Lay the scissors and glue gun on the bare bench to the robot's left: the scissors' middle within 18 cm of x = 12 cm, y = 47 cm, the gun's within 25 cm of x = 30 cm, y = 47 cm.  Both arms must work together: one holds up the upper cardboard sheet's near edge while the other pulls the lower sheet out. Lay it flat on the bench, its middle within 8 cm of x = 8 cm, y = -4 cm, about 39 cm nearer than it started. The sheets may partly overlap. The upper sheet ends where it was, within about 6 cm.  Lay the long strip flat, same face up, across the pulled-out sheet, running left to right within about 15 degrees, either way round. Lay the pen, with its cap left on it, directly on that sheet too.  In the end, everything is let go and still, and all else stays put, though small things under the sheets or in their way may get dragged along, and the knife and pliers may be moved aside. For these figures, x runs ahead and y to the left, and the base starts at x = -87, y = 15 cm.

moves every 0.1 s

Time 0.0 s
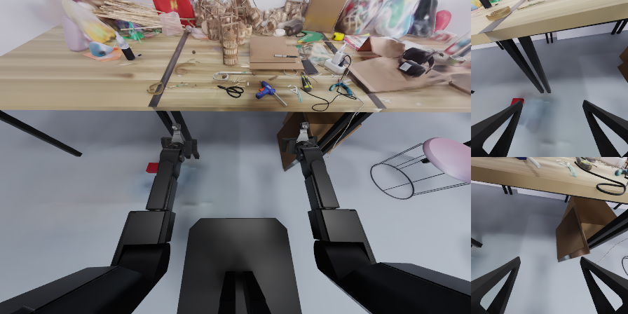C560 R571627348509554584599486499099e577604231 L436628347489554584599514503099e430603230

R502492500499500500468 L505488500499507501460
R505485499498500500468 L508477499497514502460
R507476501500500501480 L506463501499518503460
R509474501500500501500 L502458503501518504481
R512473502499501500500 L506458503500518504500
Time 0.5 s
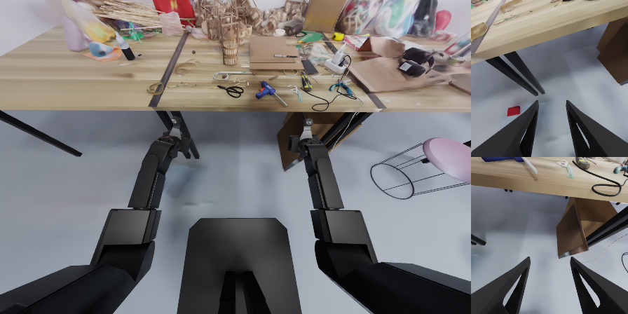C560 R573622347508558581599488498066e578604231 L442618346511559580596515475045e420600232

R511470503 L509461502499517503500
R509469504501500500500 L509462503500518503500
R510471503500500500500 L508463502500518503500
R511472503500501500500 L509468502499517504500
R511471503500501500500 L512471502499518504500
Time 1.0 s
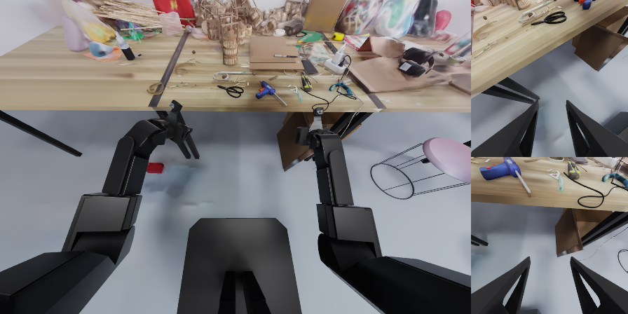C560 R576610347509561579599490497066e581602234 L449603346535562570582516445045e409592241

R512472503 L516478502498518503500
R514472503500500500500 L513484503497517504500
R518475503499501500500 L514493502496517503500
R519476504499501500500 L514497503496517503500
R521480504498501500500 L514501503496516503500
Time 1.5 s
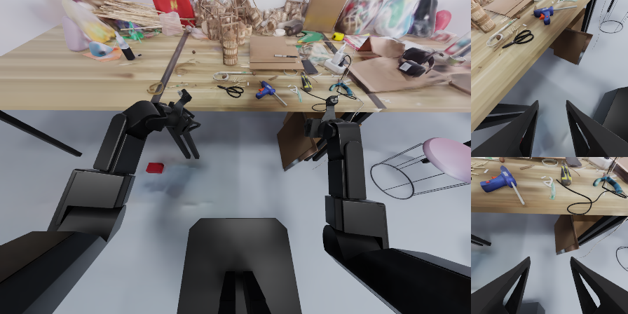C560 R582601348508564576600493496066e585600238 L461595346555566552557516420045e404584254

R524483504498501500500 L515502504496516504500
R526487504498501501500 L518503503495517503500
R527491504497502500500 L518503504496517503500
R528496504497502500500 L519504505496516503500
R527498505497501501500 L521504504495516503500
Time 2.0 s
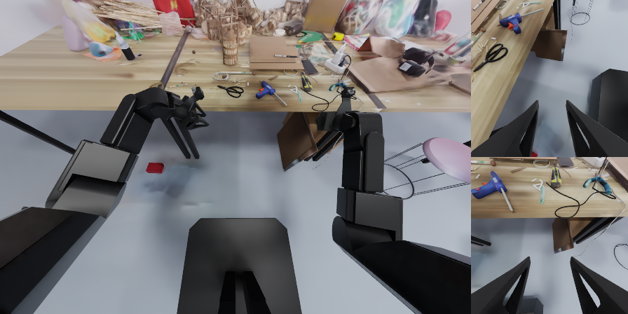C560 R592596349507567574600495494066e591597242 L471595346564571529527514405045e405575269

R529500504496502501500 L525504504495517502500
R529499504496502501500 L526503504495517502500
R527499504496501501500 L524503504495517502500
R528499504496502500500 L524503504495517502500
R529499504496502501500 L525503505495516502500
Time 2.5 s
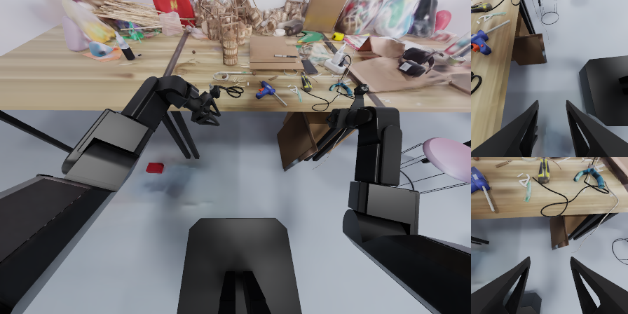C560 R603596351507572569600498492066e597593245 L484595346567575502493509401045e413565286

R528499504497501501500 L525503505495516503500
R528499503497502500500 L523503504495515503500e529472533
R524499502497502501500 L519504505496512503500e524468529
R518499503497501501500e516489504 L512504504497510503500
R513499502e514490502 L505503503498505502500
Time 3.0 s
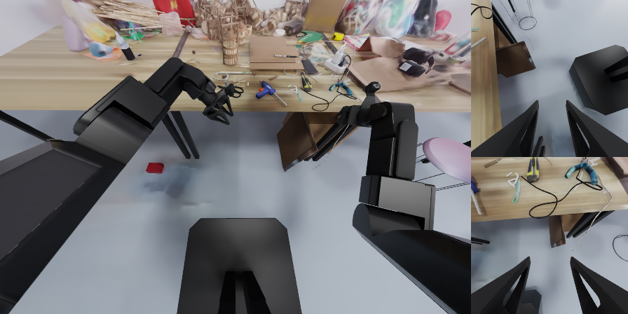C560 R613596352506575566600500490066e602589247 L494595348563576483469504405045e425551300

R513499501 L505502502498504503500
R508500502 L508502499498505501500e509477512
R508500502498500500500 L506504501499506504500
R510498501 L506499503500506502500
R510497502 L509499502499505500500
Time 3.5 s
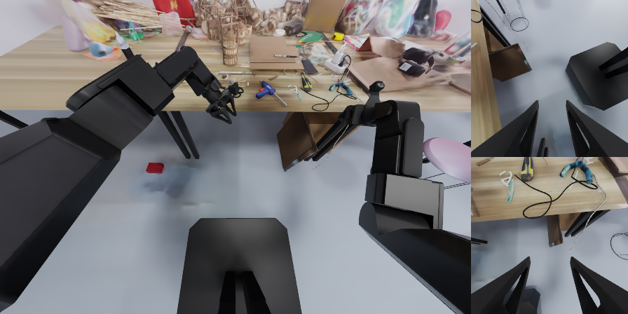C560 R616596353507576565599500489066e605587247 L497595348560576475460501408045e429541305

R510498501499500500500 L508502501499505502500
R509499501 L506501501500504502500
R506498501e510493501 L503501502e507483506
R504499501e509493500 L499502502e502489503
R505499500 L494503501
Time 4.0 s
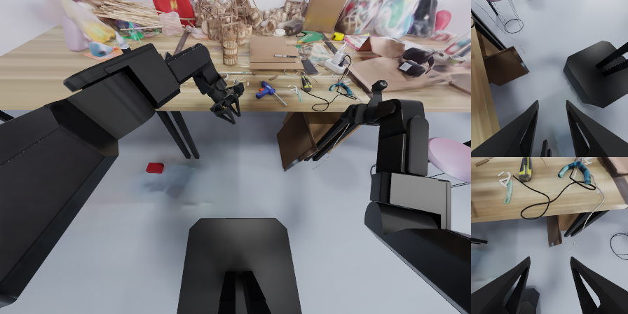C560 R618596353507576565599500489066e607586248 L500595347558576471455500411045e434534308

R502500500 L496502502
L498501501
L498502501
R502499500 L498502501
L498502501
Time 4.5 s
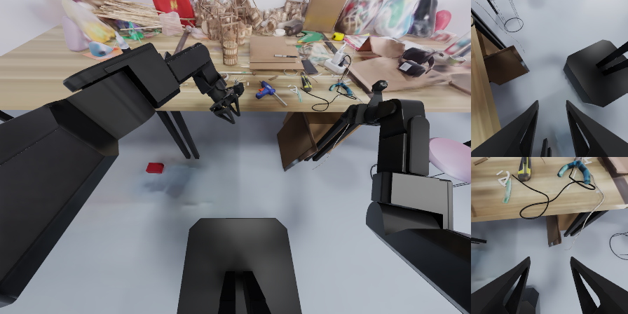C560 R618596353507576564599500490066e608585248 L500595347558576471455500411045e434534308

L498501500
L498502500
hold
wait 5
B505500501
B510500501
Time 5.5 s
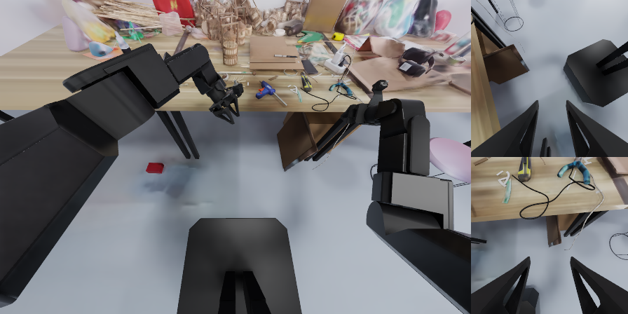C560 R618596353507576565599500490066e608585248 L499595348557577472456500410045e434534309

B515500502
B519500502
B520500502
B520500502
B520500502
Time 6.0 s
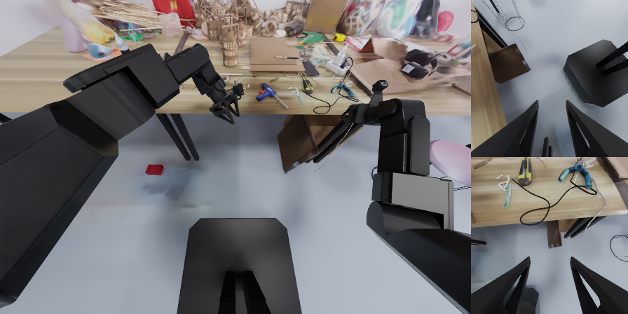C560 R618597358507576565599500490066e608587252 L499597352558577472456500410045e434536313

B520500502
B520500503
B520500503
B520500503
B520500503
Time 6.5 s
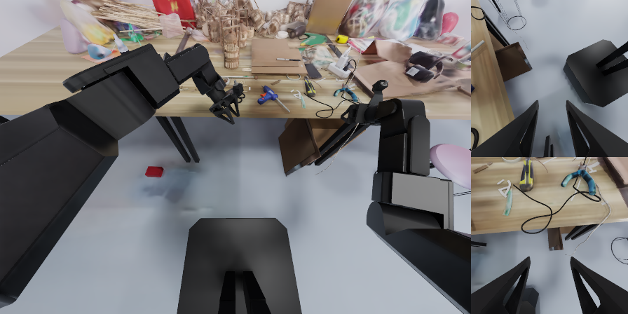C560 R623595359507576565599500490066e613584253 L504594353558577472456500410045e439534314

B520500503
B520500502
B520500502
B520500502
B520501503
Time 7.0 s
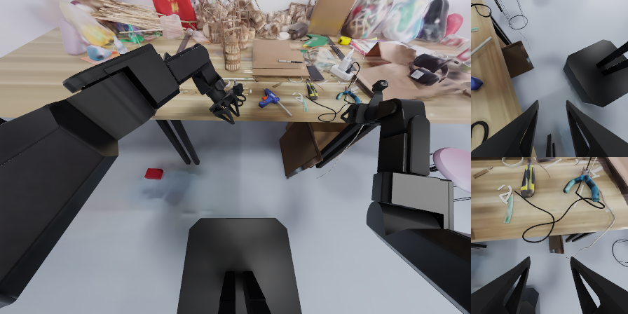C559 R619603355507576564599500489066e608592249 L500602350557577471455500411045e434542311

B520501503
B520501503
B520501503
B520501502
B520501502
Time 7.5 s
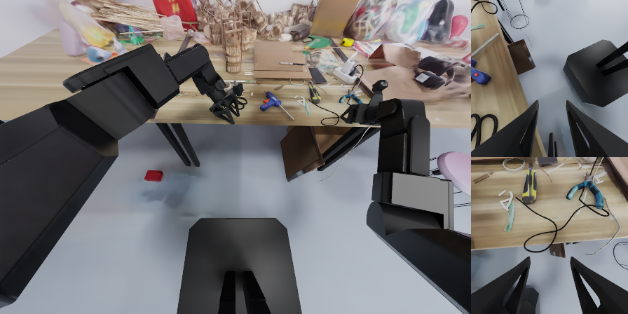C560 R624595355506576565600500490066e615584249 L505594348558577472456500410045e440534308

B520501503
B520501503
B520501503
B520501502
B520501502
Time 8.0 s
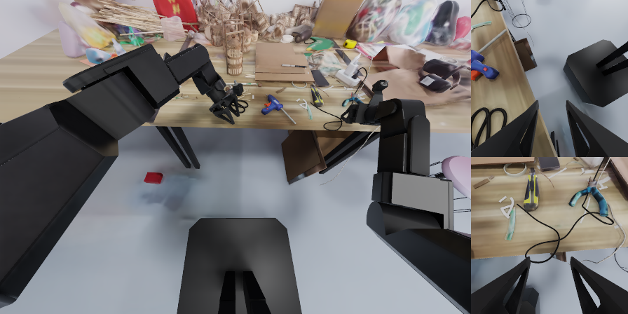C560 R622602357507576565599500490066e612591252 L503601352558577472456500410045e438541312

B520502503
B520502503
B520502503
B520502502
B520501502
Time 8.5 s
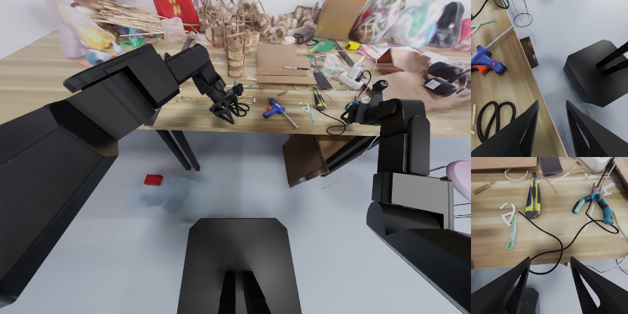C560 R622593354507576565599500490066e611583249 L503593349558577472456500410045e437532309

B520501502
B520501503
B520501503
B520501503
B520501503
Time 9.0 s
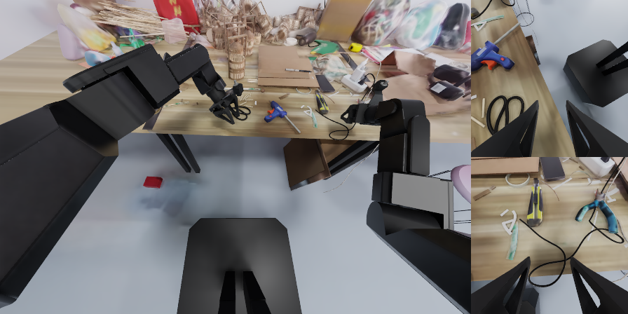C560 R620599357506576565600500490066e610588251 L501598351558577472456500410045e435538311

B520502502
B520502502
B520502503
B520501503
B520501503
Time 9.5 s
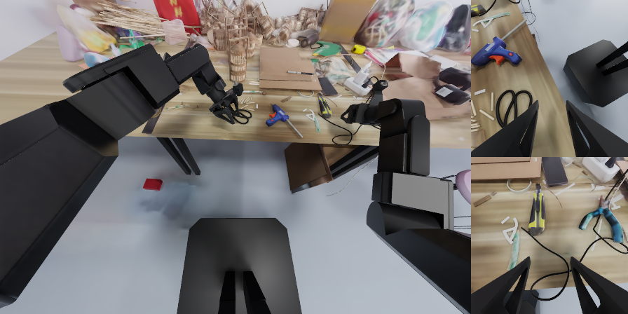C560 R621599355507576565599500490066e611588250 L502599350558577472456500410045e437538310

B520501503
B520501502
B520501502
B520502503
B521502503
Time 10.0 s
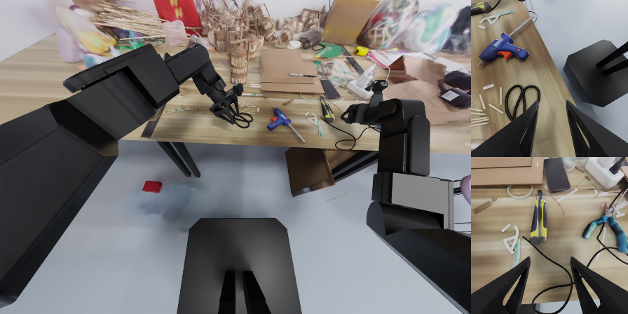C560 R621597356507576564599500490066e611587251 L502597351558577472456500410045e437536311

B521502503
B521501503
B520501502
B520501502
B520501502
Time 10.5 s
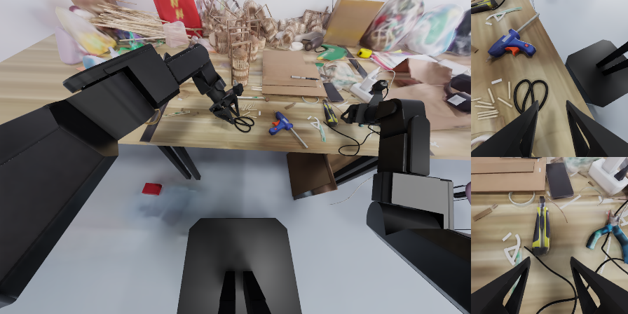C561 R618598357506576565600500491066e609587251 L499598350558577472457500410045e434537310

B520501502
B520501503
B520502503
B520502503
B520502503
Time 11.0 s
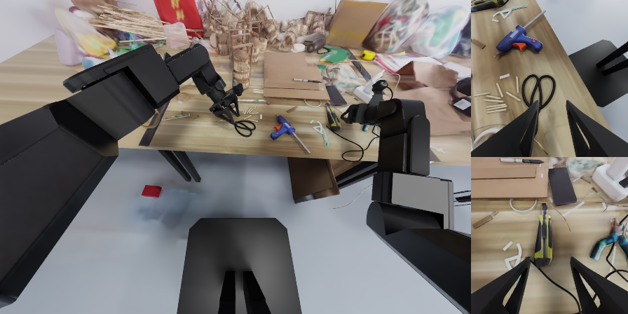C561 R626595354507576564599500489066e615585249 L507595350557577471455500411045e441534311

B520501502
B520501502
B520501503
B520501503
B520502503
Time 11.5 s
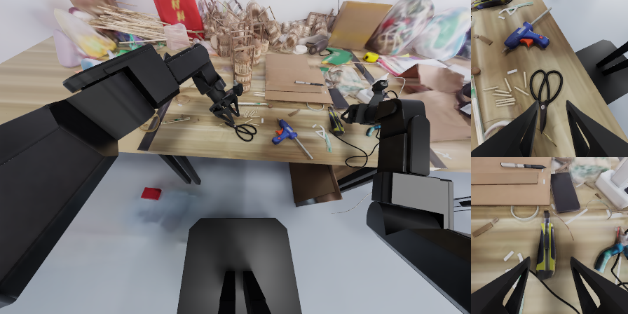C561 R622598354507576565599500490066e612587249 L503598348558577472456500410045e437537308

B520502503
B520502502
B515501501
B510501501
B506501501
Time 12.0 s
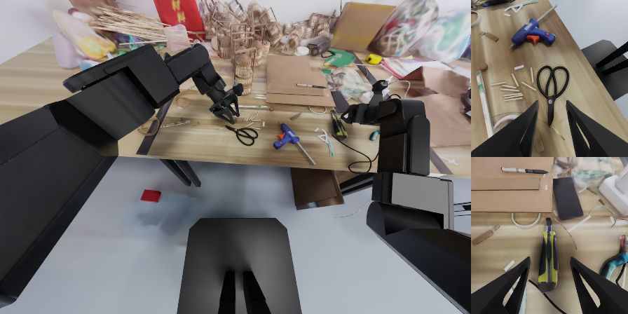C560 R623596352508576564599500488066e612585247 L504595348557577471455500411045e438535310

hold
hold
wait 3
R500509502499501500500 L500508501
R500516504 L500517501
R501522505 L497526500500499503500
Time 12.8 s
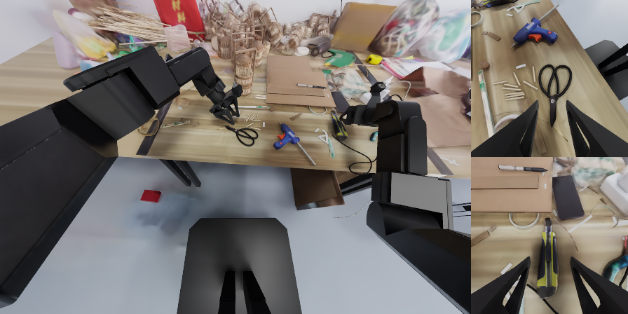C560 R624598353508576564599500488066e611585247 L504597349559576472456502410045e439535310

R500524505499502501500 L499527499
R498523504 L500527497e513499503
R496520504 L502524496e515496504
R499516503 L499518498499501504500
R500510501 L500507503
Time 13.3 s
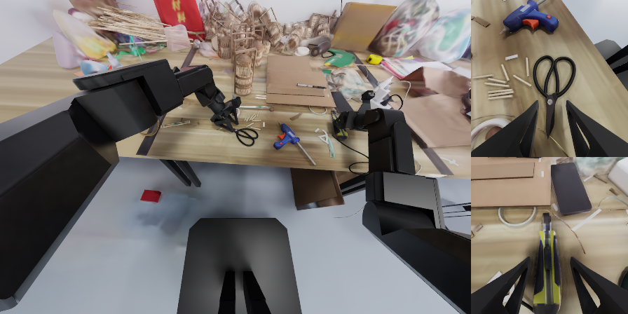C560 R624607355509577564599501486066e610586248 L504607348559575471457499410045e442535310

R499508501 L501506503
R498508503500501500500 L501507502
R497510502 L502509501
R496509503 L502510500
R498508503 L502511500
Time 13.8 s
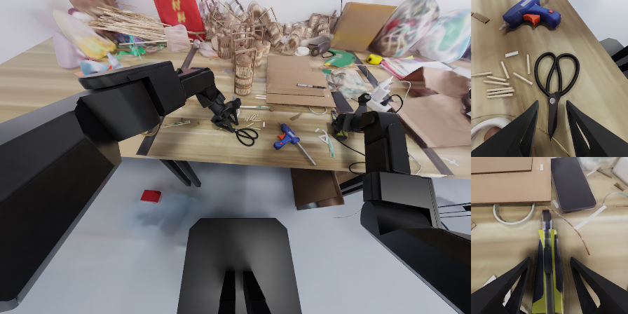C560 R624610356509577564599501485066e609586248 L504609349559576472457500410045e444535311

R499508502 L501510499e510496502
R498505501 L501508498e508496502
R498502501 L499505499501501503500
R498501501 L500501503
R498501501
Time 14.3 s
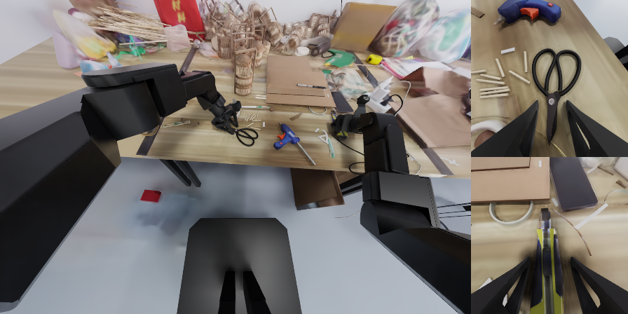C560 R624612356509577563599501485066e609586248 L504612349559576472457500409045e445535311

R498501501
R498501501 L502500500
hold
L502500499
L502500499
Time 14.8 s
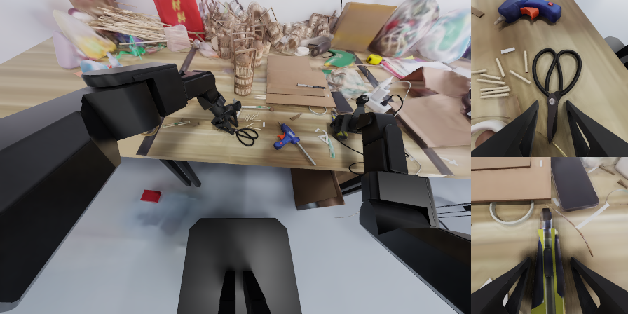C560 R624612356509577563599501485066e609587248 L504612349558576472457500410045e446535311

hold
hold
R500500500500501500461 L501500500500500500464
R500500500500501500461 L501500499500500500464
R499500500500500500475 L501500499499500500477
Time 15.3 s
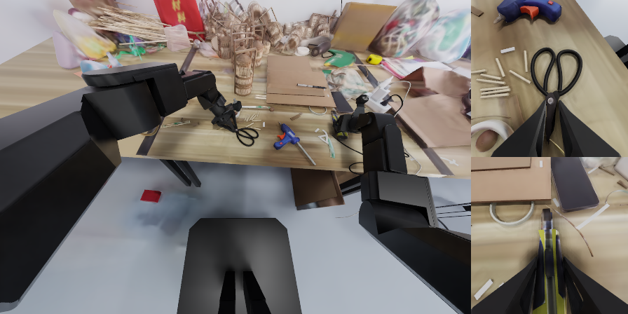C560 R624612356510577564599500484041e608587249 L504612349558577472457500410021e446535311

R500500500500500500487 L501500499499500500489
R500500500500500500487 L501500500500500500489
R500500500500500500487 L498501501500500500489
R500487495 L497492501
R499474491 L496485501
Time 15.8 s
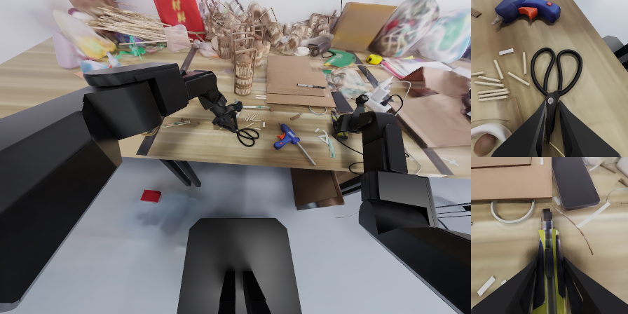C560 R623610355509578562599500485041e608587248 L504611348557577471456499410020e446534311

R499464490 L500474502e490483502
R498459490503500499490 L500469503e488479502
R489468489503498499490 L490473504
R480477489503496499490 L489475501
R471489490501495499490 L483482499500499499490
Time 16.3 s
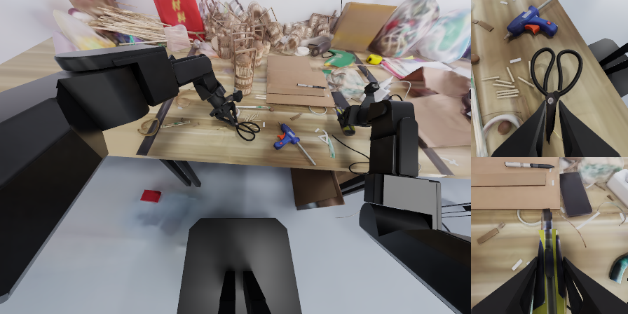C560 R617597351508577563599500488041e608588247 L503601348557577472457499410020e441528311

R465495493501495500490 L481483500500497498490
R460498494501494500490 L476488500501497499490
R461500493501494500490e496505494 L475493501501497499490e478488495
R465499492501494500490e499503494 L476494499e481486496
R464498492501493499490 L473497498501499501490
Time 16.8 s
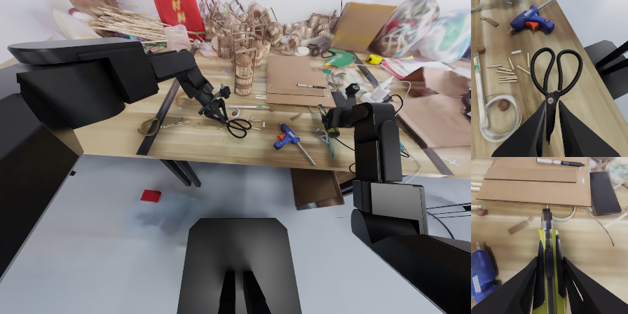C560 R598597349501577563600501497041e604591246 L493598348559577474461499408020e431525309

R466497493501495499490 L473497499501497500490
R463498493501495500490 L473498498
R460500492501494500490e494504498 L475498497499498499490e483492494
R463500492501494500490e497503498 L475499498500498500490e484490494
R464499492501493499490 L474497498500497500490
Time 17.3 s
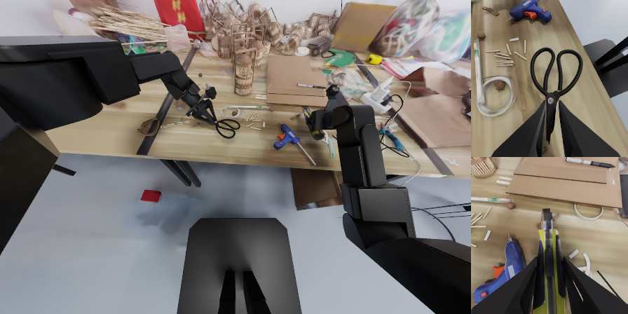C560 R581597347496577564600501506041e600593246 L481598348560577477465499406020e423523306

R467498492501495500490 L473496500501497500490
R463499492501495500490 L474496498500497500490
R461500492500494500490 L474497498500498500490
R462500492500494501490e495502503 L474497499501498500490
R465498493501494500490e497500504 L473497499501497500490
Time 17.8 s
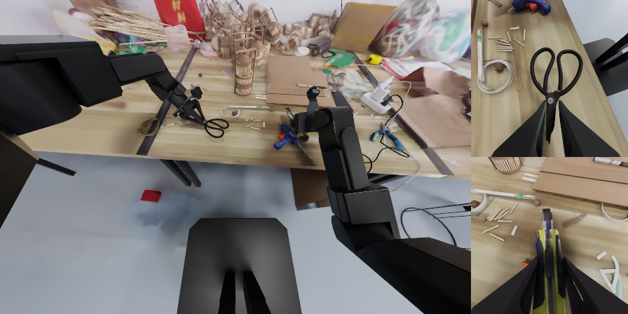C560 R563597344490577563599501515041e594595248 L469598347561576480470499405020e415521303

R464498492501493499490 L473496498e486488493
R466497493501495500490 L473497499501497500490e488488494
R462498493501495501490 L471498499501498502490
R461498493501494501490e490502507 L474497498500497500490
R464498493501494501490e492500507 L473499498
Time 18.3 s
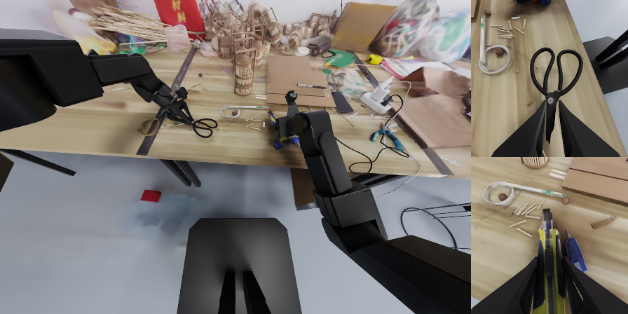C560 R546598340484578561597501524041e588597250 L458598347562577482473499404020e410518300

R465496494501494499490 L474497498500497500490
R465494496502495500490 L472497499500496500490
R460494495502494501490 L472496500501496499490
R463495495502494501490 L471499501501497501490
R464495495501494501490e488499511 L472500500501496501490
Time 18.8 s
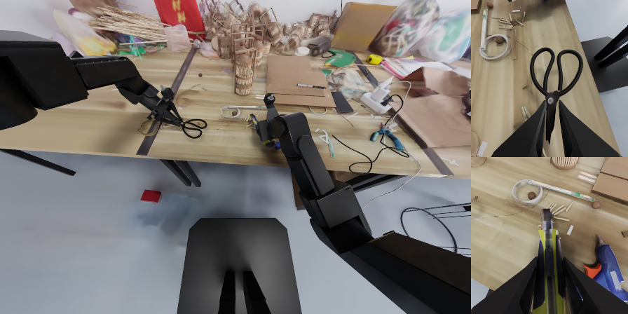C560 R528598337479578559595501532041e581598253 L447598346563576484477499403020e405517297

R466497496501495500490e488498512 L475507501501496501490
R466499497501494499490 L476513501500497500490
R478501498500497501490 L483512500
R486509499500498501490 L490516498
R492516500 L496515500
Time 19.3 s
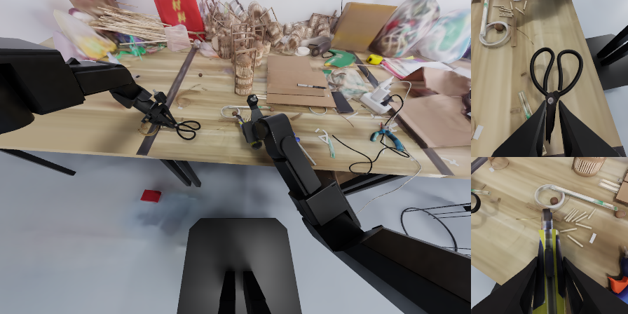C560 R516598337474576559592501539041e576598257 L440602346563576487480500402020e404519296

R492521498 L495517499
R493519496e501501497 L498515499
R497519496e505501496 L499511500
R502516497 L499509501
R506515498 L498508500
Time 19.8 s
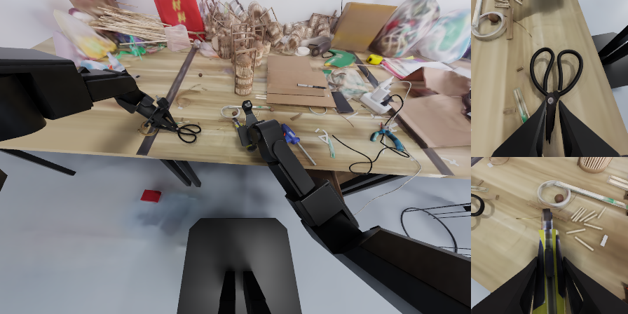C560 R513604337474576560592501539041e575599256 L440607347563576487480500402020e406522297

R505514497 L498508499
R504514497 L498508499
R504513497 L499508500
R504514496 L500507500
R505510497 L499505499
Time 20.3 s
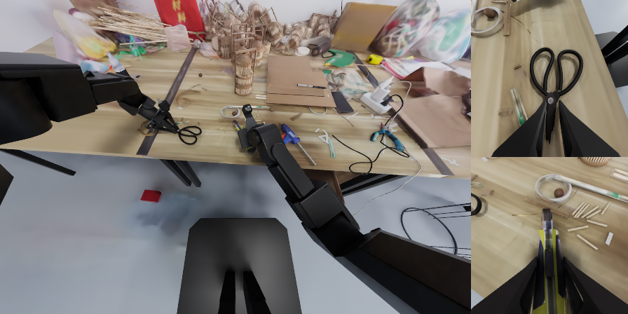C560 R513607337474576560592501538041e575599255 L440610346563576487480500402020e407524298

R504507497 L498503499
R504505498 L498503500
R504505498 L498503500
R504505498 L498503499
R504504498
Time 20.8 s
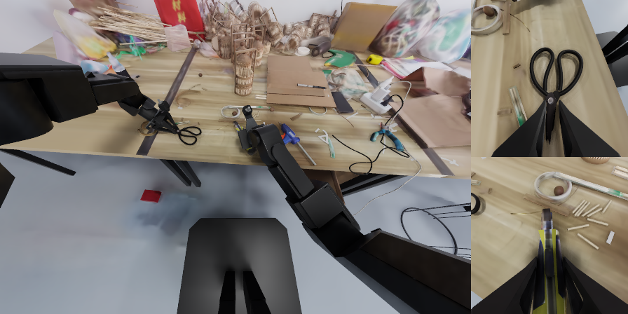C560 R513608337474576560592501538041e575599254 L439610346563577487480500402020e407524298

R504504498
R502503498
hold
hold
hold
hold
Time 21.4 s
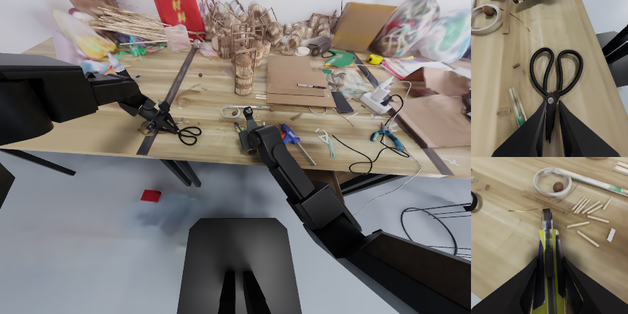C560 R514609337475577559592501538041e576599254 L439610346563577487480499402020e407524298

R501500500500499500515 L500500500500500500538
R500500500500499500515 L500500500500500500538
R501499501501500499512 L500500500500500500528
L500500500500500500508
hold
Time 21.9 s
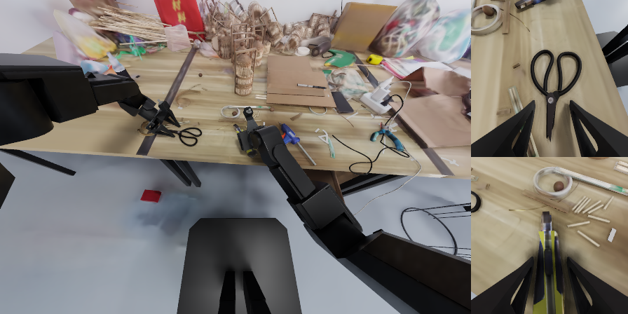C560 R514610336474577559592501539055e576599254 L439610346563577487480499402056e407523298

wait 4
R499486500 L500487500
R499473500 L500474500
R503465502502499501500 L507464500
R509461507504498500500 L510460500503500499500
R514472506508493496500 L518472491505507502500
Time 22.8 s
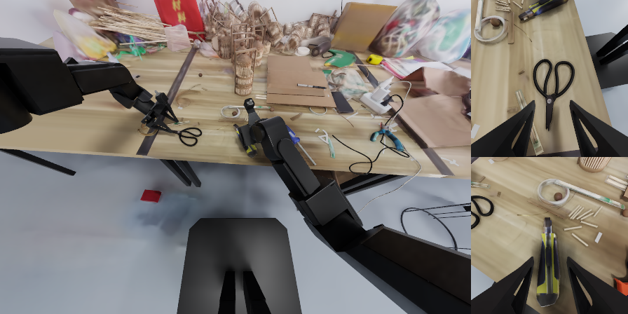C560 R515599336474576559590498543055e579597257 L441601345559579487479499402056e403518296

R519482506512489493500 L526481485506513505500
R524491504511488491500 L533487481505515506500
R523492504511488492500e543481504 L536488481505515506500
R523491506512488492500e543479504 L535489481505515506500
R526492505511487490500 L536489481505515505500
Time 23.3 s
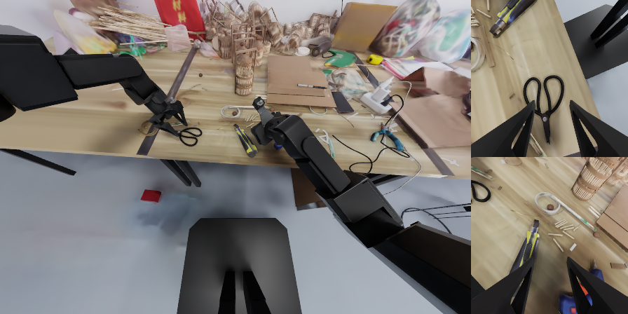C560 R526595338471567568577475558055e597589258 L452599337542589483458502409056e402514295

R525493504510487491500 L538490481505514505500
R524492505511488491500 L540490481505515506500
R525493505511488491500 L539490480505516506500
R524494505511487491500 L537490481505515506500
R526494506511488491500 L535493479505515507500
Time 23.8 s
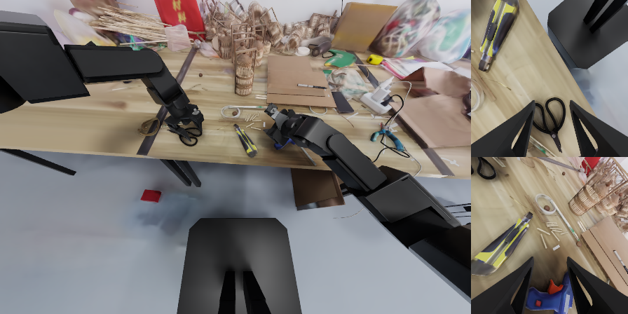C560 R536592339462558572556452568055e614578256 L467597329525595484439503421056e408511298

R528494507511489490500 L534494479504515508500
R528495506511489490500 L535494478504515508500
R528496507511489490500 L534494480505515508500
R528497507510489490500 L522494485502510504500
R528497507510489491500 L510496492500505500500
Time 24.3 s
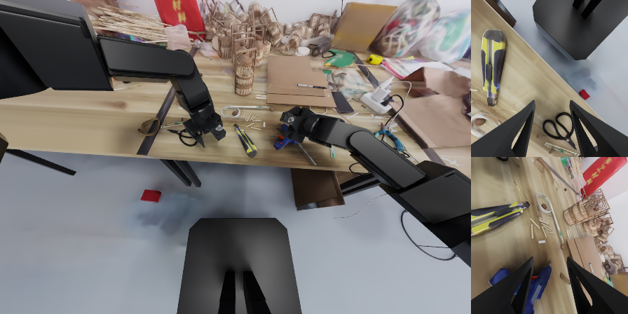C560 R547589341453548574531431565055e627566253 L480596321511599487424499435056e419508305

R529496508511490491500 L501497498
R530497507510490490500 L498497500
R519499505505494494500 L498497500
R518498506505496495500 L498497500e500494499
R515498505507493495500 L499497500e501493500
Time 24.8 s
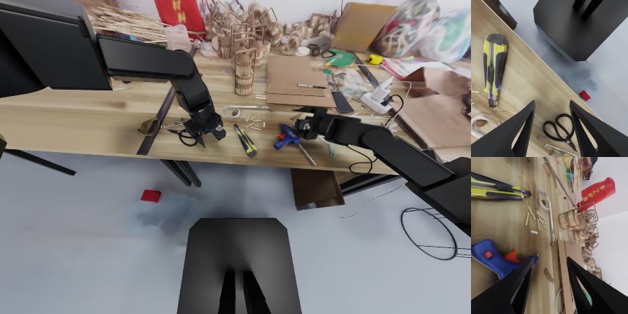C560 R556587342446543572511418557055e633557251 L480595320512598486424500435056e419507305

R518498505506494494500 L498498501
R517499506503498495500
R511498505503498497500
R508498504504497498500
R512499504503497497500
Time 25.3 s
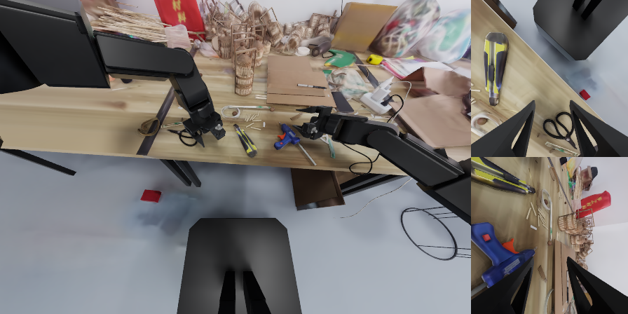C560 R560587343442541570501414551055e636553250 L480595321511598487424500435056e419506305

R514498505503498496500
R513497505504498496500
R511497505504497497500
R509499504
R507499504
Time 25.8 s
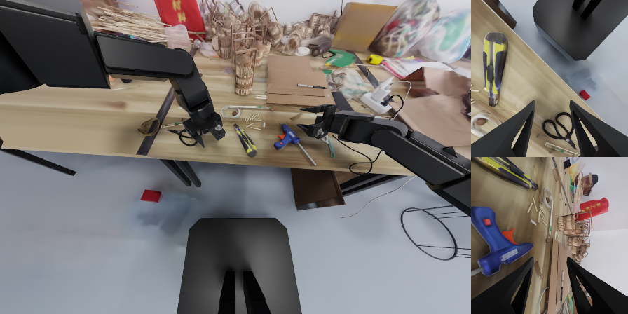C560 R564586343441541569495412547055e637551249 L480595320511598486424500435056e419506305

R504499503
R503499503
R503499503
R504499503
R503499502
R502499501
hold
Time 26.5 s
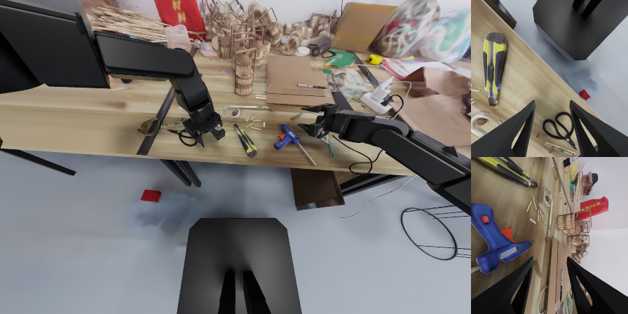C560 R564586344441541570495412547055e638550249 L480595321511598487424500435056e420506305

hold
B504497496
B507493493
B510490489
B512486488
B513484487
B513484487
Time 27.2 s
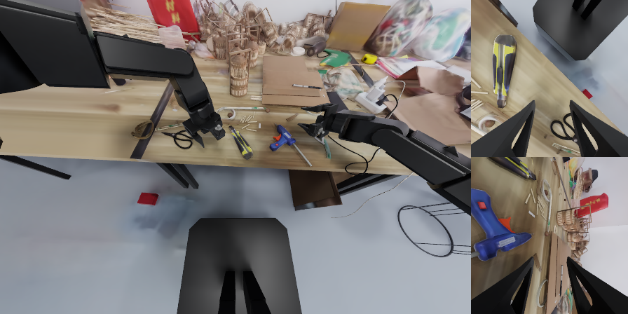C560 R564587349440541569494412547055e638551255 L479596324512598487425500434056e419507308

B513484487
B513484488
B513484487
B513484487
B513484487
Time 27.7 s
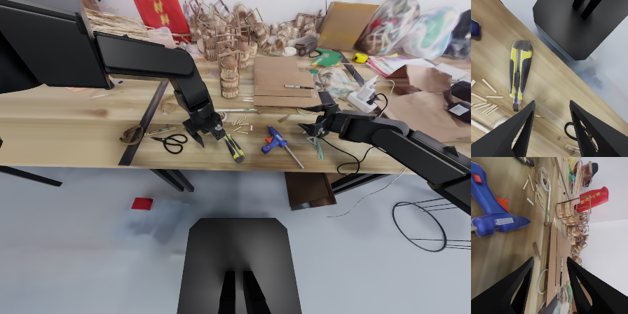C560 R563593346440541569494412547055e637557252 L478602321512598487425500434056e418513304

B513484487
B513484487
B513484487
B513484488
B513484488
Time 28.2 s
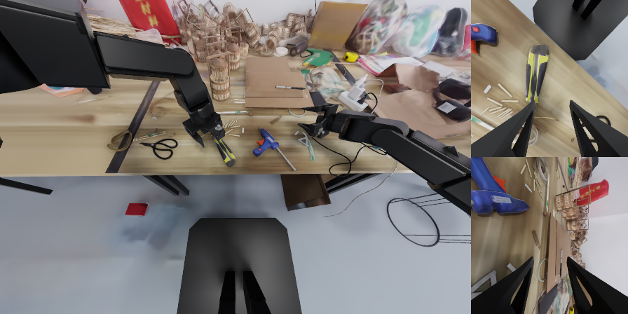C560 R562588345440541569494412547055e637552252 L477597320512598487426500433056e417508302

B513484488
B513484487
B513483487
B513483487
B513483487
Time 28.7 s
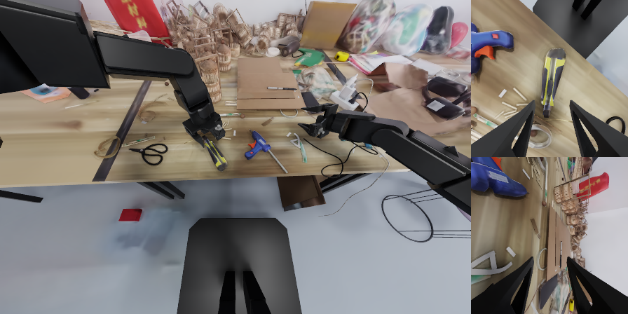C560 R563590345440541569494412547055e637554251 L478599320512598487425500434056e418510303

B513484487
B513484487
B513484487
B513484487
B513484488
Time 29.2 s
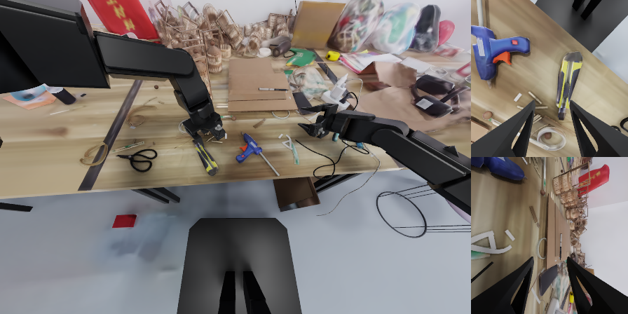C560 R565589346441541569495412547055e638554252 L480598322511598487425500434056e420509305

B513484488
B513484488
B513484487
B513484487
B513484487
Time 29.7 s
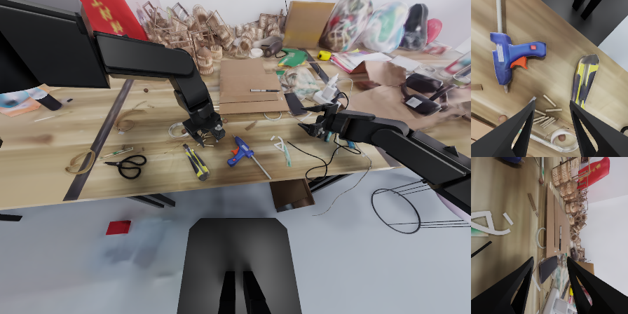C560 R565587345441541570495412547055e637551250 L480596321511598487424500435056e419507306

B513484487
B513484487
B513484487
B513484487
B513484487
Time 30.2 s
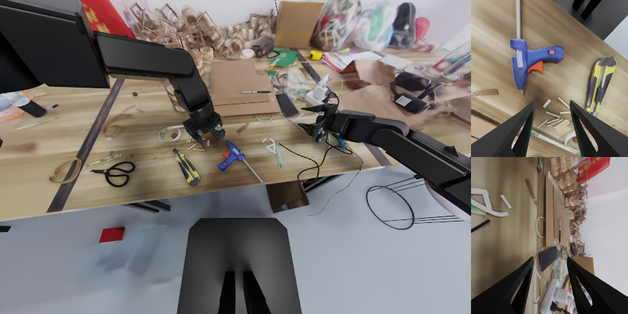C560 R562589346441541570495412547055e636553252 L478598322511598487425500434056e417509306

B513484487
B513484488
B513484488
B513484488
B513484487
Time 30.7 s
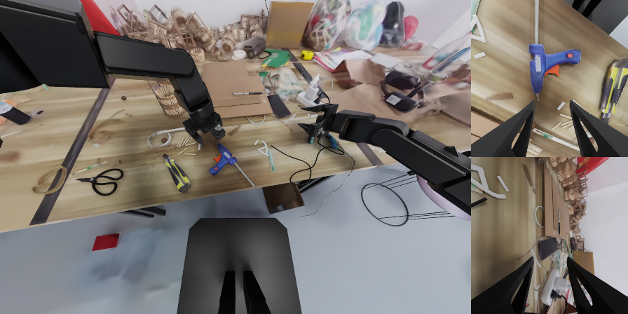C560 R562587343440541569494412547055e636552249 L477596318512598487425500434056e417507301

B514484487
B510488491
B507492494
B504495497
hold
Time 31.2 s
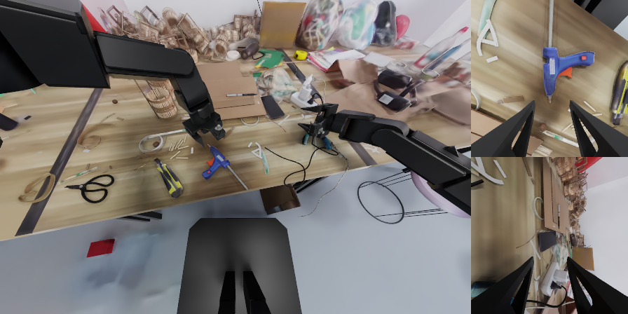C560 R561588349440541569494412547055e635552255 L477597325512598487425500434056e416508308

hold
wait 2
L501507500
L501514499
L501520497
L502523495
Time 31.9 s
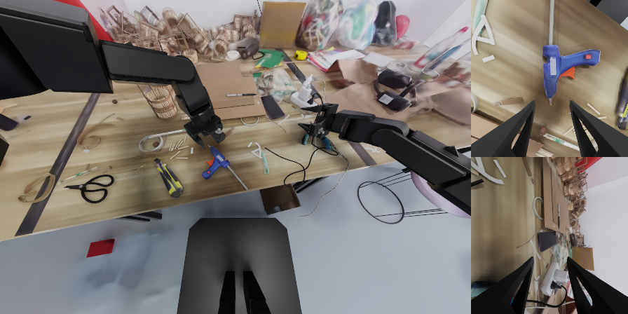C560 R561588349440541569494412547055e635552255 L477601325512599488425501434056e417511309

L502522497
L502522500499498501500
L502521499
L501519498
L500516499
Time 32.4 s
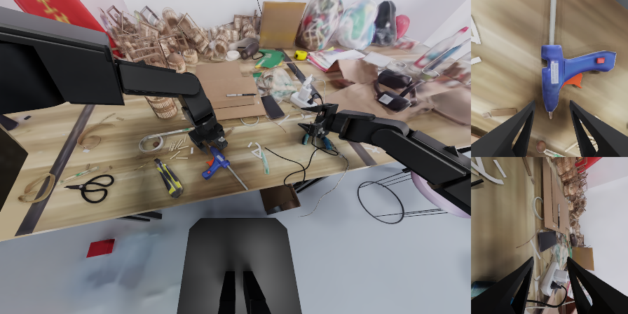C560 R561588349440541569494412547055e635552255 L478608324512598487425501434056e418516310

L500511500
L500511500
L501511500
L501513499
L501513498
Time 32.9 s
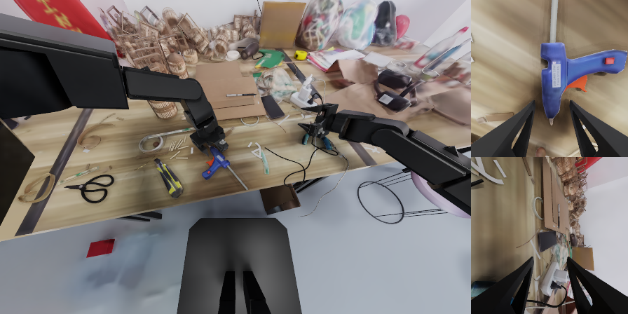C560 R561588349440541569494412547055e635552255 L478612324512599488425501433056e419518310

L500513499
L499510499
L499507500
L500505500
L500505500
L500505500
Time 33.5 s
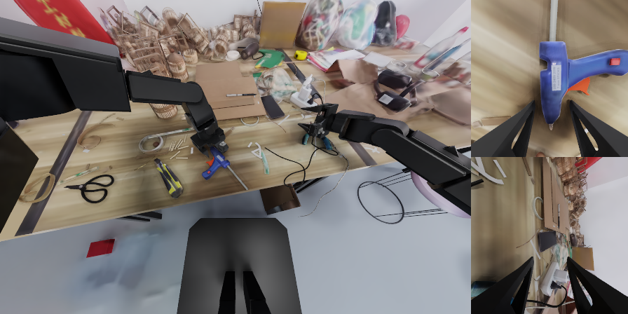C560 R561588349440541569494412547055e635552255 L478613324512599487425500433056e419520310

L500505500
L500504499
L499502499
hold
hold
hold
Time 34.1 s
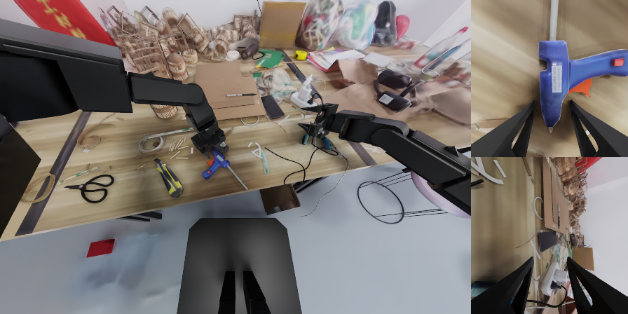C560 R561588349440541569494412547055e635552255 L478614324511598487426500433056e420520310

R500500500500500500475 L500500500500500500460
R500500500500500500475 L500500500500500500460
R500500500500500500487 L500500500500500500473
L500500500500500500488
L500500500500500500488
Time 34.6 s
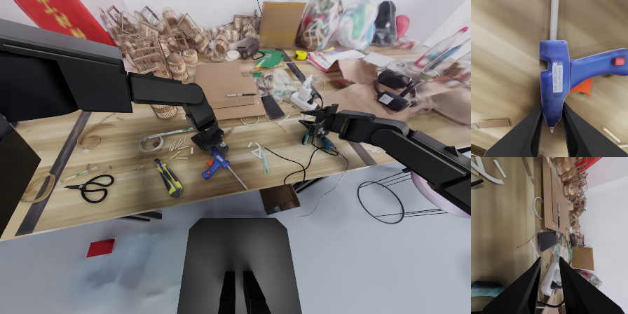C560 R561588349440541569494412547029e635552255 L478614324511598487426500433029e420520310

L500500500500500500488
L500487500
L500473500
L499461502
L498457504
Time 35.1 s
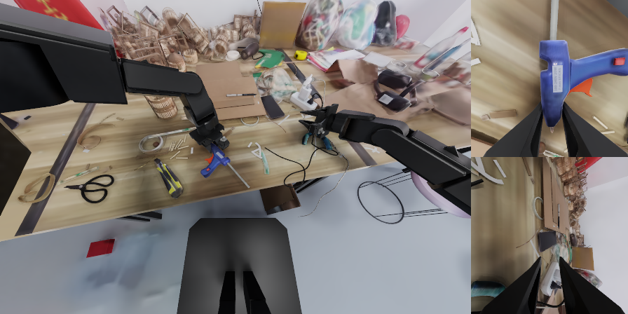C560 R561588349440541569494412547029e635552255 L478606324510598486426498433029e419515310

L484468504501502499490
L474477504501504499490
L466487507502504499490
L467490507501504498490
L468493506501503498490
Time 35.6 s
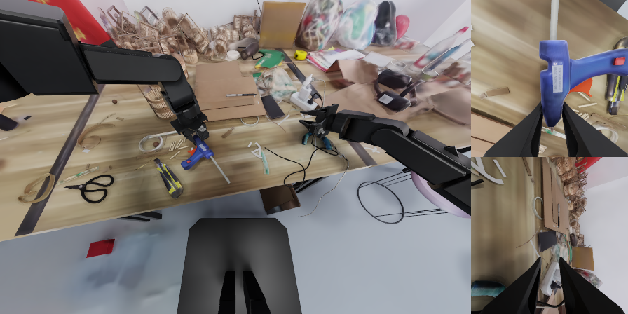C560 R561588349440541569494412547029e635552255 L464600327509599486421499438029e409510305

L469495504501504499490
L468495502500504499490
L467495502500504499490
L465494504501504500490
L464494505501504500490
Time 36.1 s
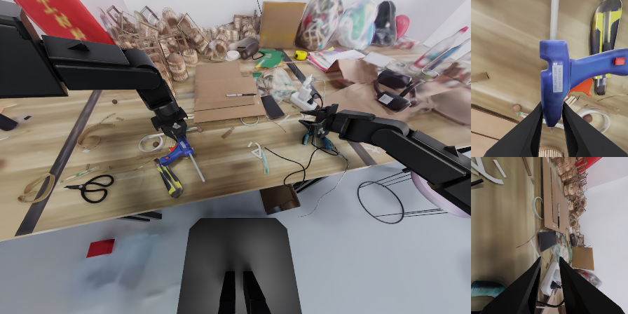C560 R561588349440541569494412547029e635552256 L448599330509598485417499444029e401507299

L464495505500504500490
L463496504500504500490
R493505504 L462496507501503501490
R487510508 L460495509501502501490e482499484
R482514511 L460495511502503500490e481504483
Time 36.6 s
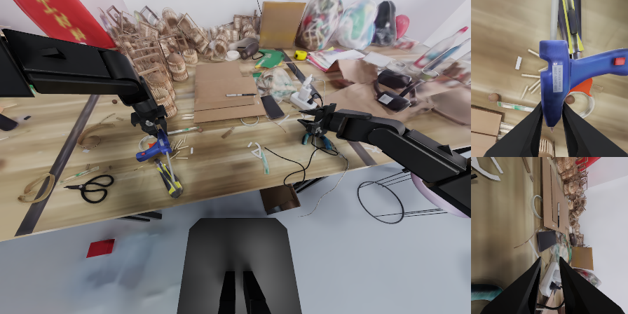C560 R560589351441540570494412546029e634554257 L430599333507598484412498453029e396503294

R478517510 L465497509501501498490
R480517511 L462499508501503500490
R481516511 L462498510501503500490e487505487
R481516511 L459494513502501501490e484508485
R480516511 L462497513
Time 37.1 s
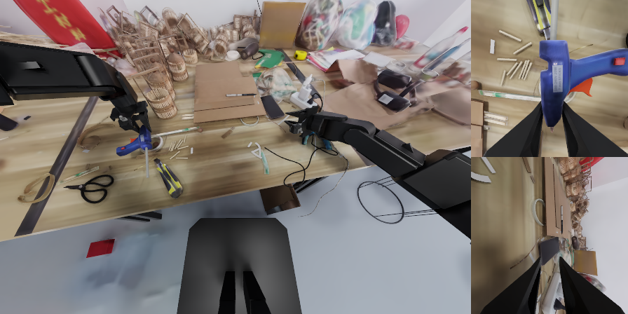C560 R550596356441541570494412547029e627561264 L414599337507598483408499460029e390505288

R481517512 L463500512500500500490
R481516512 L461497514501501500490
R481516511 L458498514501500501490e491511492
R481516511 L458497514501500501490e492513493
R481516512 L462500515502499499490
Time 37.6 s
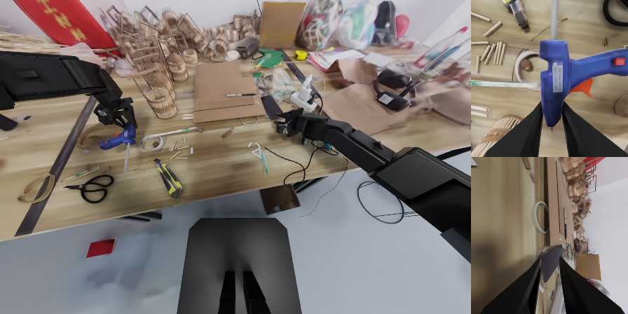C560 R542602362441540570494412547029e619567271 L398599343506598482406500466029e388510287

R481515514 L461497517502500501490
R483513517 L461499518501501501490
R484512518 L463504517501501501490
R487510518 L475515513
R490508516 L484519508
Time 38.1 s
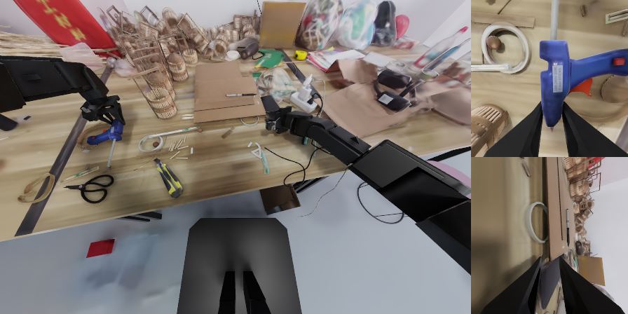C560 R535606370441540570495412547029e611570278 L382602349505598483405500469029e390514290

R492507514 L491519505
R495505508 L497509504
R495505506 L500505505
R495505506 L502505505
R494504507 L503508504
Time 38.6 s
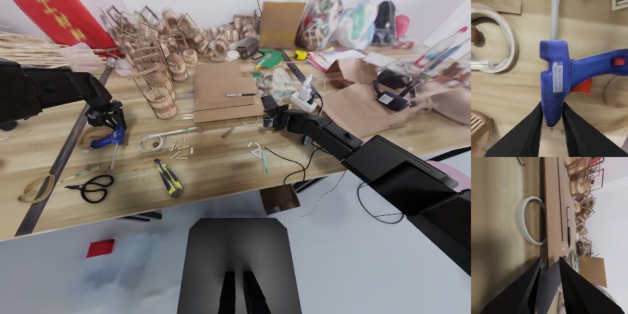C560 R534608374441541570495412547029e608570281 L380609349504598483405498468029e393519293

R493503505 L504509503
R495504504 L504506504
R495504504 L503505504
R495503505 L503505504
R494503504 L503505503
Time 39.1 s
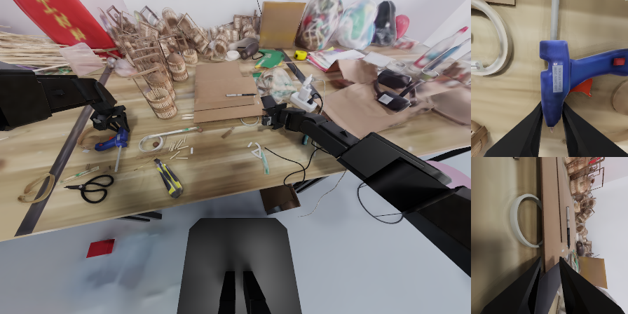C560 R532608377441541570495412547029e606570283 L380613349504598482405498468029e394522294

R495503502 L503502504
R496503500 L503499504
R496503500 L503497504
R496502500 L504498504
R497502499 L504498504
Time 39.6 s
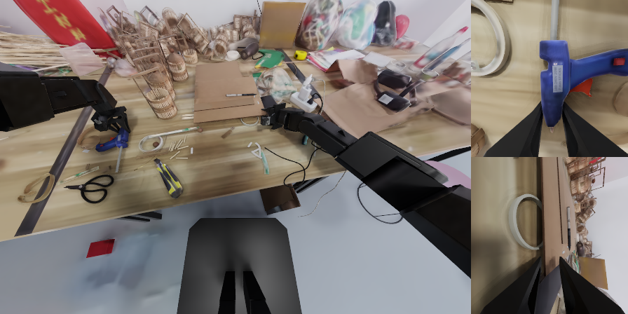C560 R532609377441541570495412547029e605570284 L380614349504598483405498468029e395523294

L504498504
L502498503
L501498502
L501499501
hold
R499499500500499501471 L501500500500501500515
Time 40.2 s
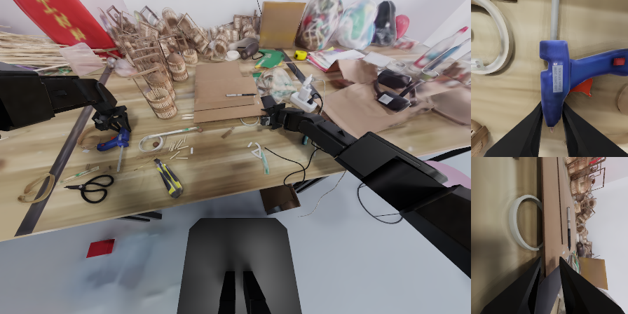C560 R531609377440541569495412547023e605570284 L381613350505598483405499468030e395522294

R499498500500499500471 L501499500500501500515
R501498501501501500484 L501499500500501500512
R501499500501501500490
R501494499508500501491 L500486500
R501488500516500502491 L500472500
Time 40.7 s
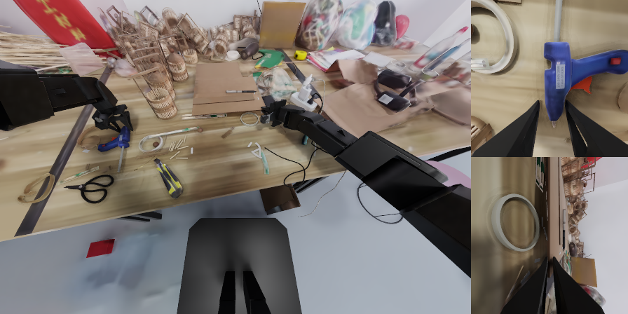C560 R531602380440531574496407535007e605570284 L382610351506598484405500469042e394521293

R502490497517500503492 L504463500
R503496494516500502495 L502464494
R503491497512501502500 L514477488503495497500
R504487500507501501500 L526487487507491492500
R502478502503501501500 L536495483508491488500
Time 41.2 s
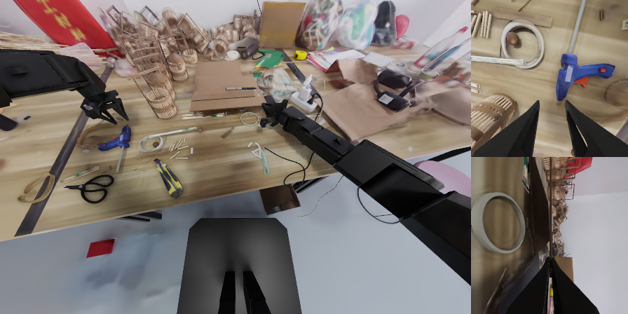C560 R530598378439513578497401515003e605572281 L389597349513599493410508458042e386511285

R502470503 L537498484508491490500
R501462503500500501497 L540497485508492490500
R504454507 L541498485508492490500e482509474
R505463505503500502498 L539501483507491490500e483512475
R503480502 L540503481507491489500
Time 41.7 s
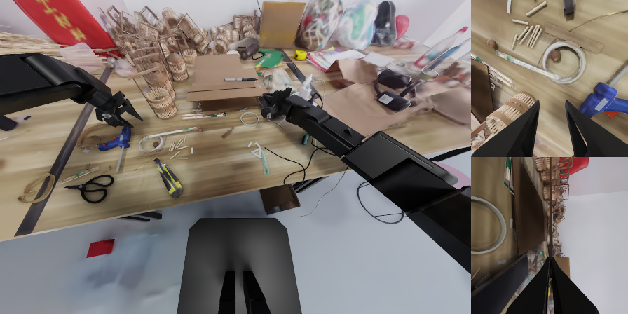C560 R530586379439514578497401516003e607568282 L407596345528595514423531444042e378513274

R503494500 L538501484508491491500
R504496500 L539500487508491490500
R504496500 L538502488507491491500
R504497500 L537503490507491491500
R503497500 L537502492507492492500
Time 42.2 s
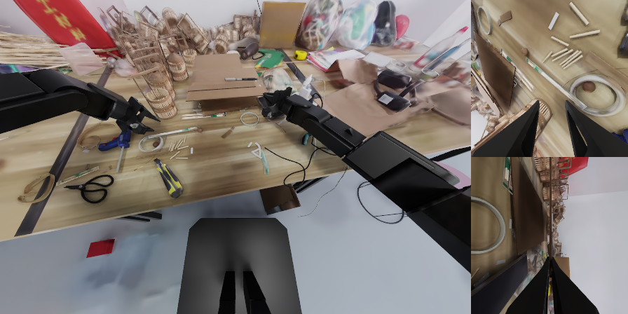C560 R530586379439514578498401516003e608568282 L426595343538586535442551437042e375519268

R502497500 L535503494506492493500
R501498500 L536504496505494493500
L539505499505495494500
L542506502504495494500
L546505502504496493500e510526512
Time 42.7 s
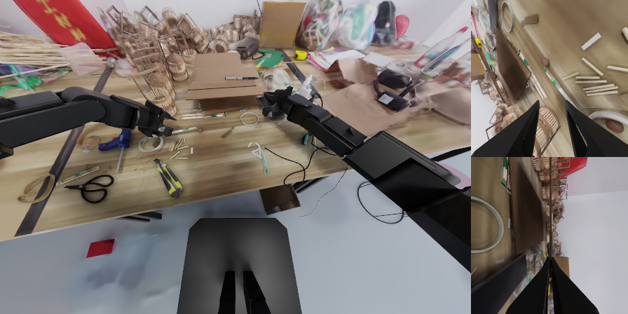C560 R530585379439513578498401515003e608568282 L442596346539577550458564436042e376526271

L541505505505496493500e510527512
L541507505504495493500
L539507506504495494500
L542505507505495493500
L539507506504495493500
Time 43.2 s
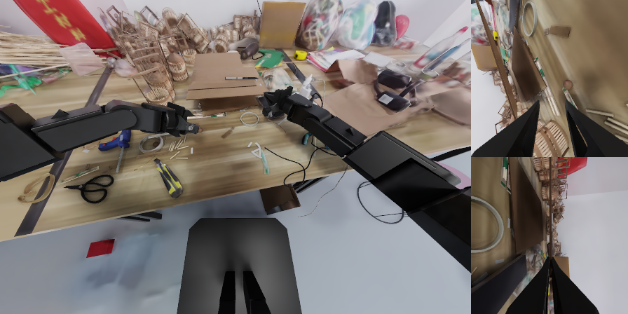C560 R530585379439513578498401515003e608568282 L459597352540566563472574439042e383538278

L539508506503495494500
L538508508503494494500
L538508509504494494500
L534510511504493494500
L531512512504493495500
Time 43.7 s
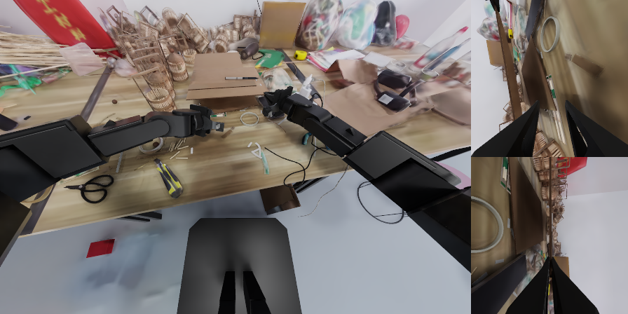C560 R530585379439513578498401515003e608568282 L478598357539556573488582444042e394550285

L530513514504493495500
L530515515504493495500e531533508
L525518516504494497500e530531506
L520519514502494497500
L512516513501495498500
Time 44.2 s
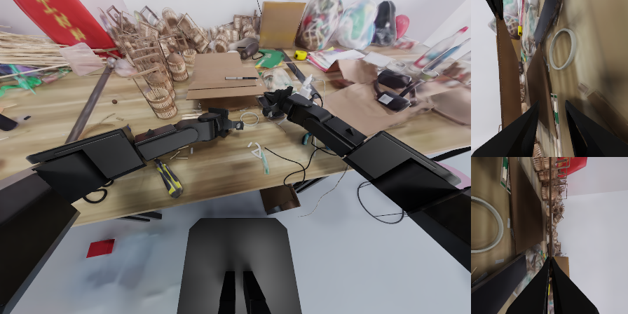C560 R530585379439513578498401515003e608568282 L492603364536547580499586450042e407562290

L504510509501497499500
L503511506501497500500
L504511506501497500500
L508512505
L507510504500498500500
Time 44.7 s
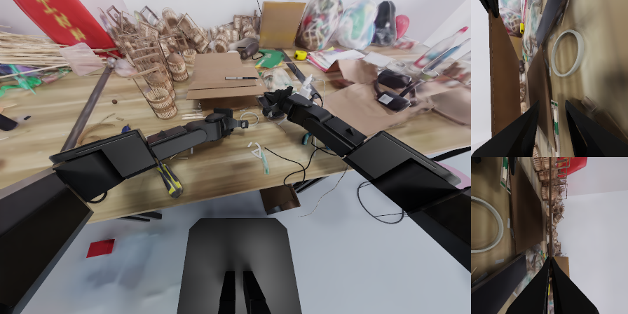C560 R530585379439513578498401515003e608568282 L496605367534545583503587452042e413565292

L503509504501497500500
L503510503
L504510503500498500500
L503509504
L502508502
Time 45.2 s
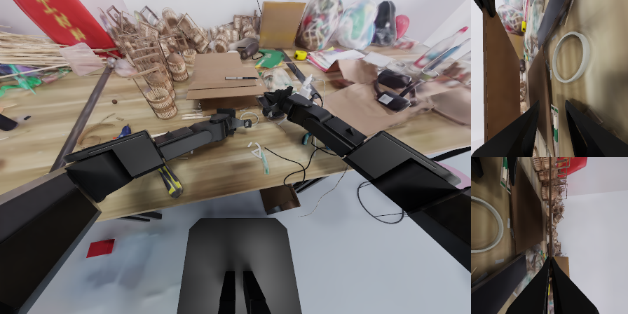C560 R530585379439513578498401515003e608568282 L499606369533543584505588453042e416567292

L499507500
L498506500
L498506499
L498506499
L498506499
L498505500
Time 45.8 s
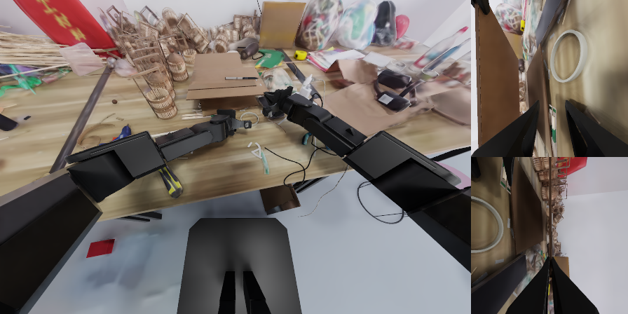C560 R530585379439513578498401515003e608568282 L498608369532543584505588453042e417567292

hold
hold
hold
hold
L501502513501496499483
L501505526501492499483
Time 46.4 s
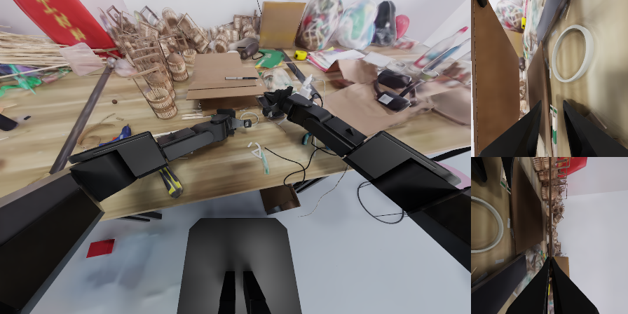C560 R530585379439513578498401515003e608568282 L498608372530542586507588454029e418568293

L502508531499490500490
L500506529499490501500
L496500527501491501500
L495498518501495501500
L496500514
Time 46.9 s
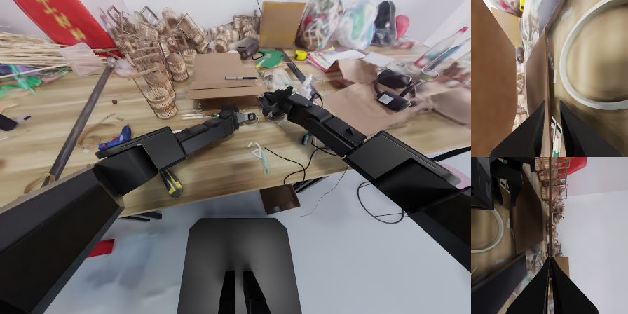C560 R530585379439513578498401515003e608568282 L500611382519543588513588454023e428569297

L496499515
L496499516
L496500513
L497500511
L497501510
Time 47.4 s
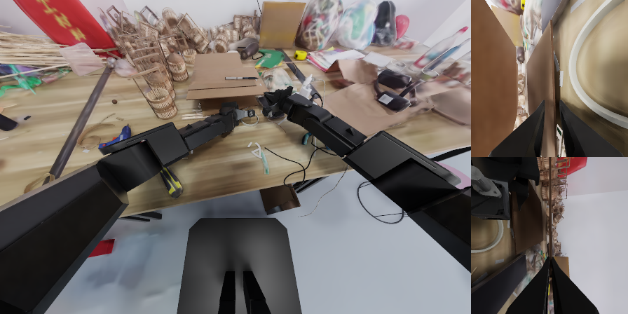C560 R530585379439513578498401515003e608568282 L499611387519542589513588455023e431568299

L497501510
L496501510
L496501507
L496501504
L496501502
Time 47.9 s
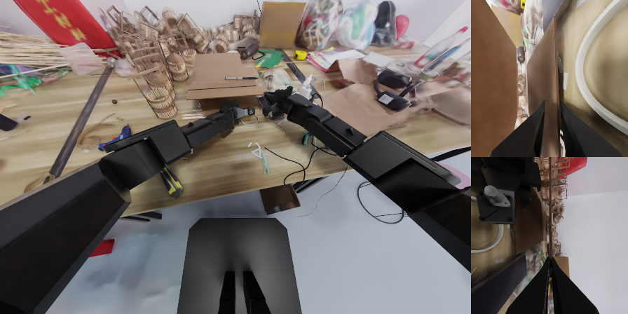C560 R530585379439513578498401515003e608568282 L499611389519542589513588455023e433567300

L496501502
L496501502
L497501501
L498501501
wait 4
L499499500500500499476
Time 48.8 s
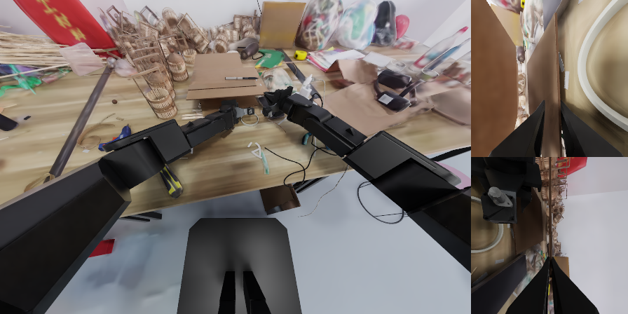C560 R530585379439513578498401515003e608568282 L499611390519542589513588455019e433567300

L499499500500500499476
L502498499500500500486
L503498498500500500487
L505495490503501501487
L508492482507501502490
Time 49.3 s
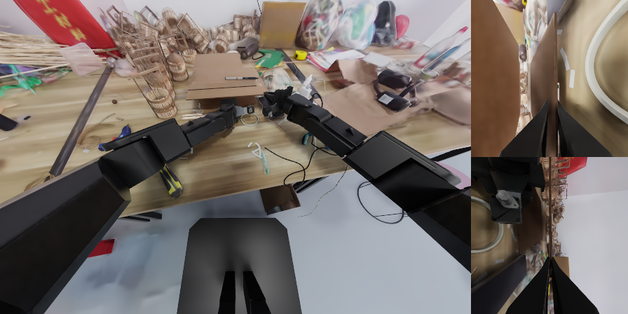C560 R530585379439513578498401515003e608568282 L498608390516539591512590459011e432567300

L513491469512502502490
L515496458513503503490
L516498453511504503492
L515493455511504502493
L511489456509504501494
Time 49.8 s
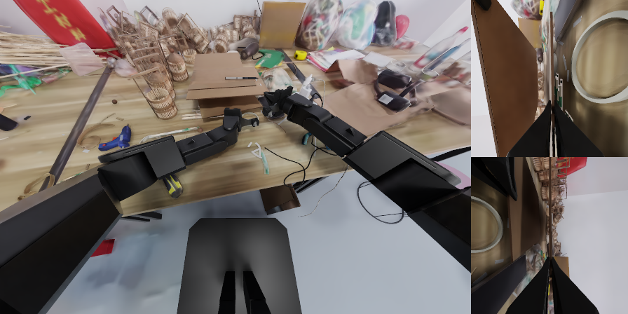C560 R530585379439513578498401515003e608568282 L501603375514519597505598481004e428573294

L509491455505504500500
L507490455505503500500
L507488456506503500500
L508488456506504500497
L506488456506504500497e488512482
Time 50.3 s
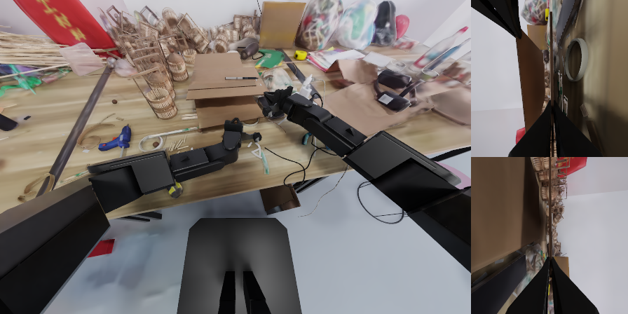C560 R530585379439513578498401515003e608568282 L501600357514510599501600490003e422576288

L505491456505503499497e488512481
L505494455502503497497
L505492457502504498497
L505492457501504498497
L506497455500504498497
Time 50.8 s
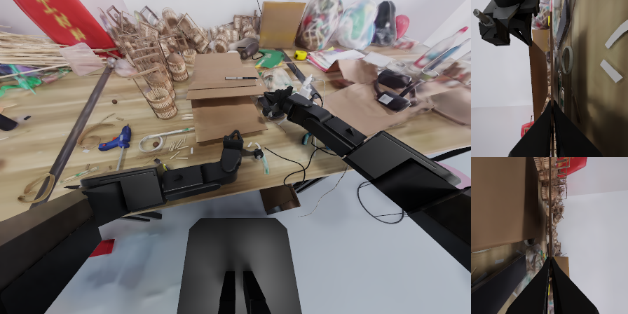C560 R530585379439513578498401515003e608568282 L502600339515507599500600493003e418581281

L506497455501504498497
L505498455500504498497
L504498456500503498497e494514477
L504497456501503498497e495515474
L504498456499503497497
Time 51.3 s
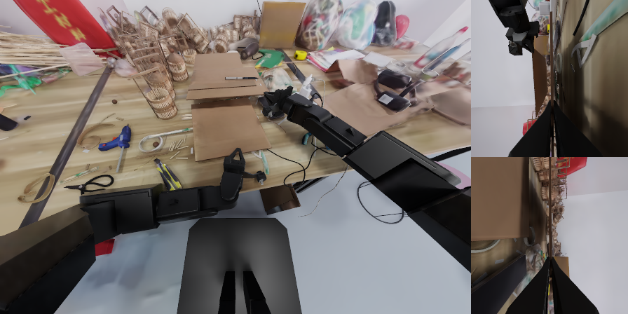C560 R530585379439513578498401515003e608568282 L503602320518507598500600493003e416587271

L502495459500503497497
L502495459501503498497
L503498457500503498497e496515468
L504498456500503498497e497517463
R500508498 L500498457498501497497
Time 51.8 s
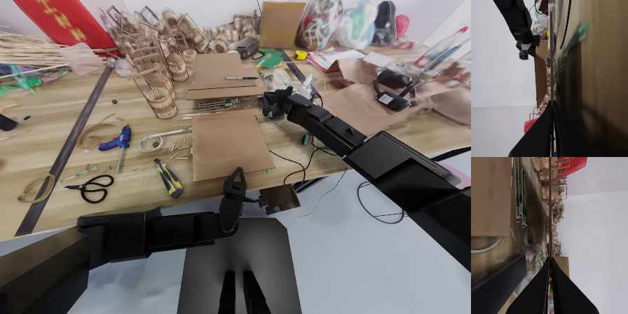C560 R530585379439513578499401515003e608568282 L504604301521506598499600494003e415593258

R500516497 L500494461500501497497
R499521496500499500498 L501494462501502497497
R500528495499498499498 L502499459499503498497e497511460
R498520496 L501498472499503498497e496509464
R496516497 L497502478499499497497
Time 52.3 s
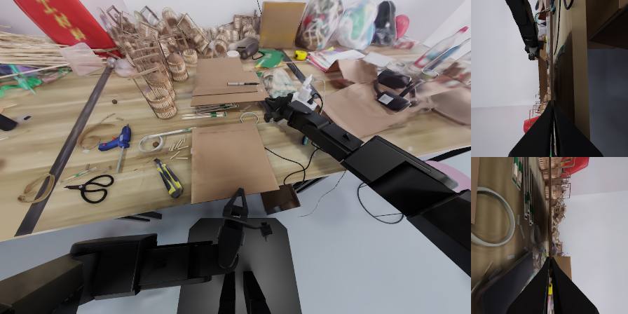C560 R533592379439513578498401515003e608570281 L505605285523506597500600494003e414597244

R494513496 L498501485504500498497
R494515496500498501498 L500508482
R495512497 L501509485e499504476
R496511498 L500507491501500500497e500504477
R495508497 L497507496
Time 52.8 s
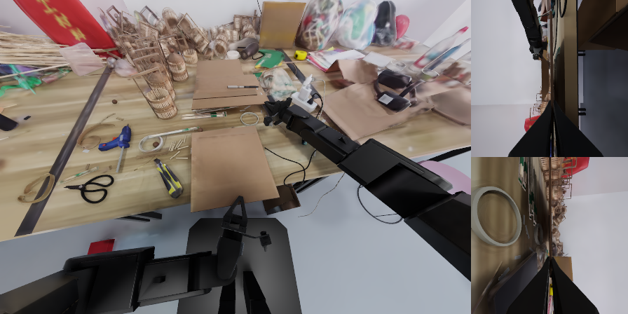C560 R533596378438512578499401514003e607572280 L504609279524504597500600496003e414598237

R494509496 L500508498502500500497
R493508496 L501504499
R494508497 L502503498503500500497e503503489
R494507497 L503503498e503503488
R494507497 L502505496
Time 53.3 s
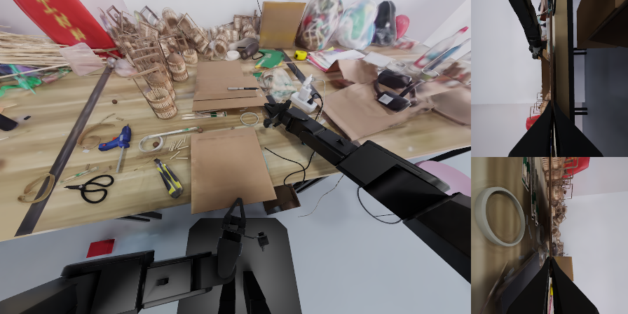C560 R533598378438511578499401514003e606573280 L504613279523501597499600499003e414599235

R493508497501498500498 L503504497
R494506497 L502503497
R494505497 L502502497
R495503498 L502501497
R495503498 L502501497
R495503498 L501501497
R494502498 L502501497
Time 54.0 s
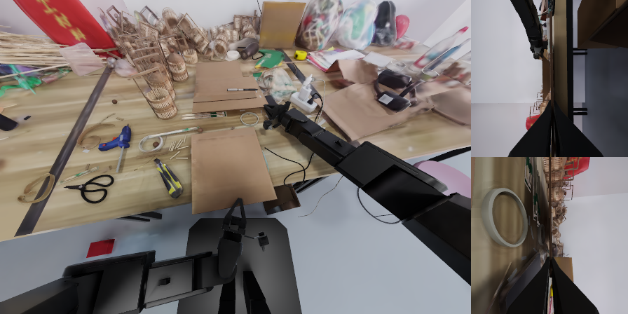C560 R533599378437511577499401513003e606573280 L504613279523500597500600500003e415599234

R495502498 L501501497
R496501499 L501501498
hold
hold
hold
hold
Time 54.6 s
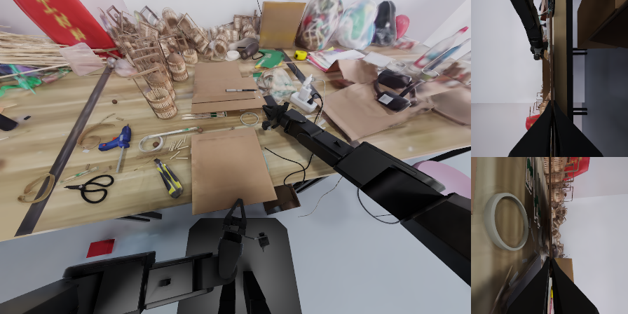C560 R531599377437511577499401513003e605573280 L504614278523501597500600499003e415599233

R500500500500500500521 L500500499501500500540
R500500500500500500521 L500500499501500500540
R501507499491501498516 L501497488493500498540
R501514498483502497500 L502494477485500496540
R500509498483501498500 L501480475482500493530
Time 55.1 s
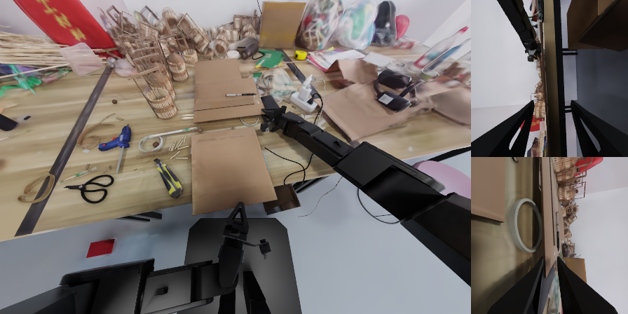C560 R530607375438526574497405530022e605573280 L505616272523515596498599485066e415600230

R501503500484501498500 L500468483484501493516e492496480
R506500495488501498500 L496456499488501493500e491495489
R509499488491501498500 L493453505488500493500
R513495481493501498500 L495450514489500493500
R513488479496501500500 L496451519489500493500
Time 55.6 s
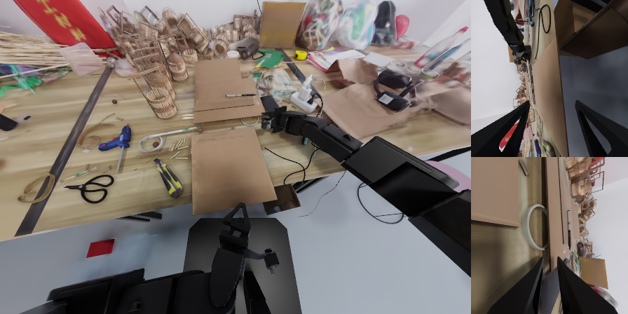C560 R532607371441541569495412548022e609569281 L504604269527542586499590456075e415599226

R509476486491501502500 L500455532490500492500
R507472492484503503500 L505460539490500490500
R510464503484503502500 L505469545493499492500e524510523
R516456511486503503500 L504479545493499494500e524508522
R523469512486505502500 L505487542491498495500
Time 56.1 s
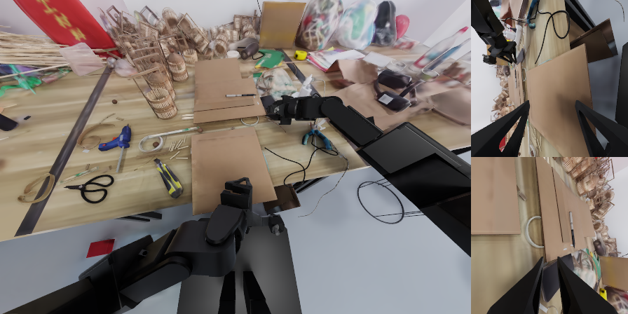C560 R534597366440558555500432573023e612562283 L508596283535560572505575434075e423602236

R526485510484506502500 L504489546493498497500
R527494508481506502500 L505494546492499498500
R528493510482506501500 L505497545491499499500
R528491513483507502500e497488511 L506497544491499499500e517497534
R528493511482506503500e495488512 L506497544491499498500e515494535
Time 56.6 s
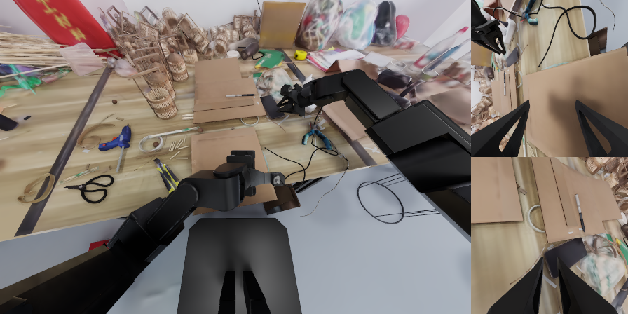C560 R545595367442573537508460591023e612555288 L512595301539572558505561421075e431601253

R525495510482506504500 L507498542489499497500
R526495511482506503500 L505499543490500499500
R527495511481506503500 L506498545490500499500
R527497510481507502500 L507499542489500499500e498475547
R519501508488505500500 L506499543489499499500e494470549
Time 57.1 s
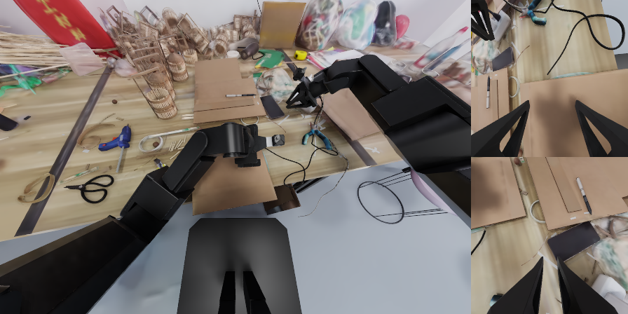C560 R555593370440578517516491598023e608548295 L518594319545580540506542409075e434594271

R511502505496503500500e500486506 L504500541490501501500
R504501501e503490502 L501504541489500501500
R505499500 L503504540488501500500e497465540
R506494501 L506500541488500499500e497459544
R506493502 L503499544490501502500
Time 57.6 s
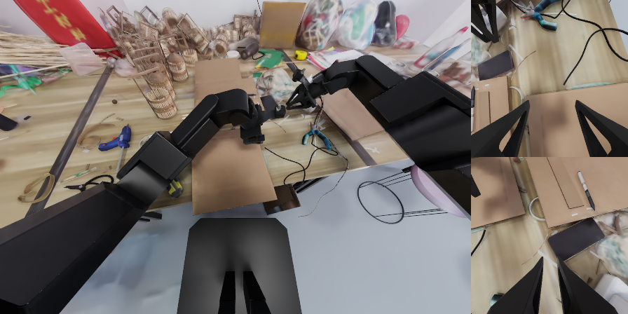C560 R555594370440578515517494598023e608545297 L523595335549585520502522402075e435579291

R505495501 L498504540489500502500
R502497501 L500505533490499501500
Re502492501 L506501524492500500500e507470524
Re502491502 L505497515496500500500e501474519
R503501499 L499497516499500502500
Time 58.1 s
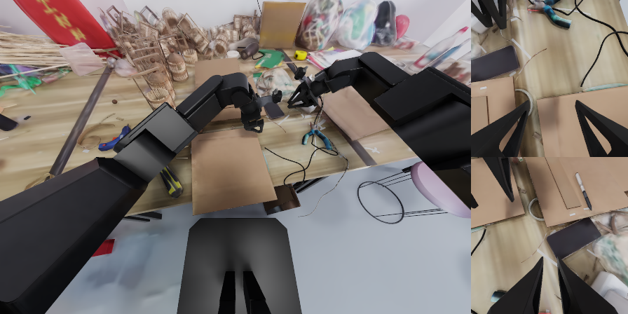C560 R556593371440578516517493598023e609542297 L524596347549587508501508400075e438567302

L500497513497500500500
R498501499 L500500514496499501500
R498502499 L503494513498500500500e505480513
L505493510498501499500e504480512
R501502499 L500495511
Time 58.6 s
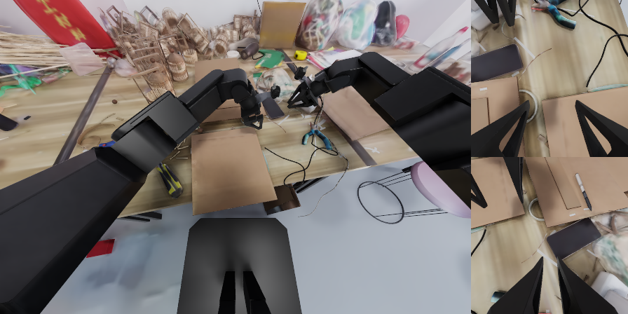C560 R556593371440578516517493598023e609542297 L524597352549587503502502400075e439561305

Re501492501 L501496511498500500500
Re501491502 L504496508
R503500500 L504494507
R499497502 L502494505
R498497502 L501495503
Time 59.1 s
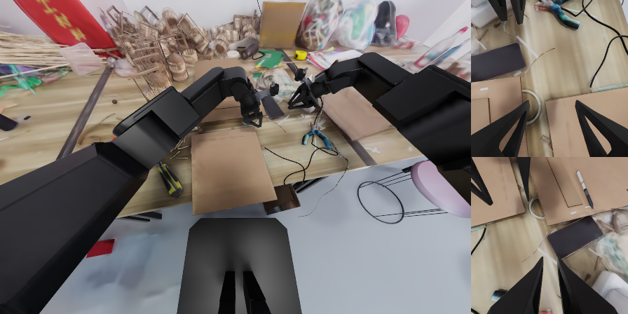C560 R557594370440579515517494598023e609540297 L524598354550587500502499400075e441559307

R498498501 L502494502
L502494502
L502494502
L502494502
L502496501
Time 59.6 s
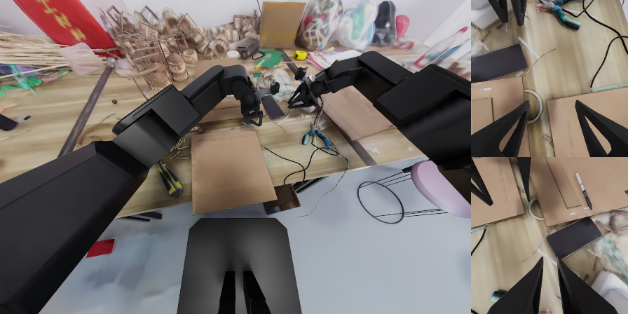C560 R556593370440578516517493598023e609540297 L524596355550587501501500400075e441558307

hold
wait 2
B505502502
B509505503
B513508504
B516510504
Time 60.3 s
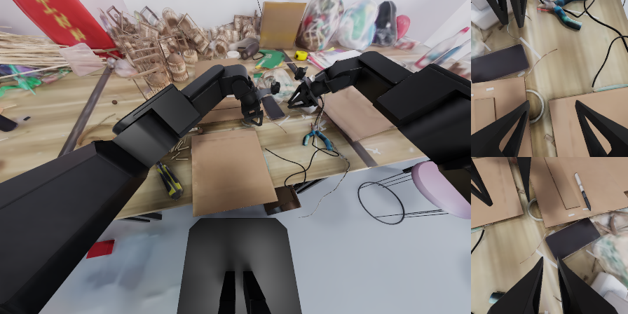C560 R555594362440578515516493598023e609541290 L524597346550587501502501400075e441559298

B517512505
B517512506
B516512506
B516512506
B516512505
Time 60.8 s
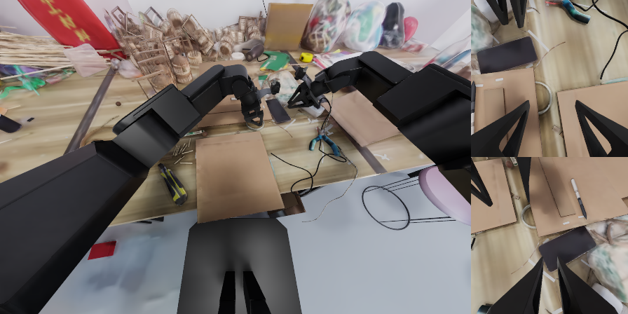C560 R556592369440578515516493598023e610539296 L525596353550587501502501400075e442557305

B516512505
B516512505
B517512506
B517512506
B517512506
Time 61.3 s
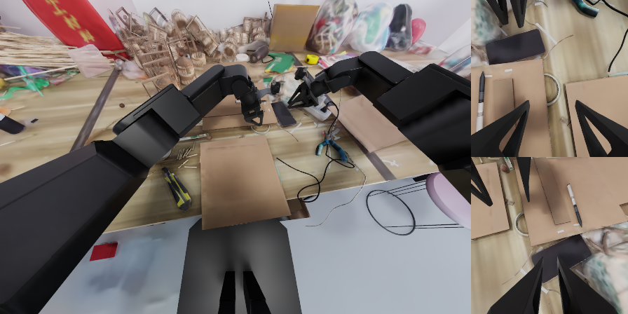C560 R558593366440578515517493598023e611540293 L526596350550587501502501400075e443558302

B516512506
B516513505
B516513505
B516513505
B517512506
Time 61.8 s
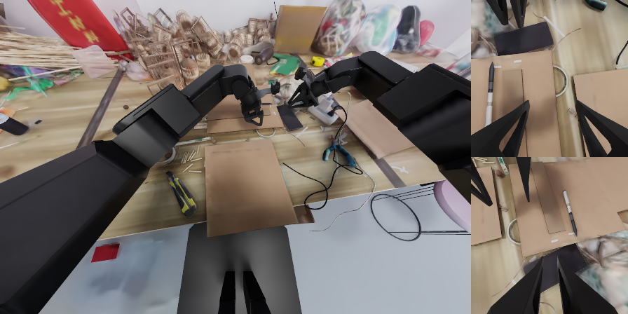C560 R554593368440578515517493598023e607539295 L522596352550587501501501400075e439558304

B517512506
B517512506
B516512505
B516512505
B516512505
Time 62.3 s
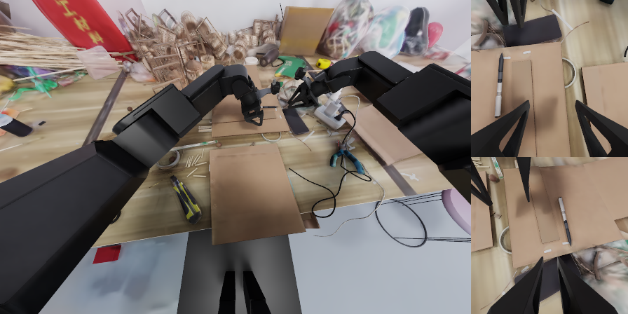C560 R555593368439578515515493599023e610540296 L524596352550587502503501400075e441558303

B516512505
B517512506
B517512506
B517512506
B516512506
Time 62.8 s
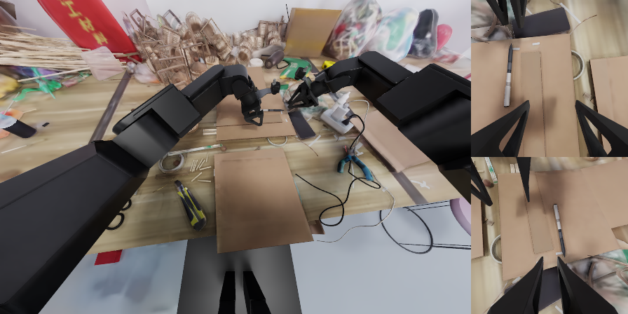C560 R559595371440578515516493598023e613541298 L528598355550587501502501400075e445560307

B516512506
B516512505
B516512505
B517512505
B517512505
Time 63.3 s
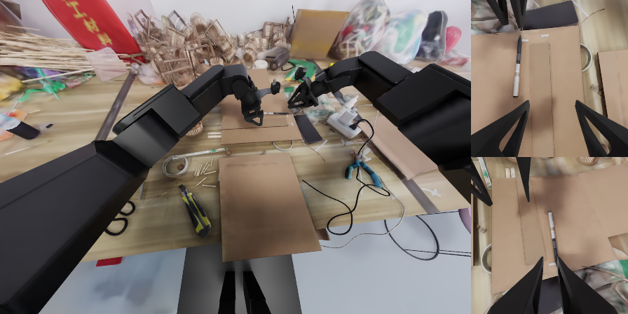C560 R561593366440578516517493598023e613539293 L529596350550587501501501400075e445558303

B517512506
B516513506
B516513506
B516513506
B512510504
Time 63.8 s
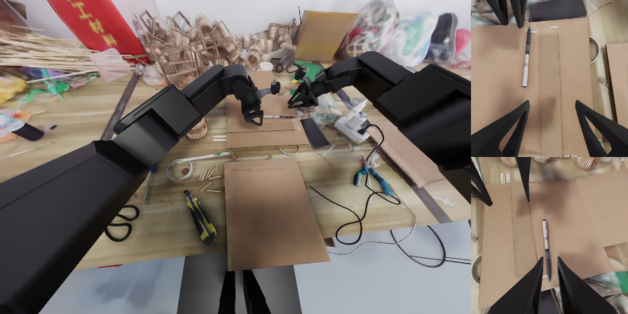C560 R558593369440578516518493598023e610540295 L526596353550587501500501400075e442558306

B509506502
B505504501
hold
hold
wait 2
R497511498 L495510498499499500500
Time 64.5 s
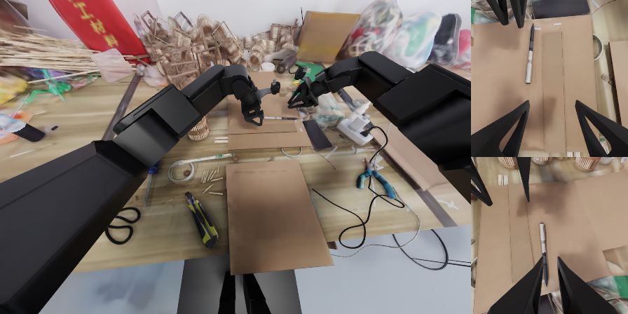C560 R555594368439578516517493598023e608541295 L524597351550587501502501400075e440559304

R494522496 L491520495
R493529494 L489527494499498500500
R493530491498499499500 L487531493498498501500
R491525493 L489525495
R491515496 L494515497
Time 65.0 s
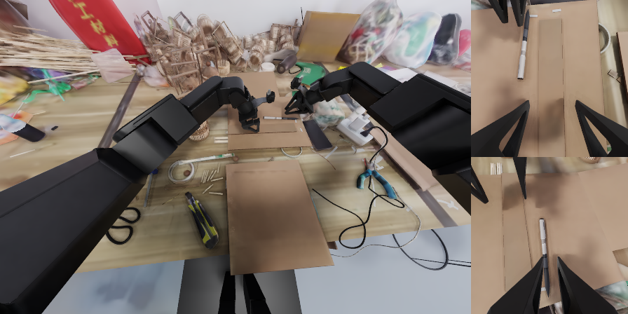C560 R554602367440578517517492598023e608544294 L522604350551586502503501400075e438563301

R494514497 L495515498
R497516497 L494518499
R496517497 L494519498497499501500
R497517497 L494519499497498502500
R498517496 L495519499498498502500
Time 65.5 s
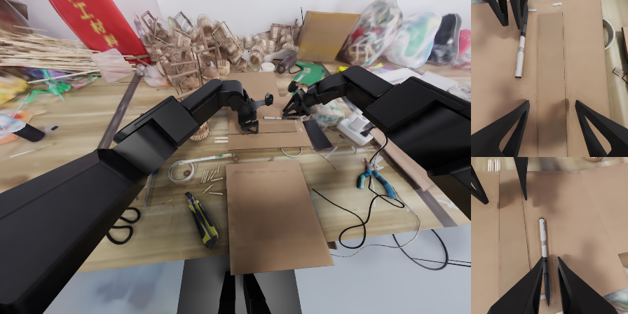C560 R553605367439578517516491598023e606545295 L521607350551586502503501400075e438563301

R498517496 L496518497
R498517496 L496518497
R497514496 L496515498
R497511497 L496513498
R498509497 L496511498
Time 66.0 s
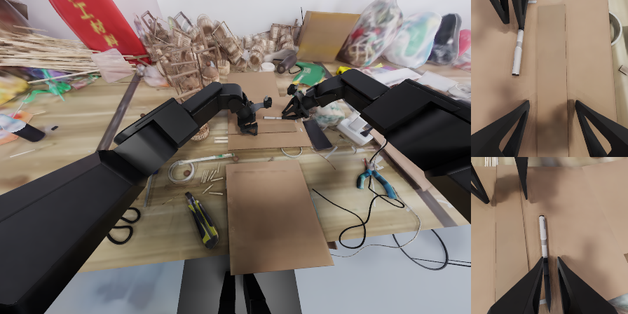C560 R553607367439578517517491598023e606546295 L521610350551586503503501400075e439564301

R498509497 L496510498
R498509497 L496510498
R497509497 L497510498
R498507496 L497509498
R499504498 L499505498
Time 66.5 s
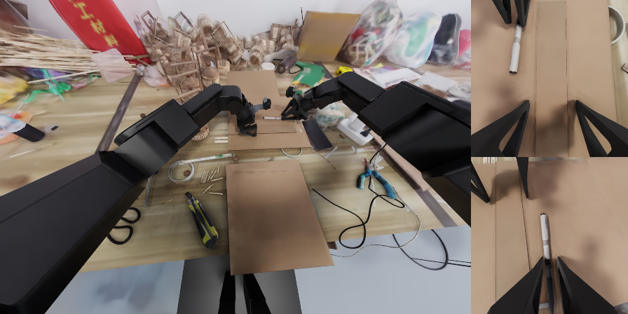C560 R553610366440578516516492598023e605547295 L520612350550586502504500400075e439564300

L499504499
L499503499
L499503499
L500503499
L500503499
L499503499
L499503499
L500503499
L500503499
L499503499
L499503499
R500500500500500500478 L500503499499500500462
R500500500500500500478 L499502499499500500462
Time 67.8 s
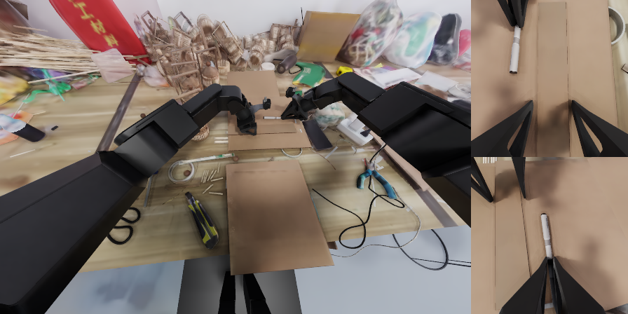C560 R553610366440578516516493598009e605547295 L520612350551586502504500400055e439564300

R500500500500500500490 L499501498499500500475
R500500500500500500494 L499501498500501500489
R500500500500500500494 L500501498500501500489
R500500500500500500494 L500501498500500500489
hold
L500501498
L501500498
L500500498
L500500498
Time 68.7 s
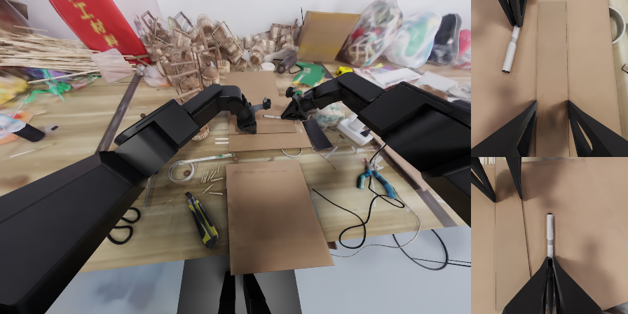C560 R553610366440578516516493598007e605547295 L520612350551586502504500400048e438564300

L501500498
L501500498
L501500498
L501500498
L501500498
L501500498
L501500498
L501500498
R500488499 L501487498
R500475499 L501473498
R498471492 L502464493
R500472485 L502457491503500498490
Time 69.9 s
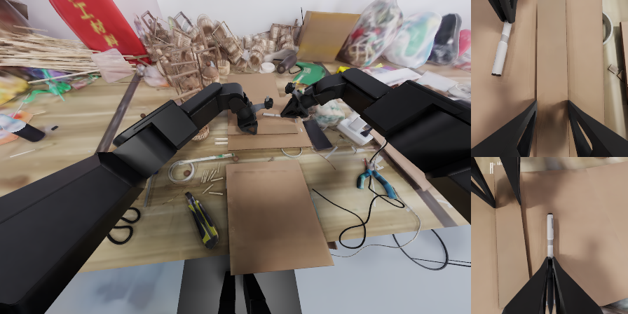C560 R551603364441579515517494598007e608547293 L520607346547588499505497400048e437566299

R499482475502498500494 L502465480504501497490
R495495466501497500494 L503476472504501496490
R491502461500496501494 L503484466503501496490
R491500461501496500494 L502484467503500496490e479504490
R492497465501497500494 L503481469504500496490e479497494
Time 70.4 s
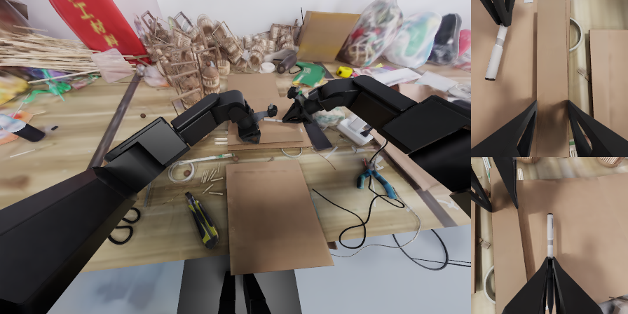C560 R548600350441579514514493599007e617549283 L520605330548588501507497400048e430572292

R491496464501497501494 L499482468505502499490
R491498464 L502483467504502498490
R492498462500497501494 L504487463503502497490
R492497462500496501494 L501488466504501498490e485497496
R492497464501497500494 L499487467504501498490e484492499
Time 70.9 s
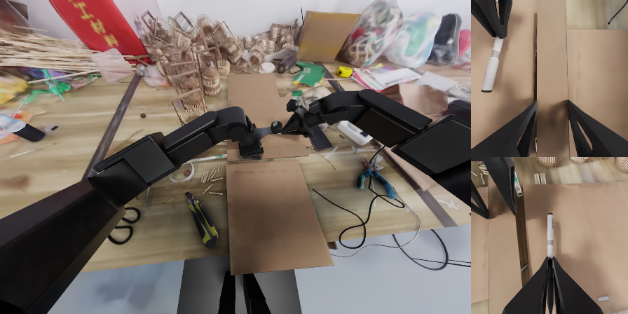C560 R544600334440579513512493599007e624551275 L520605312548588501508497400048e424575287

R492497464 L497485468505502500490
R492497462500497501494 L501483470505501498490
R492496462500497501494 L503487464503502497490e493499497
R493497464e509505480 L500490464502501498490e492495500
R492497463500497501494e509506480 L497488468504501499490
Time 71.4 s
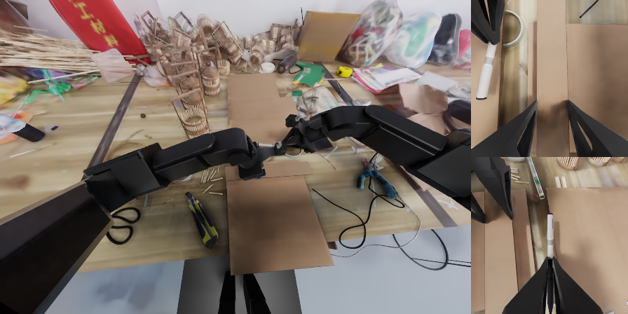C560 R540600318440579511509493599007e629552267 L519604295546589504509499400048e420576284

R491497463500497501494 L500486469504501498490
R493498464 L502489463503501498490e499501499
R493498465501497500494 L502491464502501498490e501498503
R496499476 L500488480503503498490
R498505483 L499494490504501498490
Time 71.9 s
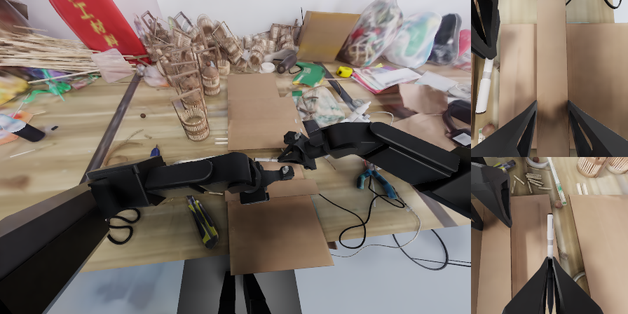C560 R536600305439578509506493600007e631554261 L520603280546589505509501400048e421579282

R500512486 L498502491503500499490e497495504
R500515481 L498506484e497495504
R500512488 L498505494
R502510495 L500502505504500498490
R503510498 L499503508503499499490
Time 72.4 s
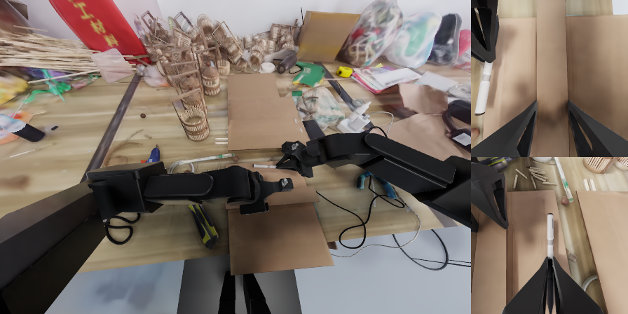C560 R536605301438578510506492599007e631556258 L520608274547588505508502400048e420579282

R502511498 L497505507e496490508
R503511498 L498505509e496488510
R502510498 L497504511
R501510498 L498502512
R500510497 L498503511
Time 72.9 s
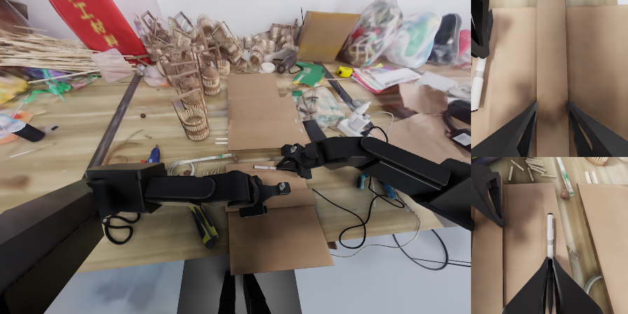C560 R537609301439578511507492599007e631557257 L520612274547588505508501400048e420578282

R500507497 L498500511
R500504498 L498498511e497492507
R500502498 L497497511e497492507
R500502498 L497497511
R500502498 L497496512
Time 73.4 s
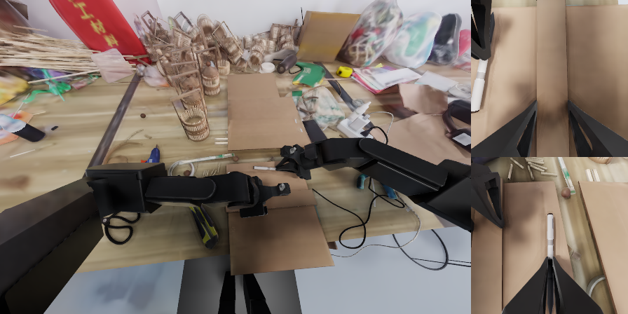C560 R537610301439579511507492599007e631558257 L520613274547588505508501400048e420578283

R500502498 L497496512
R500502498 L498497509
R500502499 L499498505
L500498502
L500499502
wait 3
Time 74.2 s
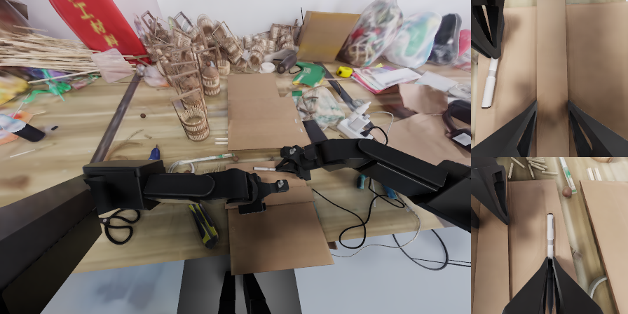C560 R537610301439579510507492599007e631558257 L519612276547588507509503400048e419576284

R500500500500500500524 L500499500500500499522
R500500500500500500524 L500499500500500499522
R500500499500500500519 L500500500500500500516
hold
L502499500
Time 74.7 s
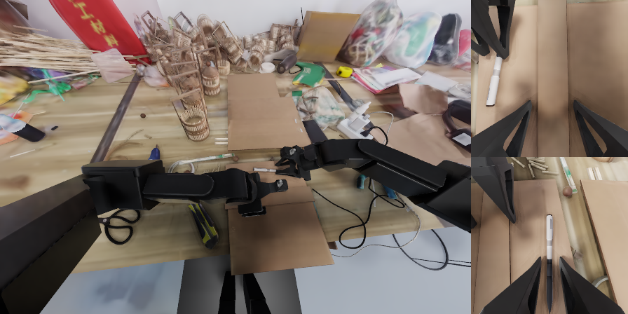C560 R537610300439579510507492599030e631558257 L519612276547588507509503400068e419576284

L502499500
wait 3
R500487501 L500487500
R500474500 L500474500
R498462501 L504461499
R502459505 L507457495501502496500
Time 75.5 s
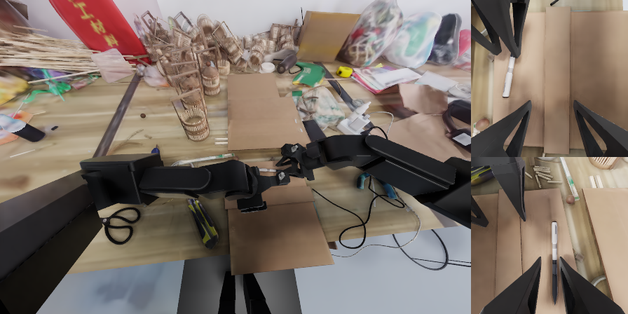C560 R536603298439579507506496600030e631556258 L518605278544590507511502401068e420573287

R503458506503500501500 L506458493501502496500e511480522
R502459504 L504459494501502497500e511474525
R502473504503500500500 L502473494503504499500
R501487504503500500500 L504489491501504498500
R501496502 L502499491
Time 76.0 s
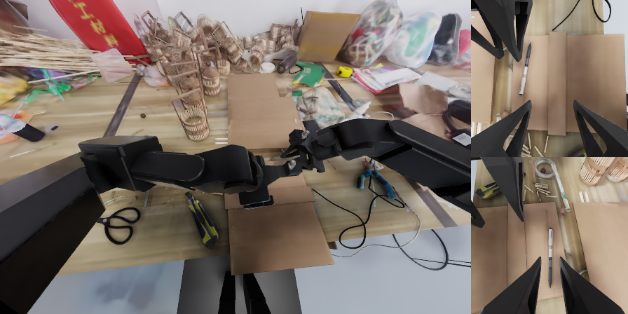C560 R536592299438578508505494600030e633551259 L519592279546588509511504401068e422566294

R502496502 L501500492
R501496502 L501500492
R502496502 L501500492
R502496502 L501500493
R502497502 L501500495
R500498501 L501500497
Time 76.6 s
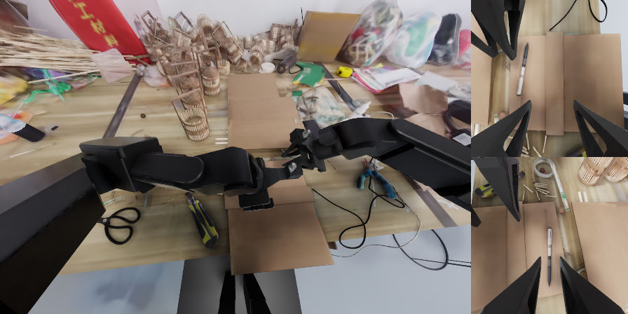C560 R536592299439579509506493600030e633550259 L519592277546588508510503401068e423566294

L501500498
hold
hold
hold
hold
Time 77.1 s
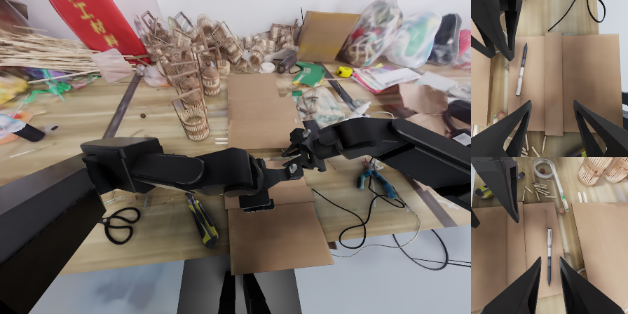C560 R536591299439579509506493600030e633550259 L519592277546588507509503400068e423566294

hold
hold
hold
hold
hold
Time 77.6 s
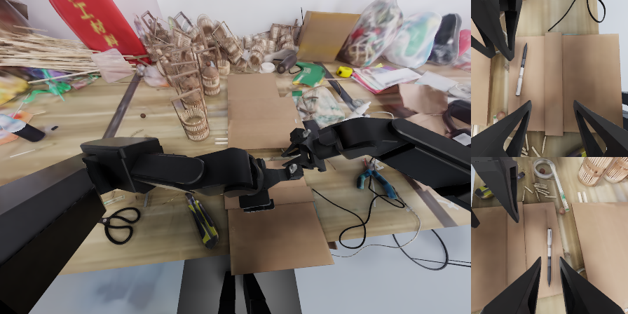C560 R536591299439579509506493600030e633550259 L519592277546588507509503400068e423566294

hold
hold
hold
hold
hold
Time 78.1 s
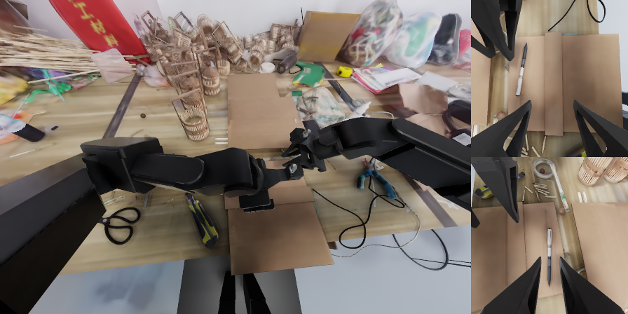C560 R536591299439579509506493600030e633550259 L519592277546588507509503400068e423566294

done
